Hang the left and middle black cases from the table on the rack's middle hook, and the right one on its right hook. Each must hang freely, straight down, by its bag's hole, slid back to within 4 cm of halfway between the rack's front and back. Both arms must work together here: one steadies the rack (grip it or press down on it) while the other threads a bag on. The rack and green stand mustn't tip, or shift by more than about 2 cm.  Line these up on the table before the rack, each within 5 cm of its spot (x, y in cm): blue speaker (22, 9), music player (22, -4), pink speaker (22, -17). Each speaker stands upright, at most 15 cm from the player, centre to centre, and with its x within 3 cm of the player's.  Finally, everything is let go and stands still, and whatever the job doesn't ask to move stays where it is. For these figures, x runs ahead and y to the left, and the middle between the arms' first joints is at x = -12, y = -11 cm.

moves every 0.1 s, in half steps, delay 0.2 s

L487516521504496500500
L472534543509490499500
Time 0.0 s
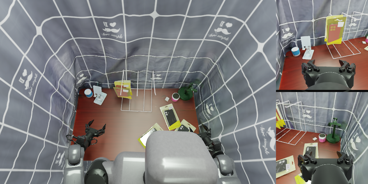C565 R600778319482558579597498523090e610713169 L437777326527556578595499468089e428738182

L467544549509488499500
L470544548507488499500e488528530
L469544550509488499500e485526531
L470544546509490499500
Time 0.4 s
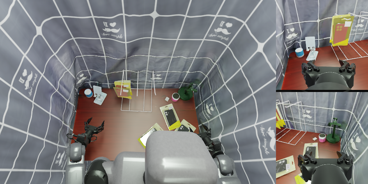C565 R600778319482558579597498523090e610713169 L430785336520550584597501477089e428745187

L470546546507490499500
L467546549509488499500
L467546549510488497500
L468548547508488497500
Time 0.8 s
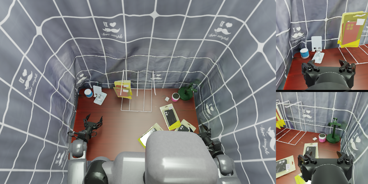C565 R600778319482558579597498523090e610713169 L424793346513544589599503484089e428752194

L466546551509488499500
L470544548509488499500
L470546548507488499495
L467548549507488499495
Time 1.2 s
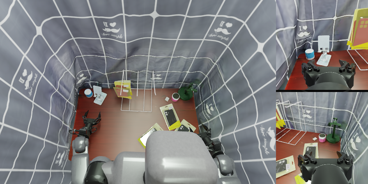C565 R600778319482558579597498523090e610713169 L418800355507539592600503491089e430758201

L469546550509488499500
L468548547509488499500
L470548548509488499500
L468546547507488499500
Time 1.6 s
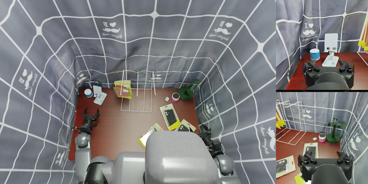C565 R600778319482558579597498523090e610713169 L412808365499532595600503500085e433765211

L470548548508488497500e501522556
L468546547509488499500e498518558
L473544541506490500500
L482532527503494499500
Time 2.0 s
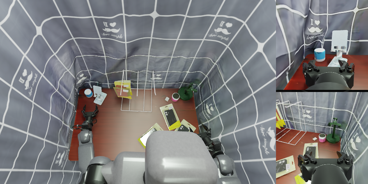C565 R600778319482558579597498523090e610713169 L405816375491525596600502509085e435770221

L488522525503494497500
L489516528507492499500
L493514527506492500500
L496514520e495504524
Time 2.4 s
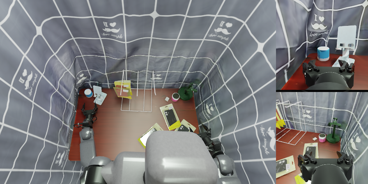C565 R600778319482558579597498523090e610713169 L401820381486521597599501514085e435772229

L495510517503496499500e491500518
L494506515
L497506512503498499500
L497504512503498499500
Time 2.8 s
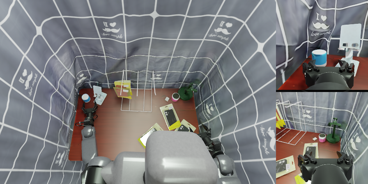C565 R600778319482558579597498523090e610713169 L400823384483519597599501517085e436773234

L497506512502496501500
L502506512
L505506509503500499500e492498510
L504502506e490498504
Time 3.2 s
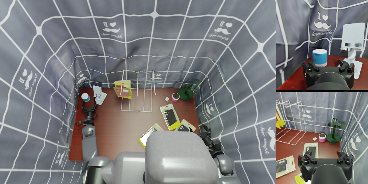C565 R600778319482558579597498523090e610713169 L399823386481518596598501519085e436774236

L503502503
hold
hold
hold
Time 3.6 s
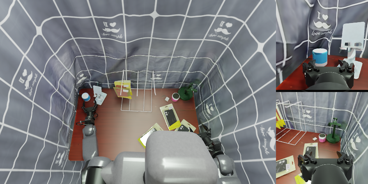C565 R600778319482558579597498523090e610713169 L399824387481517597598500519085e435773237

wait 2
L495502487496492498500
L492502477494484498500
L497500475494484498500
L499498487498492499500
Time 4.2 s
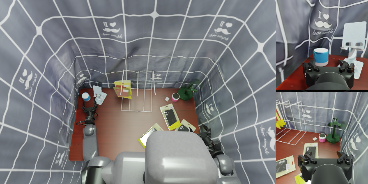C565 R600778319482558579597498523090e610713169 L398824384475520595597500526085e436774235

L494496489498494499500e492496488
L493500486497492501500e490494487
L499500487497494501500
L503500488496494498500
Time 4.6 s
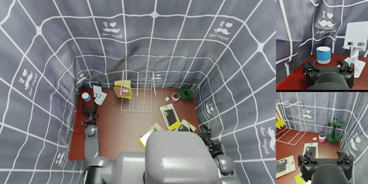C565 R600778319482558579597498523090e610713169 L397824382470522593595500531085e438774233

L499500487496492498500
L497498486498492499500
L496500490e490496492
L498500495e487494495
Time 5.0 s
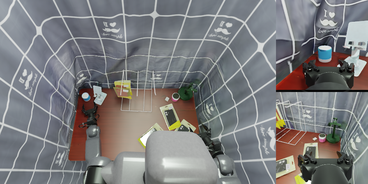C565 R600778319482558579597498523090e610713169 L397824380466524591594500535085e438773231

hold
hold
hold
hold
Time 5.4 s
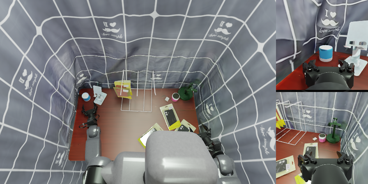C565 R600778319482558579597498523090e610713169 L397824379465524591593501536085e437773232

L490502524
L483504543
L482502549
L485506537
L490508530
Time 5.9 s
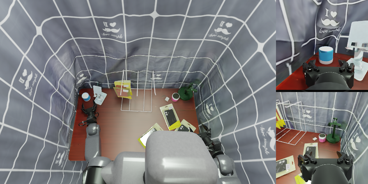C565 R600778319482558579597498523090e610713169 L394824386465524591593500536085e436774237

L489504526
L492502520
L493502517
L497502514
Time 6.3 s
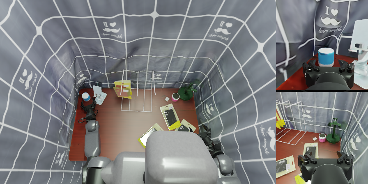C565 R600778319482558579597498523090e610713169 L392825391465524590593500536085e435774242

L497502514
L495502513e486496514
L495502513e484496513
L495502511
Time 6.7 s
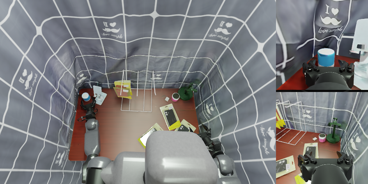C565 R600778319482558579597498523090e610713169 L392826393465524591593500536085e435774245

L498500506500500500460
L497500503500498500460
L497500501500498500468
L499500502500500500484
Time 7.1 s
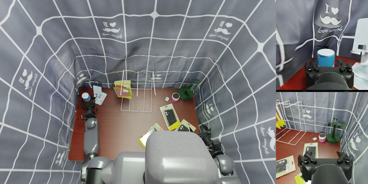C565 R600778319482558579597498523090e610713169 L391826394465524590593501536060e433773246

L502500501500500500484
L502500501500500500484
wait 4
L511492474
L521486448
L526484431
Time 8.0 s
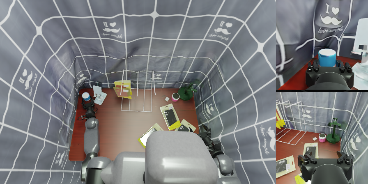C565 R600778319482558579597498523090e610713169 L392825391465524590593501536060e434773241

L522480431
L522478431
L512484455
L517486457
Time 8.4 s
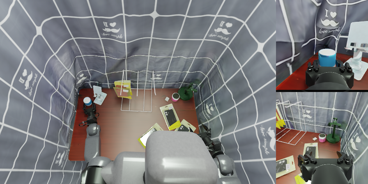C565 R600778319482558579597498523090e610713169 L397823379465525590593501536060e435772231

L522484446
L532488433e497478432
L517488457e488482456
L534490470500508500490
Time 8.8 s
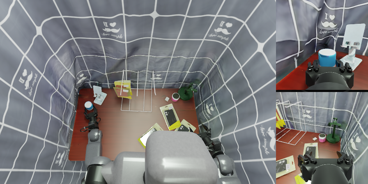C565 R600778319482558579597498523090e610713169 L402821368464525590593500537060e436770220

L548490466502512501490
L557494461500514500490
L562496465500514500490
L566494471502514501490
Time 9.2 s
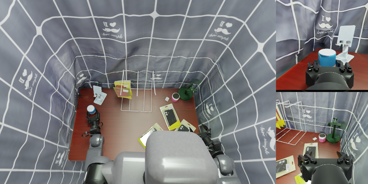C565 R600778319482558579597498523090e610713169 L410820361470525592595500531060e435766212

L572498471500514500490
L547498480500510500490e485484483
L546496482500510500490e483484484
L555496477500512500490
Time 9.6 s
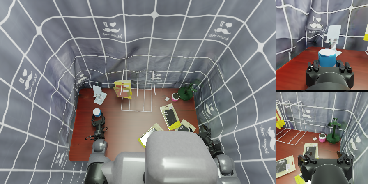C565 R600778319482558579597498523090e610713169 L423820356479525594598500522060e435763205

L572498471500514500490
L547496480502510501490
L549496481503510499490
L557496476500512500490
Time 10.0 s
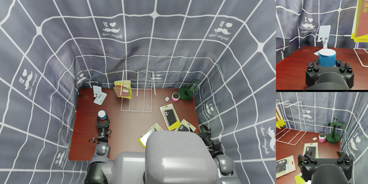C565 R600778319482558579597498523090e610713169 L433820351485525596599500515060e433760201

L572500471498514499490e490484483
L547498480500508500490e486488492
L546496482502510501490
L559496477502512501490
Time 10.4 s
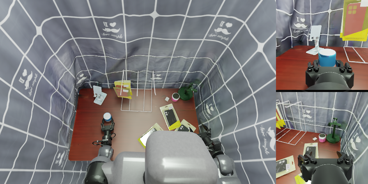C565 R600778319482558579597498523090e610713169 L444820347492525597600500508060e433758198

L572500471500514500490
L547498480500510500490
L545498479500510500490
L557496476500512500490
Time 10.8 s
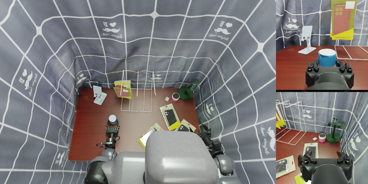C565 R600778319482558579597498523090e610713169 L456820342500525597600501500060e432756196

L565498473501514498490
L547496480501510498490
L536504485500506500490
L533508488500506500490
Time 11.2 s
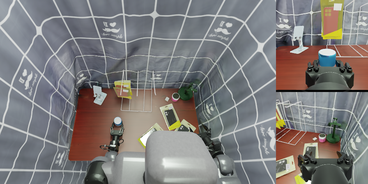C565 R600778319482558579597498523090e610713169 L465820338507525597600500493060e432755195

L529512488500506500490e491500505
L521508491e488500508
L517506494502504501490
L510508496
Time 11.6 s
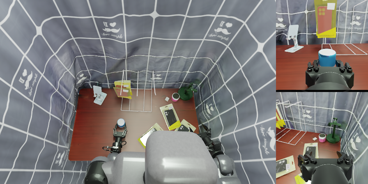C565 R600778319482558579597498523090e610713169 L471822336510525596599500490060e432755195

L503512499
L500512500
L502510501
L502512501
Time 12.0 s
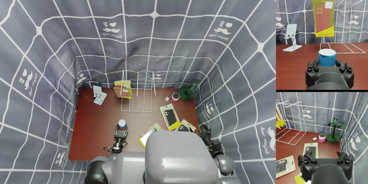C565 R600778319482558579597498523090e610713169 L472824335511524596599500489060e432755196

L502510501
L500506500500500500523
L502500501500500500523
L502498501500502500519e491498505
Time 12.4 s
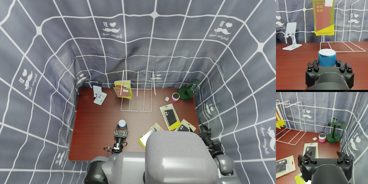C565 R600778319482558579597498523090e610713169 L472826335511524596599500489070e432756197

L500500500500502500505e490498504
hold
hold
hold
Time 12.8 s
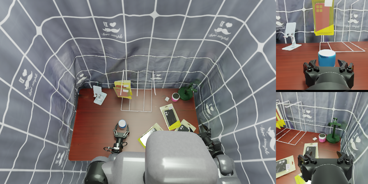C565 R600778319482558579597498523090e610713169 L472826335512524596599500488082e430755196

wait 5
R491524494496508500500 L500478478495500496500
R484548491493516501500 L498458458491502490500
R470558490492518503500 L495444448490504487500
R476538495494512504500 L494458467493502491500
R474540494494514504500e500518506 L505454489492502488500
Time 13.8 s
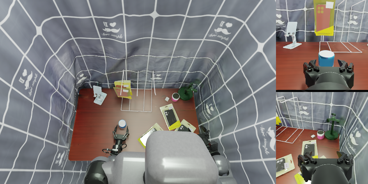C565 R598787317490562578599499513090e609716169 L471819328515529595599493487082e426749192

R478554491493520501500e498528510 L512446498488504482500
R464560488491516505500 L512436503488506482500
R465562490491518505500 L519440512486506481500
R472566489490522503500 L528440522484506481500e493496501
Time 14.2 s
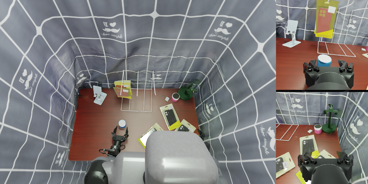C565 R594798315499566575600500501090e606723170 L473810326521536591597479486082e422743189

R470562490491520505500e478554517 L529442525488504482500e500506504
R471558492491520505500e482550518 L537446530490502483500
R471560491490518503500 L550456531488504482500
R469560492492518503500 L559452535489504480500
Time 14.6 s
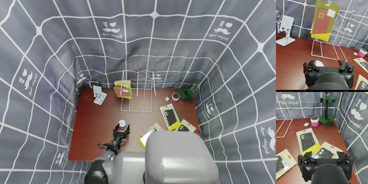C565 R590810312509571570599501486090e600733173 L480801331529543585593466486082e421745192

R480540496495512502500 L540468523495502487500
R480540496494514504500e481536516 L540470523495502487505
R481548492493518501500e476540521 L553474524487504484505
R471558491492518503500 L560460533488504482500
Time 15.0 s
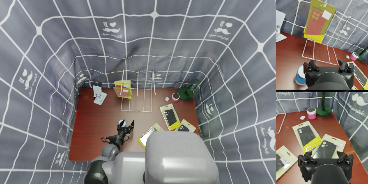C565 R587818311515574565597501476090e594740175 L488797335534546582589456487083e424751196

R478542495495512502500 L541468526492502488500
R488518502499506502500 L535474521496502490500
R497504503e518504509 L534480516494502489500e492522542
Re526500511 L530480517493502491500e479518546
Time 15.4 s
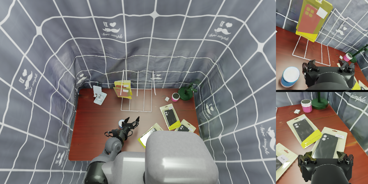C565 R583826310520577561595501468090e591745178 L498791340541548577583446490086e428759204

L524482514496504494500
L522486509498502495500
L517490507498502495500e476504531
L516492504497502497500e462498536
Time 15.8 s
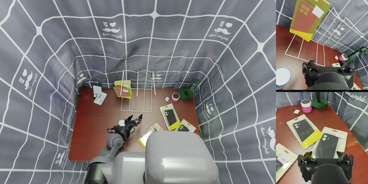C565 R583826310520577561595501468090e593746179 L503788342545549575580441490086e425762211

L508494507498502499500
L513494505
Re513500505 L511494505497500497500e476498527
Re513500505 L512494503e469496533
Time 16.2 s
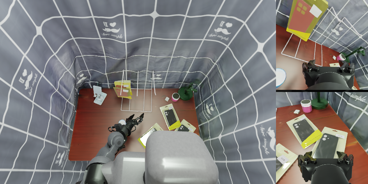C565 R583826310520577561595501468090e593746179 L504787344546549574580440490086e422762215

L507496503
L506498500
Le491498507
Le491496505
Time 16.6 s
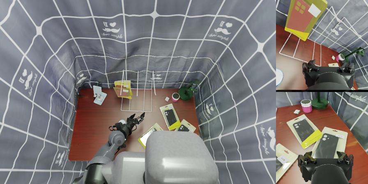C565 R583826310520576561595501468090e594746179 L506786344546550573579439491086e419762219

hold
hold
hold
R505510504
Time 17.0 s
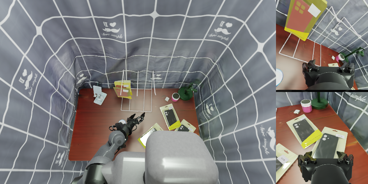C565 R583826310520577561595501468090e594746180 L506786344546550573579439491086e418762220

R508520507
R510522508 Le477492514
R510516508 Le473490519
R507508505
R505508504
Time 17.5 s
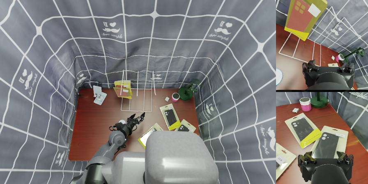C565 R585830311520577561595501468090e595747181 L506786344546550573579439491086e417761221

R503510503
R502512505 Le479490515
R502510505 Le476490516
R500510504
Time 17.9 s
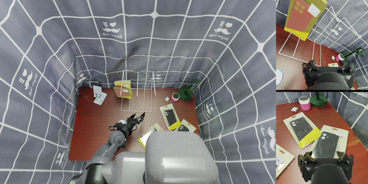C565 R585832312520577561595501468090e595748182 L506786344546549573579439491086e415760222

R499508502
R499508497497500501463
R498508495497500501463
R496510494497498501471
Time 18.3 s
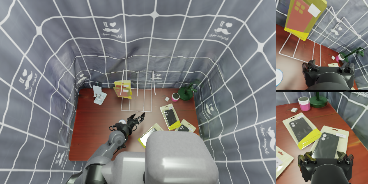C565 R586831313521576562595501467081e595749182 L506786344546550573579439491086e413760223

R495510491497498501474
R495510491497498501475
R495512491497500501475
R495512491e491500496
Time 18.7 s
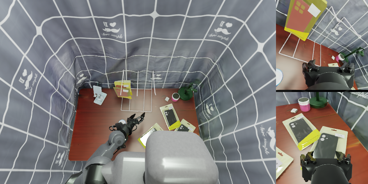C565 R586831314520576562595501468079e595749182 L506786344546550573579439491086e413759223

R495512491
R495512491
R496512490
R496512490
R496512490
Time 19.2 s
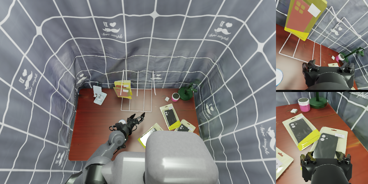C565 R586831314521575562595501467079e595748182 L506786344546550573579439491086e413760224

R496512490
R496512490
R489482491500490496490 L504500502497498497500
R480452492502480490490 L510500502494496493500
R477436497505478489490 L512498503494496493500
R478452502510474487490e526464483 L516498502492494493500
R480472501513470484490e526460483 L519498501491492490500
R479486494513470484490 L523498501491492490500e526516506
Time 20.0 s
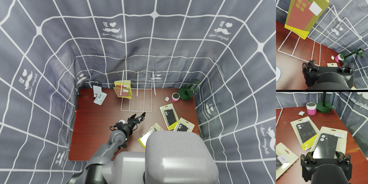C565 R582821314516570570598493484078e602742180 L508787345546551573576435498086e417762224

R479488494512468481490 L520500504491492490500e522516509
R476488495512466481490e521466487 L520498504491494490500
R476488497514466482490e505468483 L518498503491492490500
R481490494513470484490 L520498504491492490500
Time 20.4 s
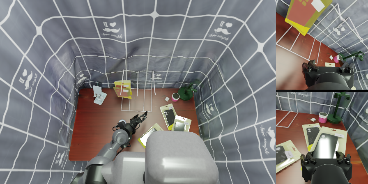C565 R577817315508561579598483503078e607736179 L512787345546553572572430506086e422765225

R478490495511468483490 L523498503491492490500
R475488503512466481490e509482495 L520498504491492490500
R472488506514466482490e494490489 L521498502491492490500
R481488510514472482490 L518498503491492490500
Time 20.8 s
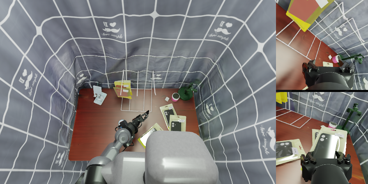C565 R572814316495552585592470524078e611732178 L515787345545554571566426515086e428769225

R478486512514470482490 L521498502491492490500
R469484522515468480490e505508509 L518498503491492490500
R465484527513468479490e491518505 L518498503491492490500
R470480537512474477490 L517500505491492490500
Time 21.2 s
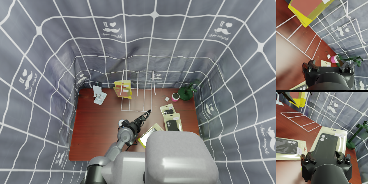C565 R565811319481544588578453541078e614732180 L519787346545556570559423524086e435771226

R464474546511474474490 L519500506491492490500e512508518
R453472552511472474490e495542528 L517502505490492492500e504506523
R450468559512472475490e482550527 L517502505492494493500
R476476544508486486490 L511500505496496494500
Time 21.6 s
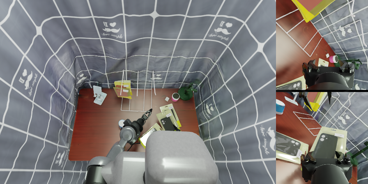C565 R557808327471543585559437551078e614738184 L522787347544558568553422533086e439773227

R474476543507488488490 L511502505495496496500
R461478549508480481490e481548531 L513504505495496496500e493502523
R464476546509482484490e468548521 L513500505496496494500e483500526
R473472551510486485490 L510506508
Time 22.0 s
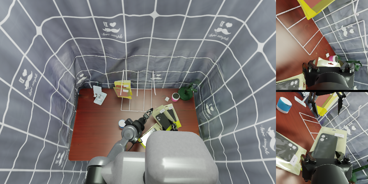C565 R551806334466544583545430555078e612745189 L524788348544559568549421537086e440774230

R468478547507484483490 L511510511497498497500
R468478547507484483490e472546536 L510510513
R482484529506490490490e453536509 L507504509e487500521
R489484528504496495490 L505502509e481498525
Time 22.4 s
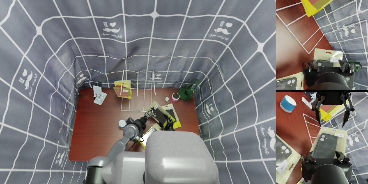C565 R544802343461544581529422556078e609753196 L526790349544560567547421539086e439774234

R488492523503494493490 L506504507498500499500
R485488526505494493490e464528514 L507504505
R488492519503494493490e453528505 L507502505
R492492519502498496490 L505502504501498498500e488498513
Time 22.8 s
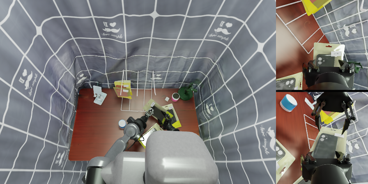C565 R542800346459544580523420556078e604758198 L527790350544560567547421540086e437774237

R496490516503498497490 L505500504e483496515
R495494513502496496490e464516503 L503502503
R492496510502496496490e459518500 L503500503
R497492514503500497490 L503502503499500497500
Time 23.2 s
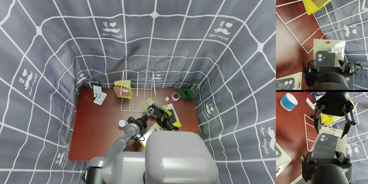C565 R540799349458545579518419556078e598762200 L528791351544560567546421540086e436774239

R495496511502498496490 L503500503
R498498506 Le492498510
R500498504e485506500 L500496504e492498510
Re484504496
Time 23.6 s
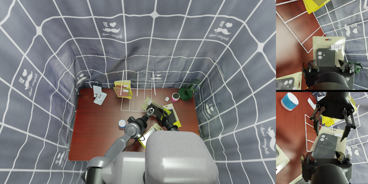C565 R539799351458544579517418555078e595763201 L528791352545560567545421541086e436774239

hold
hold
hold
hold
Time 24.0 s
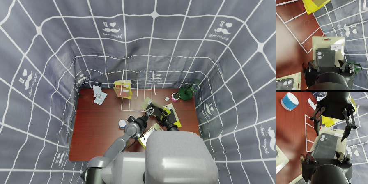C565 R539799351458545579516418555078e594764201 L528791352545559567545420541086e435774241

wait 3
L501510507
L503516514498498499500
L505520515
L504510510
L503508508
L503506508501498498500e491498511
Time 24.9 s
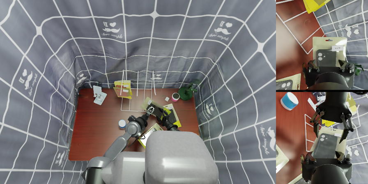C565 R539799351458545579516418555078e593764201 L529794354544560567544421542086e436774242

L503508508e490498513
L502510505
L503510508
L503510508499500497500
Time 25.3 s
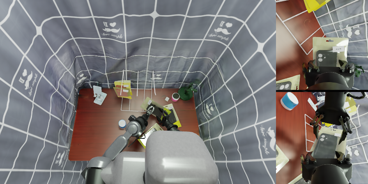C565 R539799351458545579516418555078e593764201 L529795356544559567543420542086e435774243

L502506505
L498502504500498500467
L499498502500498500467
L500498500500500500476e495498507
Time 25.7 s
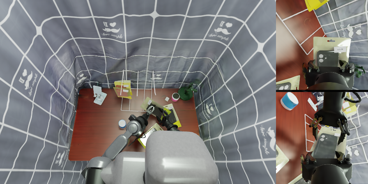C565 R539799351458545579516418555078e593764201 L530797357545559567542420542075e435774244

L500500500500500500482e493498508
L500500500500500500482
L500500500500500500482
hold
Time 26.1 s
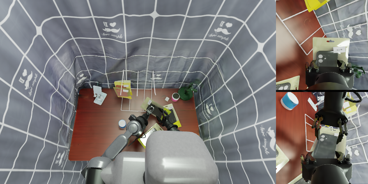C565 R539799351458545579516418555077e593764201 L530796357545559567542420542072e435774245

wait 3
R498500499500500500514
R498500499500500500512
R498500499500500500511
hold
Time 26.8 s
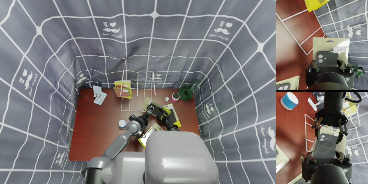C565 R539798351458544579516418555085e593764201 L530796357545559567542420542072e435774245

hold
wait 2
R515486478
R532472459
R541466448 L482494508511506511490
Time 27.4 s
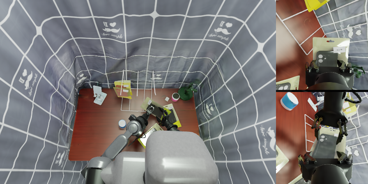C565 R541796349458544579517418555088e595761197 L530796357545559567542420542072e433773245

R541470448 L464486515519512523490
R539488468494500509493 L464470515524516527490
R539506488488500514493 L475460509524516525490
R544528514483500521483 L488466504524516525490
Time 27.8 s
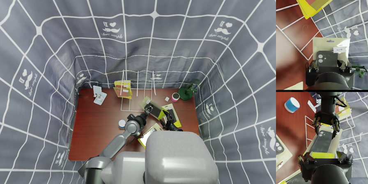C565 R546791341456544579519419556087e598757193 L524794359542557570555422531072e429772247

R542538530481498527486 L497476501524516525490
R546546540480500528478 L503480497524516525490
R545544544480500528485 L503478497524518525490
R541544543480500528478 L506476496524518527490
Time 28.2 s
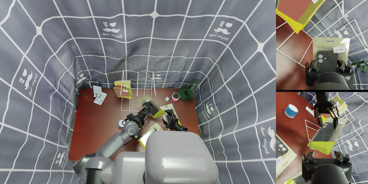C565 R554799345445545571535435568064e603759199 L522789360539551576573432508072e422768252

R540540544480500528485 L503476497525516528490e485490511
R527540545480500528479 L507474494524516525490e485492509
R516540550480500528486 L507476494523516524490
R488536551480496522481 L506476496521514522490
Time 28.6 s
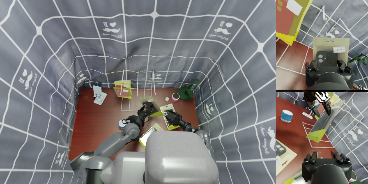C565 R558806352437542565545453576043e605764211 L522785359539546580583445491072e418766255

R469536554481496516488 L506478496520514519490
R461526553486494514492 L506480496517512518490
R454524550486494514488 L505480498515510517490
R451524551484496513490 L506480496515510517490
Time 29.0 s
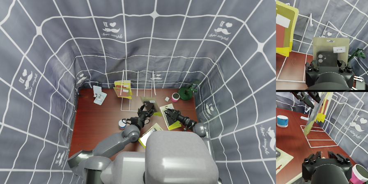C565 R552814362428542556548471583024e604769228 L523780359540540582589462475072e414763258

R445522551485494516493e454528581 L503482497515510517490
R464512535491496511500e457522554 L503488497509506510490
R465512538489498511492 L503486497511506511490
R459520544487496512492 L503484497516510515490
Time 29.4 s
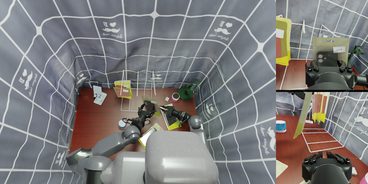C565 R543819369423541549547483587015e599773242 L524777358541537584591473468072e412761261

R447522550485494516494 L503482497517512518490
R464512535489498511500e460508555 L503488497509506510490e497498501
R467516532491498507493e459506548 L505486498511508511490e497498501
R466520531492498510494 L507484499516510515490
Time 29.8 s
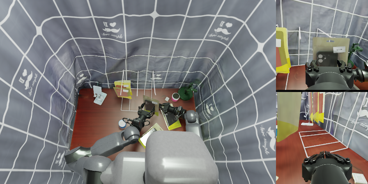C565 R536823376419540543545495589004e593775253 L524775358542533584591486460072e410760262

R464522531492498510500 L504484500515510517490
R479512520493498506500 L505490498507506509490
R487514512 L506492507507504505490
R492518510 L510496513507504505490
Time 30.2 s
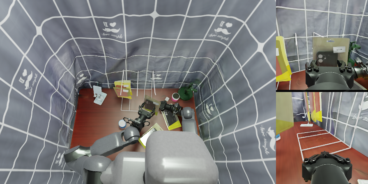C565 R530827380417538540544501590000e588775259 L525773358544531584589496455072e410759264

R490522504 L509500515505502504490
R494516504e483502506 L509500515
R499512502e483502504 L510502513
R501506503 L508502512
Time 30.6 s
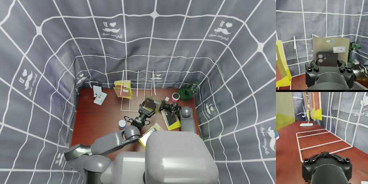C565 R529830381417538540543501590000e586775262 L526773361544529585589500454072e411759266

R502510501 L507502509
R502512501 L507502509
R503514499 L509502510
R503516497 L507502509
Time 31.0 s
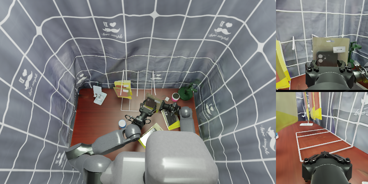C565 R528830382416537540543501590000e585775263 L527773362544529585589500454072e412759267

R504516495 L504502506e502496512
R504516495 Le498496510
R504514495
R506514496
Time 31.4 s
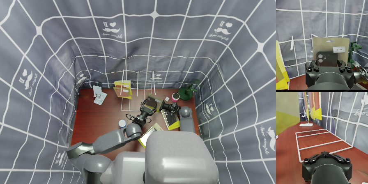C565 R528830382416537540543500590000e585775264 L528774364545529585589500453072e412760269

R506516496
R504516495
R505516493
R505514493
R505514493 L500502504
R505516493 L503504508
R505514493 L504504510
R505514493 L506500507
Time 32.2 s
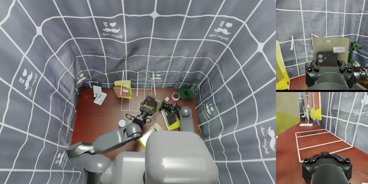C565 R528830382416537540543500590000e585775264 L528774364544529585589500454072e413759269

R505514493 L506500507
R505514493 L510500508
R505514493 L511500509
R505514493 L509500506
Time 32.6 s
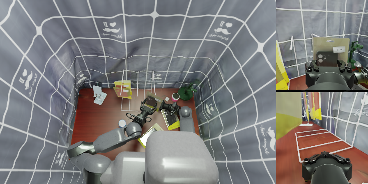C565 R528830382416537540543500590000e585775264 L529775366544529585589500454072e413760270

R505514493 L504502506
R505514493 L503502508
R505516493 L504502512
R505516493 L503498508
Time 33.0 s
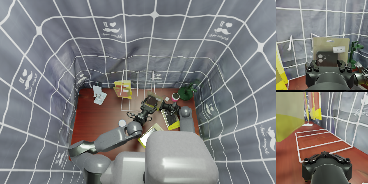C565 R528830382416537540543500590000e585775264 L529776367544529585589500454072e414760271

R505514493 L501498509
R505514493 L500498511
R505514493 L499500513
R505514493 L501500509
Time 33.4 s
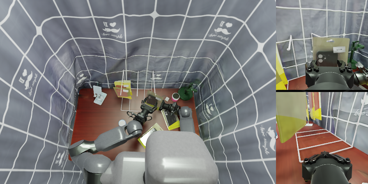C565 R528830382416537540543500590000e585775264 L529776369544529585589500454072e415760272

R505514493 L501500509
R505514493 L502498512
R505514493 L501498513
R505514493 L501498509
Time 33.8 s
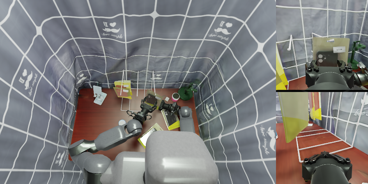C565 R528830382416537540543500590000e585775264 L529777371544530585589500454072e415760272

R505514493 L500498504
R505514493 L501496503
R505516493 L501496503
R505514493 L502496501
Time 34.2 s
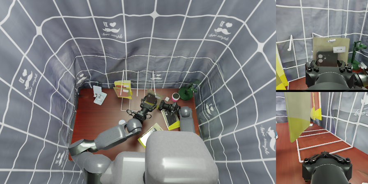C565 R528830382416537540543500590000e585775264 L529777372544529585589500454072e415760273

R505514493
R505514493
R505514493
R505514493
R505514493 L500500522503492499490
R505514493 L500500543505482498490
R505516493 L497502555507476499490
R505514493 L496504552507478499490
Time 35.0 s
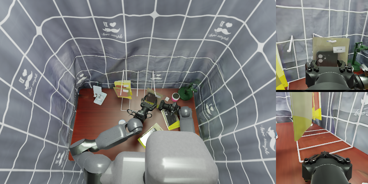C565 R528830382416537540543500590000e585775264 L529776376540527588591500459072e418762274

R505514493 L496504535504486500490
R505514493 L495504528504488500490
R505514493 L495500528504488500490
R505514493 L498502525503490499490
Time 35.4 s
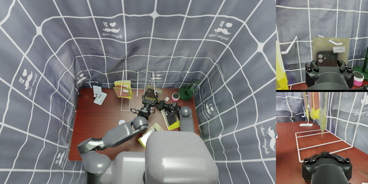C565 R528830382416537540543500590000e585775264 L529777384529523593596500471072e428766276

R505514493 L497502523503492499490e528512496
R505514493 L497502518502492501490e524512495
R505514493 L496504509
R505514493 L497502507
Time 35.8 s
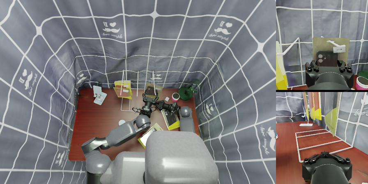C565 R528830382416537540543500590000e585775264 L529777388524522595597500476072e432767276

R505514493 L495502511502498501490
R505514493 L497502514
R505514493 L499500513502496501490
R505514493 L498498510
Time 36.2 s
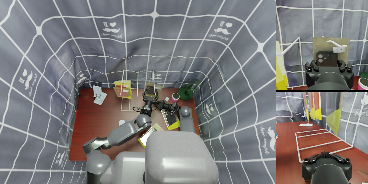C565 R528830382416537540543500590000e585775264 L529777390522521595597500477072e434768277

R505514493 L500500504500498500518
R505514493 L497502503500500500518
R505514493 L497500501500500500515
R505514493
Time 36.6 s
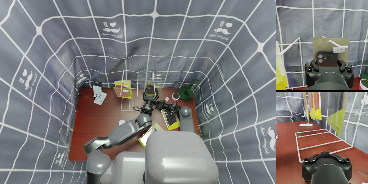C565 R528830382416537540543500590000e585775264 L529777390522521595597500478085e435768277

R505514493 L497502501
R505514493
R505514493
R505514493
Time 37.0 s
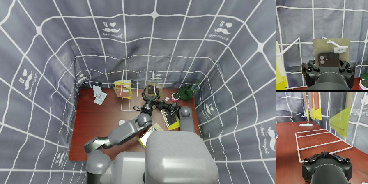C565 R528830382416537540543500590000e585775264 L529777390522521595597500478089e434768277

R505514493
R505514493
R505514493
R505514493
R505514493
R505514493
R505514493
R505502493 L492500471
R505490493 L487500441
R504478495 L489502422
R504478500 L498498447
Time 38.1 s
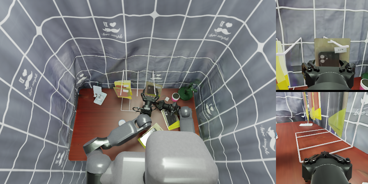C565 R528830381416538540544502590000e585775263 L526777386521521596598501479089e433768274

R526474485503502499515 L492498456498500495500e488506461
R547472465502504501515 L483498452496498490500e484506450
R555472460502504501513 L476502447494498489500
R551484449500508500514 L474500459490496483500
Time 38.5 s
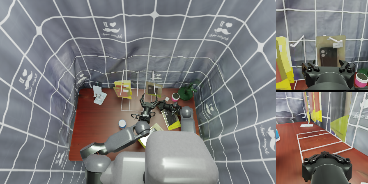C565 R532825378417538541545501589010e587775257 L524778375521522595598497479089e428769266

R548492442500512500510e528500414 L475500466488494478500
R542500439500514500507e527496412 L475498471488492478500
R543504436498512499511 L473500470487494479500
R542500435497514501510 L471498471488494478500
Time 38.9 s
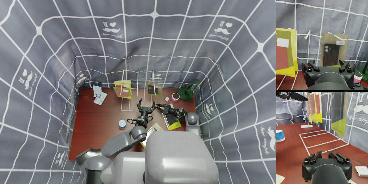C565 R542823367421538548552501585024e591775241 L519779367521528594597481484089e424769257

R543500437499514502508 L472498473489494478500e487496452
R542500435499514502512e515480411 L473500470488494478500e488496450
R543500437500516500510e516476412 L468502467484492476500
R537502442498512499507 L472498473487494479500
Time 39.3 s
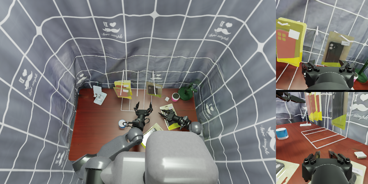C565 R549823356425537554560503580035e593774227 L514779362522533592594467490089e420768249

R538500444498514499511 L469498470486494475500
R544496445500520500510 L463502463483492472500
R528498462499514502508 L474500474490494483500
R527500466493518497512e507472445 L492494493498498495500
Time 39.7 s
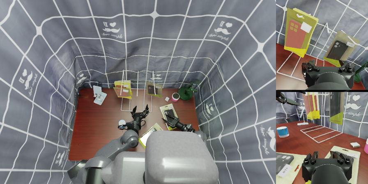C565 R558824344432539563569503572050e593768210 L506781355524540588586449500089e416765241

R534496470490524492510e507464434 L500496500
R518496466492514493507
R519498475491516494512
R528496485489524491510
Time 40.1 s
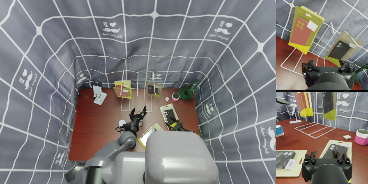C565 R563825339443546568578504562061e592764200 L506780354524540588586448501089e415764239

R518496488492518493508e503478467
R512492492495516496512e511478474
R515498489491516494510
R513494490491516494507
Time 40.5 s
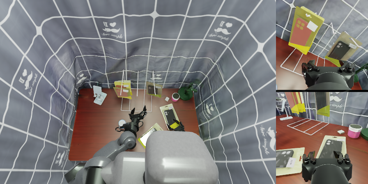C565 R568825337455552572586503551072e590761194 L506780354524540588586448501089e415764239

R506492496497510497500
R505494498497508497510e516488492
R510498497495510496510e525486493
R504496495495508496508
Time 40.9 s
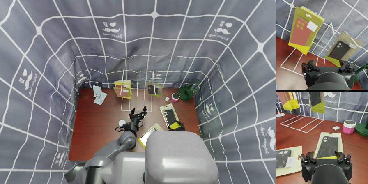C565 R571826336465558573591502542084e590758191 L506780354524540588586448501089e415764239

R506496496497508497500
R507494499497510497500
R505496498496508498500e512492496
R497494501e520492499
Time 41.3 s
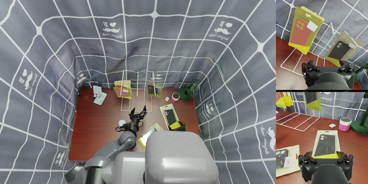C565 R573826335471562573593501536088e591757190 L506780354524540588586448501089e415764239

R498496499
R497496501
R497496501
R499496502
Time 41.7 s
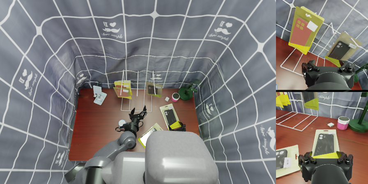C565 R573825335472562573594501535088e592756189 L506780354524540588586448501089e415764239

R499496502
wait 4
R499510508
R497518512500502500500
R497524514
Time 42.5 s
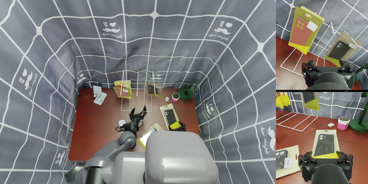C565 R573826335472562573594501535088e593757190 L506780354524540588586448501089e415764239

R495518511e514504512
R497512507e521500511
R498512506
R498512506
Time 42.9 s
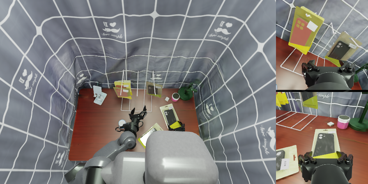C565 R572829337473562574594501534088e593758192 L506780354524540588586448501089e415764239

R498512506
R498512506
R500514504e510502508
R500510504e512500507
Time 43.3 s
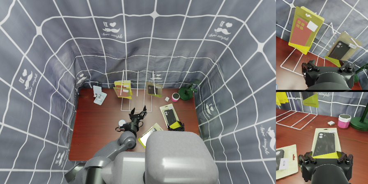C565 R572831338472562574594501534088e595758193 L506780354524540588586448501089e415764239

R499506502500500500465
R500504500500500500465
R499506497498500499473
R499508497498500499477
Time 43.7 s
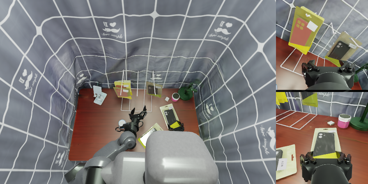C565 R572831339473561574594501534077e596758194 L506780354524540588586448501089e415764239

R499508497498500499477
R499506497498500499477
R499506497
R500506496
R500506496
R500506496
R500506496
R500506496
R500506496
R500506496
R493478497503496497490 L503502493497498492500
R484448498507490492490 L507504488491496485500
R480430501510488491490 L508504486491496485500
R475440503515482484490 L506504485490494483500
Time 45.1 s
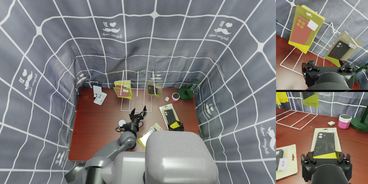C565 R571828338472561574593498536077e598757193 L507781353525542587583444503089e415764237

R473458502519478480490 L508508480487494479500
R468466500521476480490 L510506480485494479500
R463468500521474480490 L510506480485494479500
R461468499521474480490 L508506481485492479500
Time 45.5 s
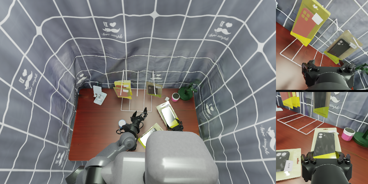C565 R565818339468555577585479549077e603753192 L509782349528547584573433513089e418765233

R461466501521474480490e509492499 L508506480485494479500
R463468500521474480490e503496499 L510506480485494479500
R462466502523476481490 L510506480486492477500e521502465
R461466501521476480490 L510508480486492477500e522502462
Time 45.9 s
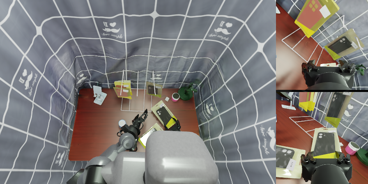C565 R558813339461548579570460559077e607751192 L511784344533551579561424524089e421766228

R459466500521476480490 L508510480485494479500
R460464503523474481490e502502505 L507508483487494479500
R462464504523474481490e494508504 L506506485487492479500
R465462505523478481490 L508508486485492479500
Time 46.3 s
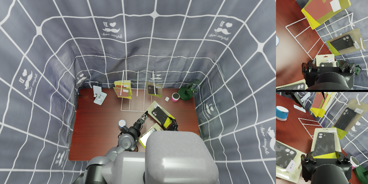C565 R551808338455544578554444563077e610750193 L514785341537553576549419533089e423766223

R463462506523476481490 L509506489485494479500
R462464504520476482490 L508510497486494481500
R472468506518480483490e487512505 L506512502491494485500
R474470505516484487490e473516498 L505514504494496489500
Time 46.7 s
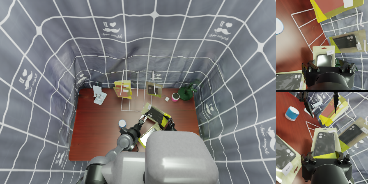C565 R543803338447540575532428561077e610751195 L516787339543555572533417544089e426766220

R488478508510494496490 L502512501495498496500
R489480506508494497490 L504510506495498496500e516506498
R490482504509492495490e481512499 L508510507495498496500
R486480503509492495490e474514496 L505512509
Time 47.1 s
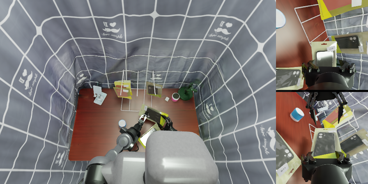C565 R541800339444539574524423559077e608753195 L517789339545555570528417548089e428767219

R491482507508496497490 L506512507497500497500
R489480506509494495490 L507510505
R490482504507492494490 L504510506497498497500
R488482504507492494490e477512499 L506508507
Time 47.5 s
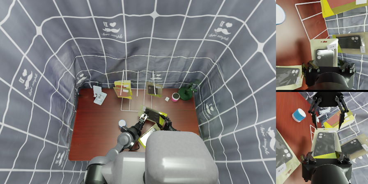C565 R539799339443538573519420557077e605755195 L519790340546556569526417550089e431768219

R492486503505496498490e472512495 L502506505
R497486507 L501504503
R498488504
R498490504
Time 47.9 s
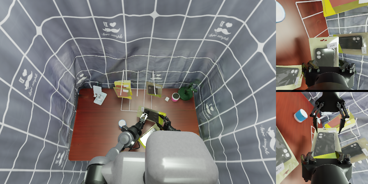C565 R538798339442538572516419556077e603756195 L519791341546556569525417550089e432768220

R498490504
R498490504
R499492502
R499494502
hold
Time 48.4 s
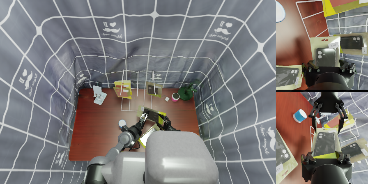C565 R537797339442537572516418555077e603756195 L519791341546556569525417550089e432768220

hold
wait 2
L503508510
L508514518
L508518516
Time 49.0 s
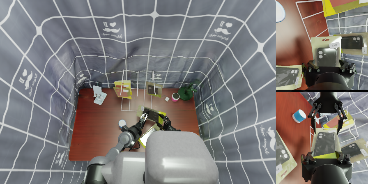C565 R537797339441537572516418555077e603756195 L520792342545556569525417550089e432769221

L508510507
L504508506
L505508509
L505510509
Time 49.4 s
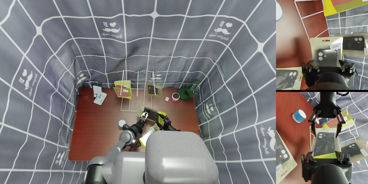C565 R537797339441537572516418555077e603756195 L521794345545556570525417550089e434770223

L506508507e493502517
L506508507e491502518
L503510508
L502508505
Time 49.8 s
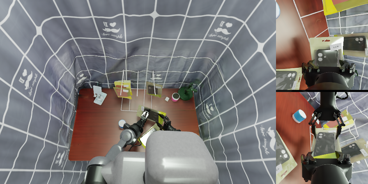C565 R537797339441537572516418555077e603756195 L522796346545556570525417550089e434771225

L502504501499502502465
L503502499500502500465
L501502498498502499474
L501502498498502499479
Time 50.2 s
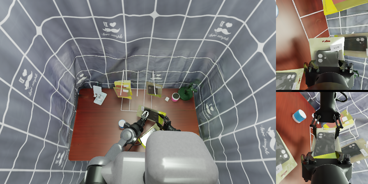C565 R537797339442537572516418555077e603756195 L522796347546556569525417550076e433771226

L499502497500500500479
L499502497500500500479
hold
hold
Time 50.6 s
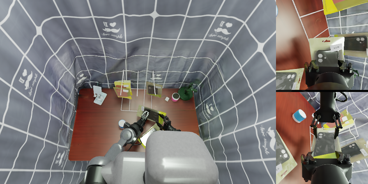C565 R537797339442537572516418555077e603756195 L522796347546556569525417550076e433771226

hold
hold
R500500500500500500514
R500500500500500500513
R502500501500500500511
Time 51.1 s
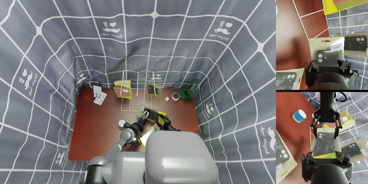C565 R537797339441537572516418555077e603756195 L522796347546556569525417550076e433771226

hold
hold
hold
hold
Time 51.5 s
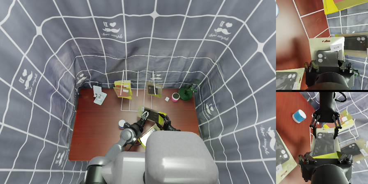C565 R538796339441537572516418555088e604754193 L522797347546556569526417550076e432771226

R520488482
R538476464
R550478462 L473492508508506512490
R549484470498500499500 L444488516518510525490
R542510502485504509486 L430474523522512531490
R535528530476506521486 L435464521522512531490
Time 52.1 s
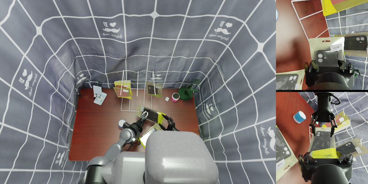C565 R545792334441536572517418555088e607750191 L517796348544556570534417544076e428769227

R525524529484504513490 L462470515515508517490
R526526537485506511484 L483482506513508516490
R527534545479508520486 L490486504517512522490
R522530537484506513490 L495488502512508518490
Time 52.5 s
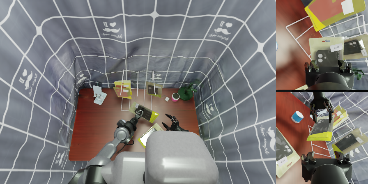C565 R551797340439539569530431566068e611752197 L508791351539554575552420530076e419765230

R523530540484504513484 L495488502514508519490e490496504
R522536546478506521486 L492484503519512523490
R523530540484506513490 L496490500513510516490
R512528539483504515484 L496488500512508518490
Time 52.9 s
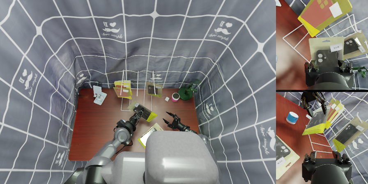C565 R555803347437540566540444572052e612757205 L506789352537551578564426519076e416764232

R503534545476506521486 L495482502518512525490
R494540558477502519480 L494480504518512525490
R471534560480496518487 L495484502517512522490
R467530556483496515492 L496486500514510519490
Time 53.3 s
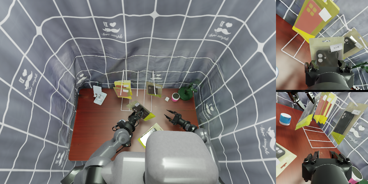C565 R555810356432542561548462579031e611763218 L504786353534548581577436505076e411761234

R459526552483494515487e456542577 L496486500512508518490
R452528549483494515489e442542578 L495484502514508519490
R446524558482496517492 L495484502513510521490
R463516537489498511500 L497490501508508512490
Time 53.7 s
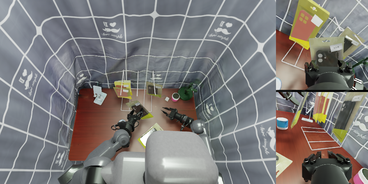C565 R548815364427542554547475584018e607769231 L503783353533545583584446496076e408759236

R464516535489496511491e452522554 L497488501510506513490e496496500
R456526538484494513491e440522568 L495486502513508516490e494494500
R445524555482496517494 L497486501512508518490
R463514539489498511500 L497490501508506512490
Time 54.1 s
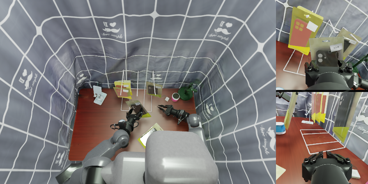C565 R540820371422541547546488588007e599773244 L502781354533542585589456488076e406757238

R463520532490498509494 L497488501511508515490
R456532534487496510494e456502566 L492482503517510522490
R460526529490496509500e456502555 L496486500512508518490
R472520521496498505500 L496486500514510519490
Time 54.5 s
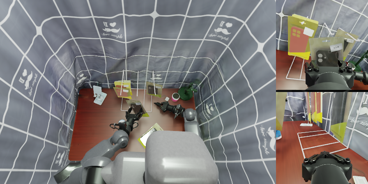C565 R532825379417539541544499590000e591774257 L500778354532537587593470479076e402754240

R483530510 L492480503520512525490
R488536502 L491478505520514530490
R492532499 L494480504520514530490
R496520498 L498486514515510521490
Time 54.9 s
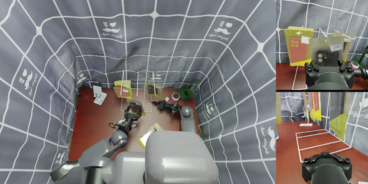C565 R529830381417538540544500590000e587775262 L499775355533533589594488470076e399751242

R497516497e485504500 L505498519506506511490
R499516493e484504498 L504500517505502504490e509510504
R499514493 L505502513e513514499
R499514491 L504504512
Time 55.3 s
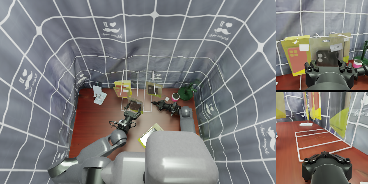C565 R529830382417537541544499590000e585775264 L499773358534529589593500464076e397750245

R499514491 L502502516
R499514491 L503500514
R499514491 L504502512
R499514491 L504502512
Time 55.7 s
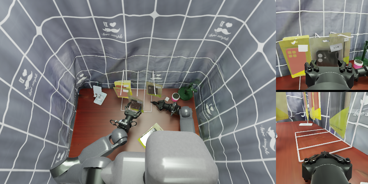C565 R529830382417537541544500590000e585775264 L500774360534529589593500464076e399752246

R499514491 L504502510
R499514491 L502502505
R499514491
R499514491
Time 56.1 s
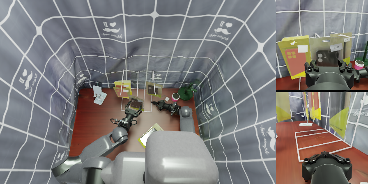C565 R529830382417537541544500590000e585775264 L500775362534529590594500465076e400753247

R499514491
R499514491
R499514491
R499514491
R499514491
R499514491 L502502505
R499514491 L503504508
R499514491 L503504510
R499514491 L503502508
R499514491 L503502510
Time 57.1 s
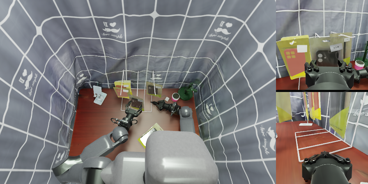C565 R529830382417537541544500590000e585775264 L501775363534529590593500465076e401754247

R499514491 L503502510
R499514491 L504504512
R499514491 L503504508
R499514491 L501504509
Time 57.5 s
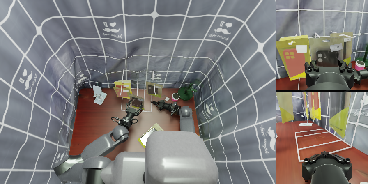C565 R529830382417537541544500590000e585775264 L501776365534529590593500465076e402755249

R499514491 L501504509
R499514491 L500504511
R499514491 L499504508
R499514491 L499504508
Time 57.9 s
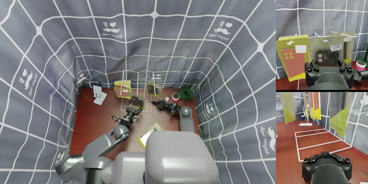C565 R529830382417537541544500590000e585775264 L502777367534529590593500464076e403756250

R499514491 L500502511
R499514491 L501504513
R499514491 L500502511
R499514491 L499504508
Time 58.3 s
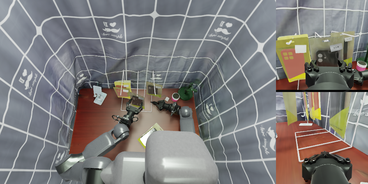C565 R529830382417537541544500590000e585775264 L502778369534529590593500464076e404756251

R499514491 L499504508
R499514491 L500504511
R499514491 L500502511
R499514491 L500500506
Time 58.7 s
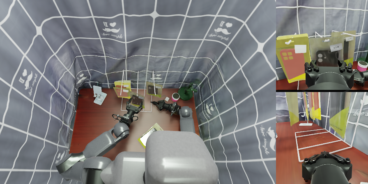C565 R529830382417537541544500590000e585775264 L502778370534529590593500464076e404756251

R499514491
R499514491
R499514491
R499514491
R499514491
R499514491
R499514491
R499514491 L501500524503508499490
R499514491 L503500546505514498490
R499514491 L490500556508494501490
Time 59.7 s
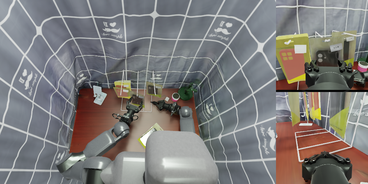C565 R529830382417537541544500590000e585775264 L504778371537528588592499461076e406758253

R499514491 L489502547506474500490
R499514491 L505502536505468498490
R499514491 L504502534504468500490
R499514491 L502502520503480499490e560536501
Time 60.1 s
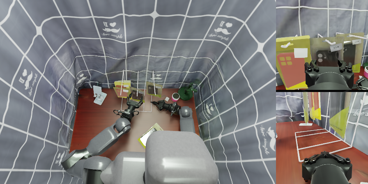C565 R529830382417537541544500590000e585775264 L502778383523523594597501476076e414763256

R499514491 L502502516501484498490e554528500
R499514491 L494502519502480501490
R499514491 L501502520502480501490
R499514491 L500502515502484501490
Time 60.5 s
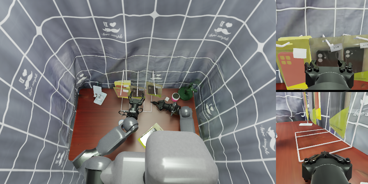C565 R529830382417537541544500590000e585775264 L502778386511522597599500488076e424769257

R499514491 L501502507500492500490
R499514491 L501502507
R499514491 L500502511502496501490
R499514491 L499502513
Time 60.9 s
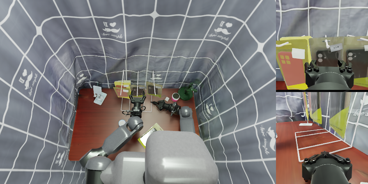C565 R529830382417537541544500590000e585775264 L502778388504522598600500495076e431772259

R499514491 L500502511500496500490
R499514491 L500500506
R499514491 L499500502500498500514
R499514491 L497502501499498502508
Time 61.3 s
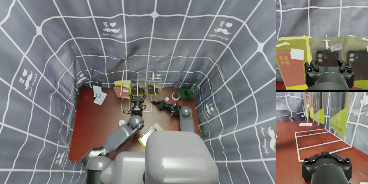C565 R529830382417537541544500590000e585775264 L502778390502521598600500498076e433772260

R499514491 L497502501500498500506
R499514491
R499514491
R499514491
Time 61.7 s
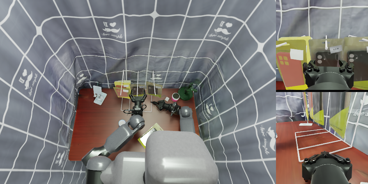C565 R529830382417537541544500590000e585775264 L502778391501521598600500499083e434772260

R499514491
R499514491
R499514491
R499514491
R499514491
R499514491
R499514491
R499514491
R499514491 L501500470
R499514491 L501500440
R499514491 L506502422
R499514491 L507498451
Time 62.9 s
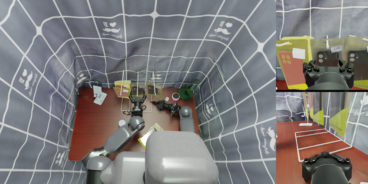C565 R529830382417537541544500590000e585775264 L501778384500521598600500500083e432772256

R499514491 L513508453494508504500
R499514491 L513516441486512507500
R499514491 L514516450489510506500e487496469
R499514491 L519518458484514507500e489496480
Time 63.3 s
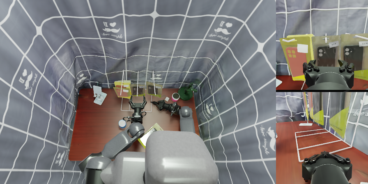C565 R529830382417537541544500590000e585775264 L502781374503526597600503496083e429772251

R499514491 L523532455477518510500
R499514491 L523532449473520513500
R499514491 L526534446473522513500
R499514491 L529534445473524513505e470484527
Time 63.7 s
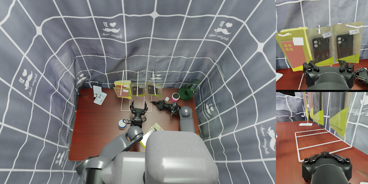C565 R529830382417537541544500590000e585775264 L507788364513543589598509482083e424770249

R499514491 L529536445473522513505e459476552
R499514491 L531532446475522514505
R499514491 L532534442475524514500
R499514491 L520518467485516509500e461456586
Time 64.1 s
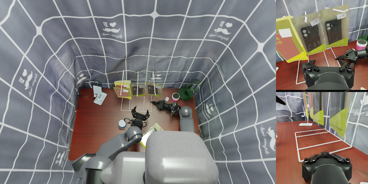C565 R529830382417537541544500590000e585775264 L512796352521561576593512465088e418765259

R499514491 L520518467487514510500e477464573
R499514491 L527530450480518511500
R499514491 L523524460485516509500
R499514491 L520522463485514509500e495468565
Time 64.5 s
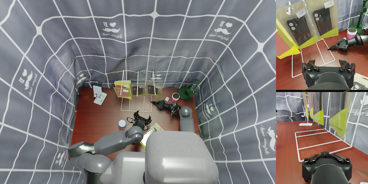C565 R529830382417537541544500590000e585775264 L516801345523571566588513455089e414759273

R499514491 L526534448478518511500e502460581
R499514491 L520524463485516509500
R499514491 L520524463485514511500
R499514491 L528534447478518512500e523468570
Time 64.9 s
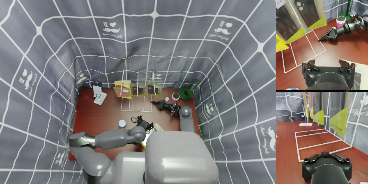C565 R529830382417537541544500590000e585775264 L520806337525579556583512445089e414753286

R499514491 L525524460484516508500e519466564
R499514491 L520526463485514509500
R499514491 L526534448480516511500
R499514491 L522528457484514508500e530468558
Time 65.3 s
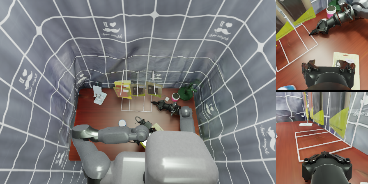C565 R529830382417537541544500590000e585775264 L526812326524589539575509434089e419747298

R499514491 L515524467485514509500e528466554
R499514491 L515524467485514509500
R499514491 L518522466486512507500
R499514491 L513520473489510506500e527474539
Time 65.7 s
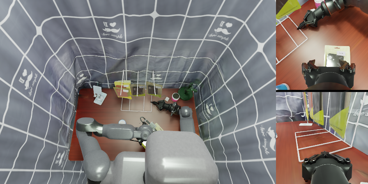C565 R529830382417537541544500590000e585775264 L530817319522594527568505427089e425742307

R499514491 L506512485494506504500e521466539
R499514491 L503512493494506504500
R499514491 L503516488491508505500
R499514491 L505516489491508505500e524466536
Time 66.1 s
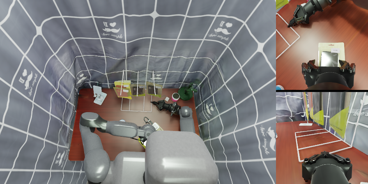C565 R529830382417537541544500590000e585775264 L532819316521595522565503424089e429738312

R499514491 L502514490491506505500e525454540
R499514491 L499510497496506505500
R499514491 L500512494494504504500
R499514491 L502512490494506504500e525464529
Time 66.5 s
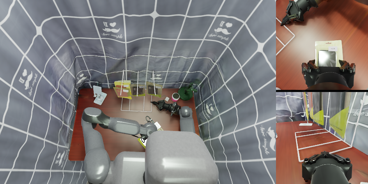C565 R529830382417537541544500590000e585775264 L533822314519597515562501421089e433732318

R499514491 L503510493494506504500e528452537
R499514491 L497506501
R499514491 L496504500
R499514491 L497502497
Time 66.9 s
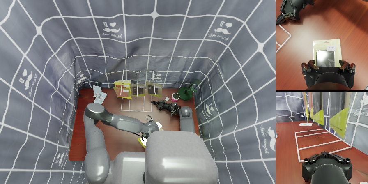C565 R529830382417537541544500590000e585775264 L533823314517598512560499420089e436728321

R499514491 L498502495
R499514491 L498502495
R499514491 L497502497
R499514491 L499500497
R499514491
R499514491
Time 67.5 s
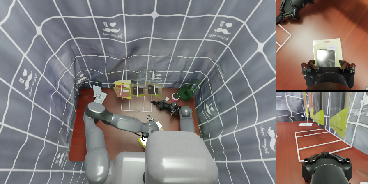C565 R529830382417537541544500590000e585775264 L533824313517598512559499420089e436727322

R499514491
R499514491
R499514491 L497512501
R499514491 L497522503
R499514491 L495528502e514480514
R499514491 L495522502e520466521
R499514491 L495510507
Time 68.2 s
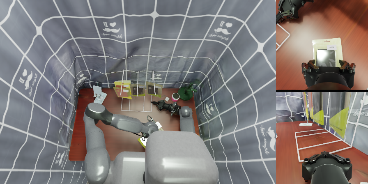C565 R529830382417537541544500590000e585775264 L533827313517598511560498420089e437727322

R499514491 L498510506
R499514491 L503512503e521474517
R499514491 L504512502e528468520
R499514491 L501510507
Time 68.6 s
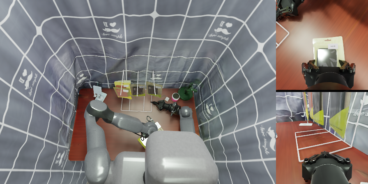C565 R529830382417537541544500590000e585775264 L532830313517598511559499420089e440722325

R499514491 L500512504
R499514491 L503510503
R499514491 L502506501500498500465e514486508
R499514491 L502502501500498500465e514484508
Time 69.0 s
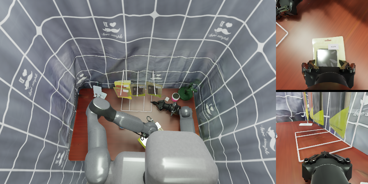C565 R529830382417537541544500590000e585775264 L532831314517598512560499420084e443719327

R499514491 L500502500500500500474
R499514491 L499504497500500500481
R499514491 L499504497500500500481
R499514491 L499504497500500500481
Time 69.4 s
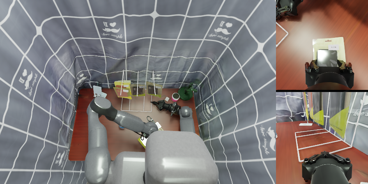C565 R529830382417537541544500590000e585775264 L533831314517598512560499420073e442718327

R499514491 L499504497
R499514491 L499504497
R499514491 L499504497
R499514491 L499504497
R499514491 L499504497
R499514491 L499504497
R499514491 L499504497
R499514491 L499504497
R499514491 L493472512512494492490
R499514491 L489440528526486485490
R499514491 L480432539529484482490
R499514491 L478442543527486481490
R499514491 L468452556529486482490
R499514491 L468454558529486482490e431506468
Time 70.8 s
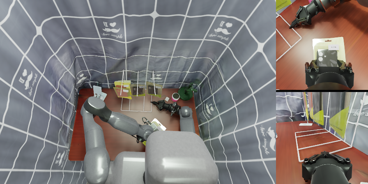C565 R529830382417537541544500590000e585775264 L529820323526591533569507428073e433716325

R499514491 L466454557529484482490e433512464
R499514491 L469452554528482479490
R499514491 L469452550529484482490
R499514491 L464456546528484483490
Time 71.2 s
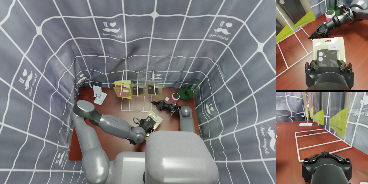C565 R529830382417537541544500590000e585775264 L522808337534574558579512439073e420716319

R499514491 L464454541529484482490
R501514492 L461454538529484482490e454520460
R499514491 L460456529526484483490e455526456
R499514491 L461454527527484481490
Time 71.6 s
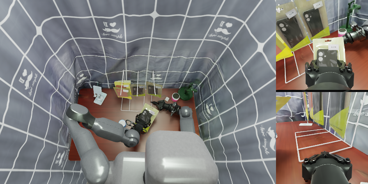C565 R529830382417537541544500590000e585775264 L516799345535557574585513450073e412717314

R499514491 L462448524530484480490
R499514491 L456452517529484482490
R499514491 L456454512526484483490e466536445
R499514491 L455454514526484483490e465544436
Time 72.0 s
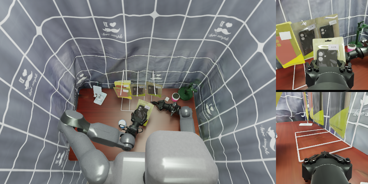C565 R529830382417537541544500590000e585775264 L508788351532535588592510462073e405722305

R499514491 L452452517529482482490
R499514491 L456450519530482480490
R499514491 L474470517521488487490e488538454
R499514491 L489488517511492494490e488538454
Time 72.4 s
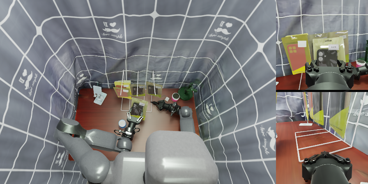C565 R529830382417537541544500590000e585775264 L500777354525510596597503475073e401729296

R499514491 L491496516505494498490
R499514491 L496494516505496498490
R499514491 L500492515506498496490e497524471
R499514491 L501492513506498496490e495530464
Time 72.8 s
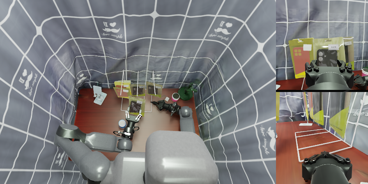C565 R529830382417537541544500590000e585775264 L499776356522505597597502478073e399734290

R499514491 L493494512505496498490
R499514491 L495494511
R499514491 L498496506e499514482
R499514491 L501496503e499514482
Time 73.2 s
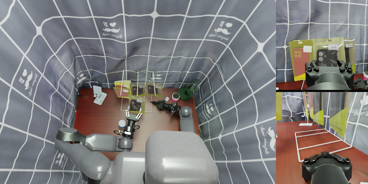C565 R529830382417537541544500590000e585775264 L498775358521502598598501479073e399737286

R499514491 L497500503
R499514491 L498498504
R499514491
R499514491
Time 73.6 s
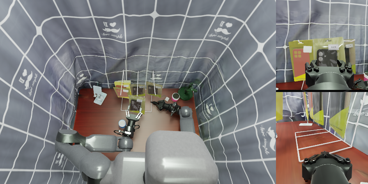C565 R529830382417537541544500590000e585775264 L498775358521502598598501479073e399738285

R499514491
R499514491
R499514491 L500500504
R499514491 L501502509
R499514491 L500502511
R499514491 L502502512e501518477
R499514491 L504502512e501522472
R501514492 L498506510
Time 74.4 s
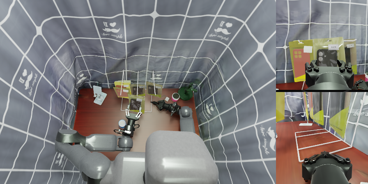C565 R529830382417537541544500590000e585775264 L499775360521502598598501479073e399738284

R499514491 L497504512
R499514491 L500506511
R499514491 L502504512e503514486
R499514491 L503504510e503516482
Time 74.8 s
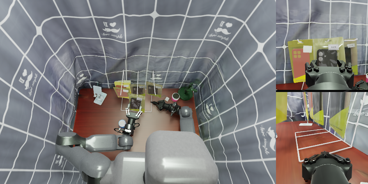C565 R529830382417537541544500590000e585775264 L498776362521502598598501479073e399741281

R499514491 L501506509
R499514491 L503504510
R499514491 L502504512
R499514491 L502504512
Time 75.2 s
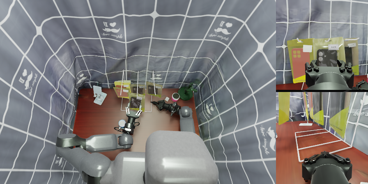C565 R529830382417537541544500590000e585775264 L498777364521502598598501479073e399742279

R499514491 L504502512e506512491
R499514491 L504502506e505512489
R499514491
R499514491
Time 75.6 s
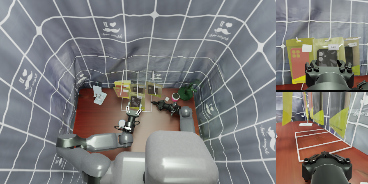C565 R529830382417537541544500590000e585775264 L498778366521502598598501479073e400743279

R499514491
R499514491
R499514491
R499514491
R499514491
R499514491 L501500513508510497490
R499514491 L501502524515518495490
R499514491 L492504536519520497490
R501514492 L495504539519522497490
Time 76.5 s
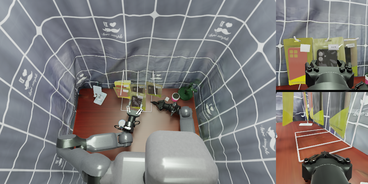C565 R529830382417537541544500590000e585775264 L500778368530495595595499470073e399742279

R501514492 L494504541519514497490
R499514491 L492502540516506498490e512518496
R499514491 L502502533512492496490e530540491
R499514491 L494502530510480497490
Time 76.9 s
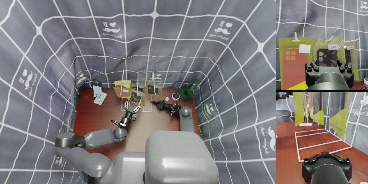C565 R529830382417537541544500590000e585775264 L501778375539484591592501461073e400743280

R501514492 L502502516503486497490
R499514491 L496502516503480499490
R499514491 L495502517503472499490
R501514492 L507502509503478499490e547548487
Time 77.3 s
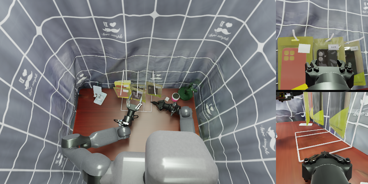C565 R529830382417537541544500590000e585775264 L500778380523479595597501476073e408751279

R501514492 L498502510501478498490e542542481
R499514491 L491504511500474500490
R499514491 L500500511500478500490
R499514491 L500500511500486500490
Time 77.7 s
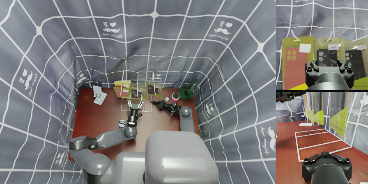C565 R529830382417537541544500590000e585775264 L500778382509478597600501491073e415758278

R499514491 L497500512500490500490e528524483
R499514491 L496500509500494500490e520520478
R501514492 L497502503499496497514
R501514492 L496502500500498500508
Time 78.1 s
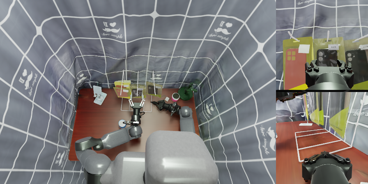C565 R529830382417537541544500590000e585775264 L500778384502478597600501498073e421762277

R499514491 L500500500500500500506
R499514491
R499514491
R501514492
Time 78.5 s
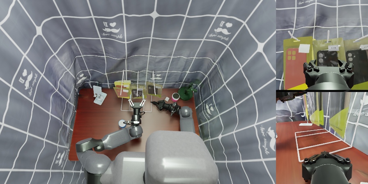C565 R529830382417537541544500590000e585775264 L500778384501478597600501499081e422763275

R501514492
R499514491
R499514491
R501514492
R499514491
R499514491
R499514491
R501514492
R502498490498500499514 L498500469
R505484489498500499506 L497500438
R504474491 L500506431e492514441
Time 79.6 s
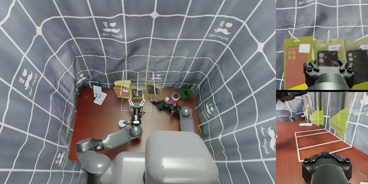C565 R529830381417538540544500590004e585775262 L499777380501477597600501499081e421763272

R529466488500504500511 L499504450494502500500e485508442
R552466478498506499514 L489502463485504500500
R569470470499508497511 L488496467485506500500
R544482481 L493492480492504499500
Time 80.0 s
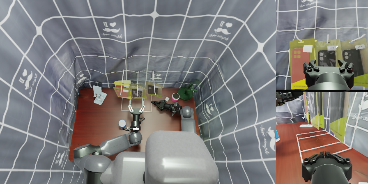C565 R533825379417538542546502589014e587775258 L499779371503483598600502497081e417763266

R546490488499512497515e527498461 L494496483489504500500e479492472
R559488492495520496515e527498449 L491500479482506501500e469484470
R577488486496524494511 L485498474480508501500
R549490490499514497500 L493492484490506498500
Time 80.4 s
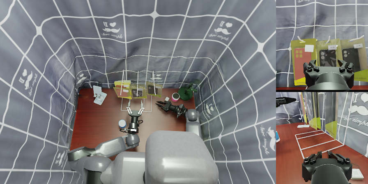C565 R544822377423541548554502584028e591775250 L497779367507493599600502493081e411760262

R547492491497514497516 L493494484489504500506
R561488494495520496515 L491500479484506502506
R577486492495526496511e518492449 L486494475482508501500
R549492492499516497500e519492464 L492494484489504500500
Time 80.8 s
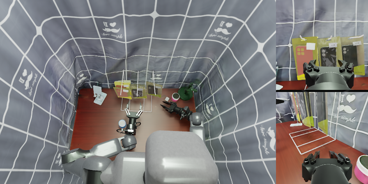C565 R555820376430544557564503577043e594775242 L496779363512504599599502488086e405756259

R548494487498514495516 L493492484489504500500
R562488491495520496515 L491500479483506500500
R577484492495524496511 L488494476482508501500
R548488494499516497500 L493492484489506500500
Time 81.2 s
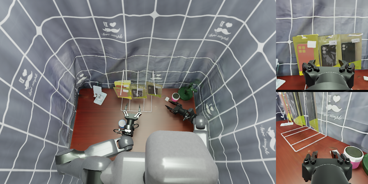C565 R569818374442548565576503565059e596774235 L493780358517517597599501483087e398750258

R543490494499514497515 L498492495
R548490494497516497515e506494474 Le502504490
R554488494497518497512e508494475 Le504506491
R543490494499514497500
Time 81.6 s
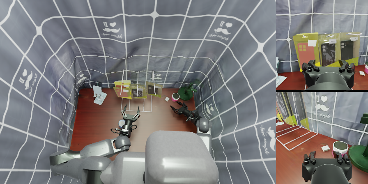C565 R578817374449550570582503557071e596773231 L493779357519520596598500481087e395746257

R535492495499510497500
R524496503499512497507
R517498511499514497507
R508500512498512499505
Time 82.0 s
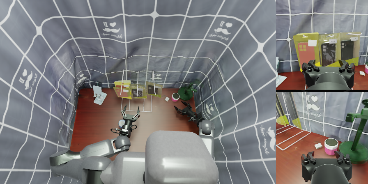C565 R585816373457552574587501550076e596773228 L493779357519520596598500481087e395747256

R504500510498510499500e498500499
R506496511499508497500e502500501
R503498508499506497500
R507498509499508497500
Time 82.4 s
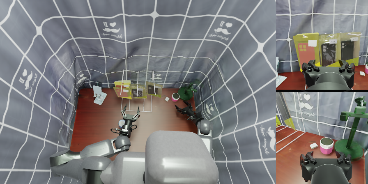C565 R587817375464554576591501542081e594774228 L493779357519520596598500481087e395747256

R504498510500508500500
R500494506
R499496502e507498499
R501496503e509496499
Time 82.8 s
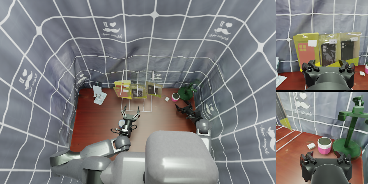C565 R588817377467555577592501539081e594774228 L493779357519520596598500481087e395747256

hold
hold
hold
R492510525
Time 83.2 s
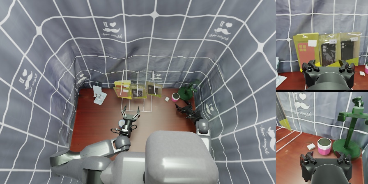C565 R588817377467555577592501539081e594774230 L493779357519520596598500481087e395747256

R485518548
R480518554
R483512547
R486512540e510500534
R488510534e512498529
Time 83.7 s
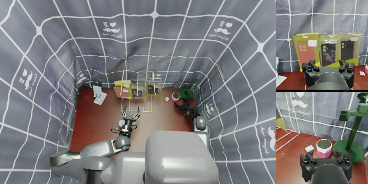C565 R585821386468555577592501538081e594775236 L493779357519520596598500481087e395747256

R492508525
R496502516
R497500514
R495502513
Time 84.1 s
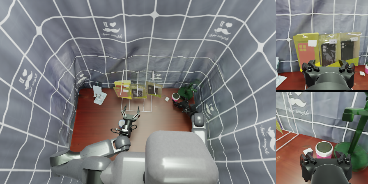C565 R584822390467555577592501538081e594775240 L493779357519520596598500481087e395747256

R494504515
R494504515e510496513
R494504515e512496513
R495504513
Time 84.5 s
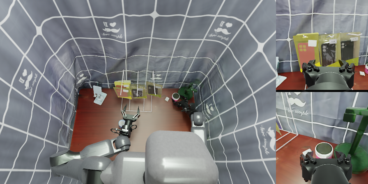C565 R582823392467555577592501538081e594775242 L493779357519520596598500481087e395747256

R498502510500500500461
R500498506500500500461
R500498504500500500470
R499498502500500500485
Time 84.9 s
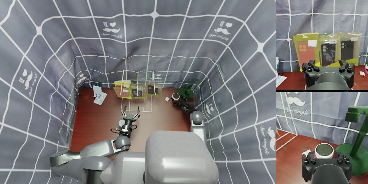C565 R582824393467555577592501538058e595775243 L493779357519520596598500481087e395747256

R499498502500500500485
R499498502500500500485
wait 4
R499474480
R500450459
R497456438
R493478428
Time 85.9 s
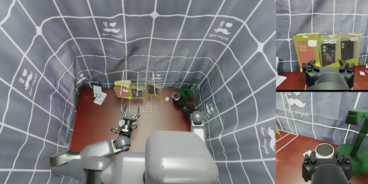C565 R582819390467555577592501538058e596774240 L493779357519520596598500481087e395747256

R489494420
R492498445e507488445
R479500450500492500490e517484453
R465500443501484498490
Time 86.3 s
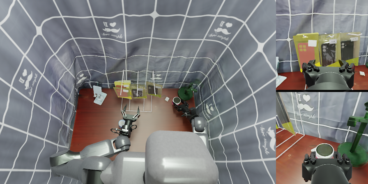C565 R580815378467555577592501538058e597773228 L493779357519520596598500481087e395747256

R460502438500484500490
R454504443500484500490
R447504444500482500490
R443504444498480499490
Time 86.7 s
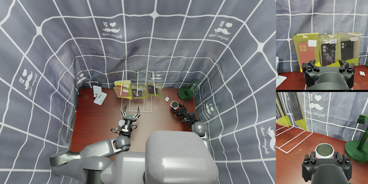C565 R573815368460554574588501548058e599770220 L493779357519520596598500481087e395747256

R466506462498488499490
R465504464500488500490
R453504455500484500490
R441506444500480500490
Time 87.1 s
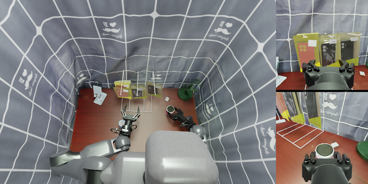C565 R563816359451554568582501557058e601767215 L493779357519520596598500481087e395747256

R462504461501488498490
R462504461498488499490
R453502455500484500490
R442504446500480500490
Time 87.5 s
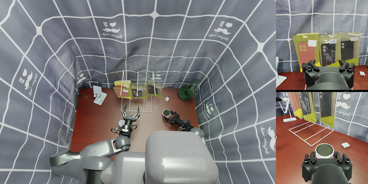C565 R555816352446555564577501564058e603765211 L493779357519520596598500481087e395747256

R464506462498488499490
R462504461500488500490
R453502455501484498490
R446504448500482500490
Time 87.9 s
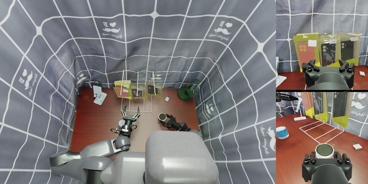C565 R547816344440554559570501571058e604764209 L493779357519520596598500481087e395747256

R461502463500486500490e484500485
R472510469498490499490e476506486
R474510479500494500490
R476510479502494501490
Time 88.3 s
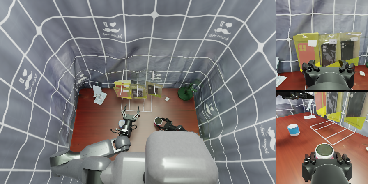C565 R538818336434555551562501578058e604763207 L493779357519520596598500481087e395747256

R479510478499494502490
R485512483e476506490
R491514490e469510492
R497514497
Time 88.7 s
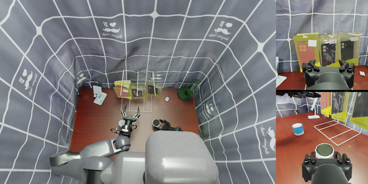C565 R535820333433555549559501581058e601763205 L493779357519520596598500481087e395747256

R501516498
R501516498
R501514498
R500510500e477508499
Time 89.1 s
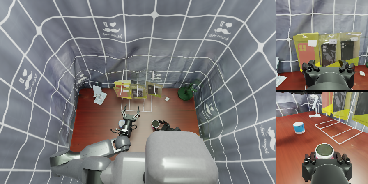C565 R535822332432555549560501580058e598764205 L493779357519520596598500481087e395747256

R500506500500498500524e478508500
R498500504502500501524
R501500503502500501520
R502502501500500500507
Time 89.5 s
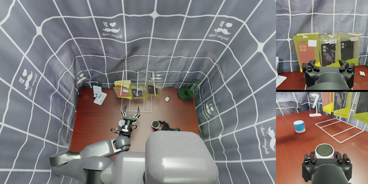C565 R534823333432554549559501581078e596765205 L493779357519520596598500481087e395747256

hold
hold
hold
hold
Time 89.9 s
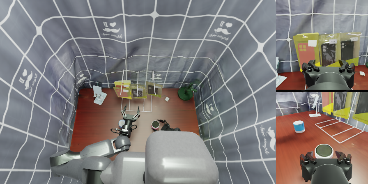C565 R535822332432555549559501581081e597764204 L493779357519520596598500481087e395747256

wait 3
R519460486
R537422474
R549434503500502496500
R550470537496504494500
R536486545498504495500
R535494553500504496500
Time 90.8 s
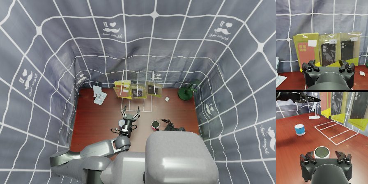C565 R542813333434557549560502580081e600763204 L493779357519520596598500481087e395747256

R535504557496504494500
R541506569496506494500
R524500547
R526506543497504497500
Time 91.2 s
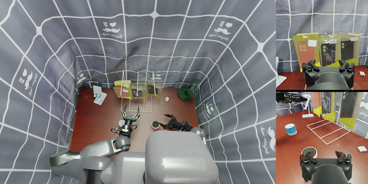C565 R550813345438560550563501577081e603766215 L493779357519520596598500481087e395747256

R532512550495504496500
R541514564496504494500
R526508541
R526510541498504495491
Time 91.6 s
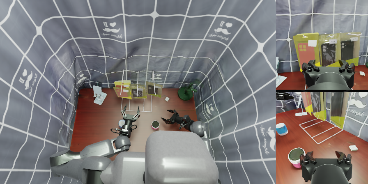C565 R556815354440563550565502576081e604768223 L493779357519520596598500481087e395747256

R532518548496504494491
R542520560496506494493
R529512540
R527512539497502497492
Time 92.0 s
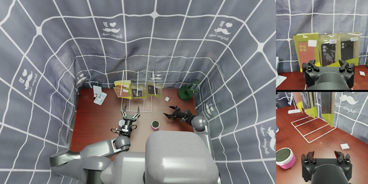C565 R563819364444566550568501573073e606769233 L493779357519520596598500481087e395747256

R533520546495504496493e491508548
R539520553496506494494e487508553
R524510542
R512510535499502497495
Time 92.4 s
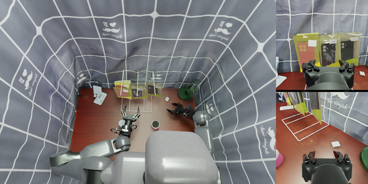C565 R569822372448569550570501571067e606770241 L493779357519520596598500481087e395747256

R507514531497502497500
R503514529e478508532
R503512525499502497500e472510525
R498506521
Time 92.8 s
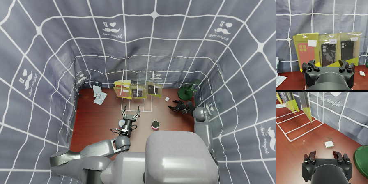C565 R571825377450571550571500571063e604771248 L493779357519520596598500481087e395747256

R498504516498502499500
R501506513
R499506513e479506515
R502506512e475508514
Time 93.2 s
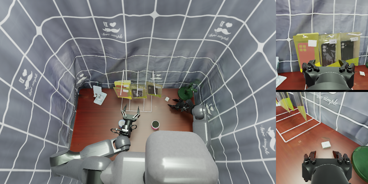C565 R571826380451572550572501570062e601772251 L493779357519520596598500481087e395747256

R497502514499502502500
R499502508
hold
hold
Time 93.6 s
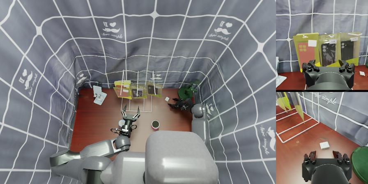C565 R571827382451572550572501569062e598773253 L493779357519520596598500481087e395747256

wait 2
R488508513
R480514522
R475512524
R481510520
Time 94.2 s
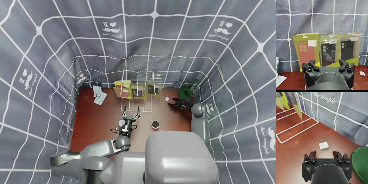C565 R570828384452572550572501569062e597773255 L493779357519520596598500481087e395747256

R485508516e474506515
R490504509e477506510
R488500508
R492502510
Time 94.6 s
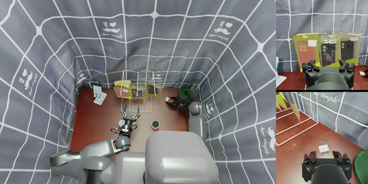C565 R567830387451572549572501569062e594773259 L493779357519520596598500481087e395747256

R492504510
R490504509
R490506509
R493506506
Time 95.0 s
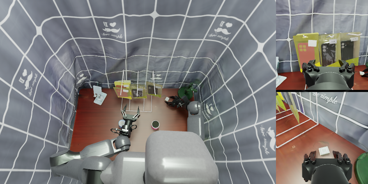C565 R566831389451572550572501569062e592774260 L493779357519520596598500481087e395747256

R495504502498500499460
R498504499498500499460
R497506497498500499460
R498506495500500500477
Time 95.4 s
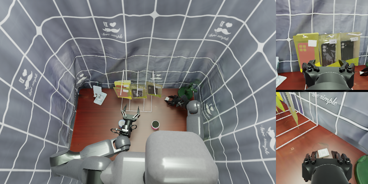C565 R565831391452572550572501569037e592774261 L493779357519520596598500481087e395747256

R498506495500500500477
R498506495498500499477
R500506496
R500506496
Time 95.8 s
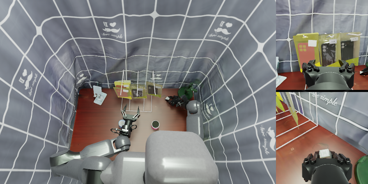C565 R565831391452572550572500569036e591774261 L493779357519520596598500481087e395747256

R500506496
R500506496
R500506496
R500506496
R500506496
R500506496
R491480479500498500490
R483454463500496500490
R469456453501490498490
R460470449503484499490
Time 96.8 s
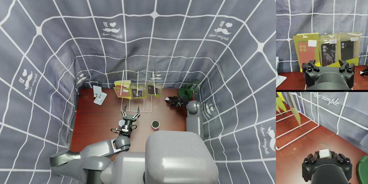C565 R563827387451572549572502570036e592774258 L493779357519520596598500481087e395747256

R452484442500482500490
R473490465500488500490e493504480
R472488467501488498490e490504481
R461484458502486501490
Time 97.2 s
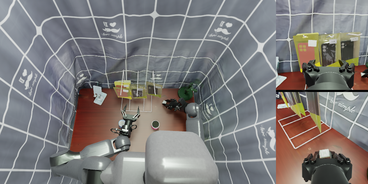C565 R555824377447573543564501577036e593775252 L493779357519520596598500481087e395747256

R449480445502484501490
R469490464502490501490
R469488464502488501490
R462486454500486500490
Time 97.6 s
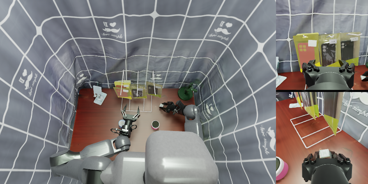C565 R548821369443572539557501582036e593775248 L493779357519520596598500481087e395747256

R449482445500482500490
R470488466500488500490
R472490467503488499490
R462488456503486499490
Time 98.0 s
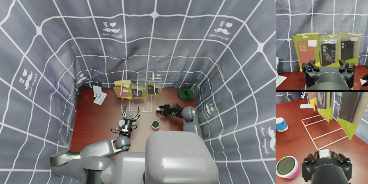C565 R540819360439572533548501587036e593775244 L493779357519520596598500481087e395747256

R449488445500482500490
R448492447500480500490
R447496450501480498490
R448498453503482499490
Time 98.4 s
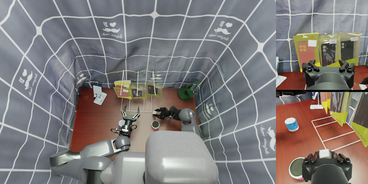C565 R530818350436572525538501593036e594775242 L493779357519520596598500481087e395747256

R445504456502480501490
R439510458500478500490
R435514458500476500490
R459504479502486501490
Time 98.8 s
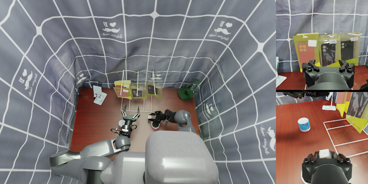C565 R521819342433573517526501597036e594775241 L493779357519520596598500481087e395747256

R462510482500486500490e477506508
R453516479500482500490e471508512
R439514475501482503490
R456510482501486503490
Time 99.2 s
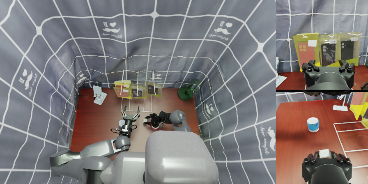C565 R510823336432573508513501599036e590776243 L493779357519520596598500481087e395747256

R470514488500490500490
R478518491500494500490
R476516490501494503490
R482514491
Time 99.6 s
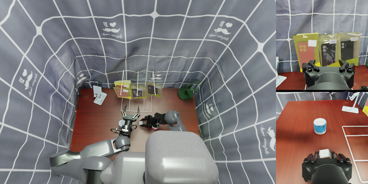C565 R505826334431573504506501600036e586777244 L493779357519520596598500481087e395747256

R486512492
R491510496
R494512498
R498512499
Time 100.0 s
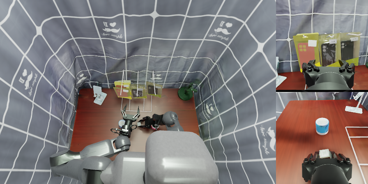C565 R502829332431572503505501600036e583778243 L493779357519520596598500481087e395747256

R498512499
R498512499
R498508499500498500527
R501506498500498500527
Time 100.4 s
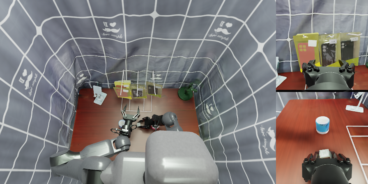C565 R502831332430572503504500600037e582778243 L493779357519520596598500481087e395747256

R504506500499500497523
R506504502501502498507
R506504502
R506504502
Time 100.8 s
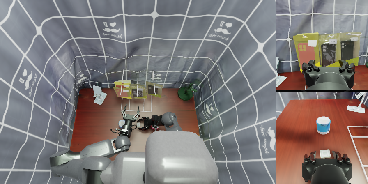C565 R501831332430572502504501600061e582778243 L493779357519520596598500481087e395747256

R506504500
R504504500
R504504502
R504504502
R504504500
R504504500
R504504502
R504504502
R504504500
R524462499500504500500
R545420497499508502500
R568402497505518509500
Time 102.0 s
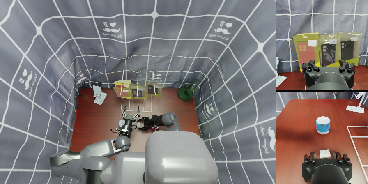C565 R504827331431572503506502600061e585777239 L493779357519520596598500481087e395747256

R584412491506528511500e563480424
R587442483503526510505e569474420
R583462482502520505505
R575470485502518505500
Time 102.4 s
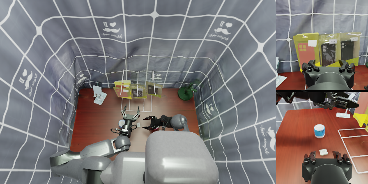C565 R518812330427566516522500598063e592774230 L493779357519520596598500481087e395747256

R543480489503512503500e536480460
R547488491503510503512e542474461
R561490482500512504512
R575492485501516503509
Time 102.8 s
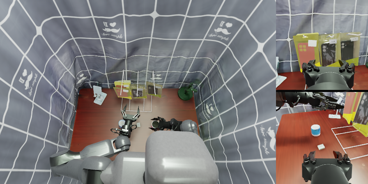C565 R529808328426563524531500595072e598770220 L493779357519520596598500481087e395747256

R549492490501510503500e533472462
R541492491501508503512e540470471
R541496489502506501512
R539496490501506503509
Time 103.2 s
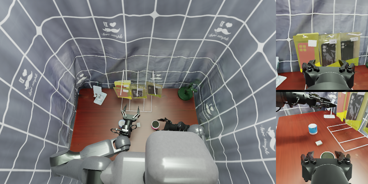C565 R538807326427561529538501593080e602766213 L493779357519520596598500481087e395747256

R531494493501506503500
R526496495e525478482
R519496495501504503500e529478486
R517498494
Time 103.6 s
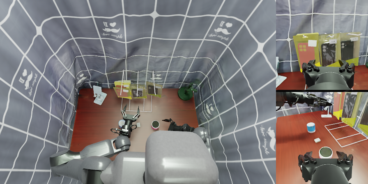C565 R544806325427560533542501591088e606762208 L493779357519520596598500481087e395747256

R515500495500502500500
R514496497502504501500
R512494496
R510494497e512488492
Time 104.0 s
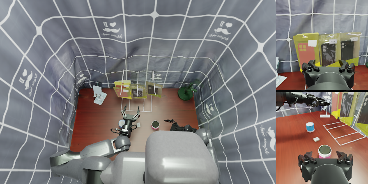C565 R548806324428560534544501590088e609760207 L493779357519520596598500481087e395747256

R503492499e514490497
R501496498
R498496499
R497494501
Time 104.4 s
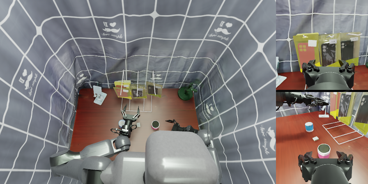C565 R549806324428560535544501590088e610759206 L493779357519520596598500481087e395747256

R497494501
R497496501
hold
hold
hold
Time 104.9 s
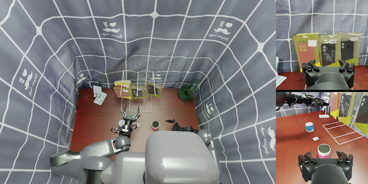C565 R549806324427559535544501590088e610759205 L493779357519520596598500481087e395747256

hold
hold
hold
hold
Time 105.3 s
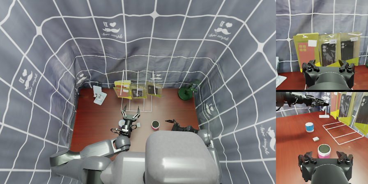C565 R548806324427559535544501590088e610759206 L493779357519520596598500481087e395747256

hold
hold
hold
hold
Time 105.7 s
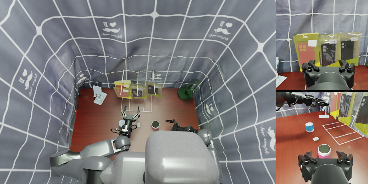C565 R548806324427559535544501590088e610759206 L493779357519520596598500481087e395747256

hold
hold
hold
hold
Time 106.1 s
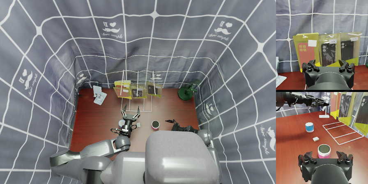C565 R548806324427559535544501590088e610759206 L493779357519520596598500481087e395747256

done
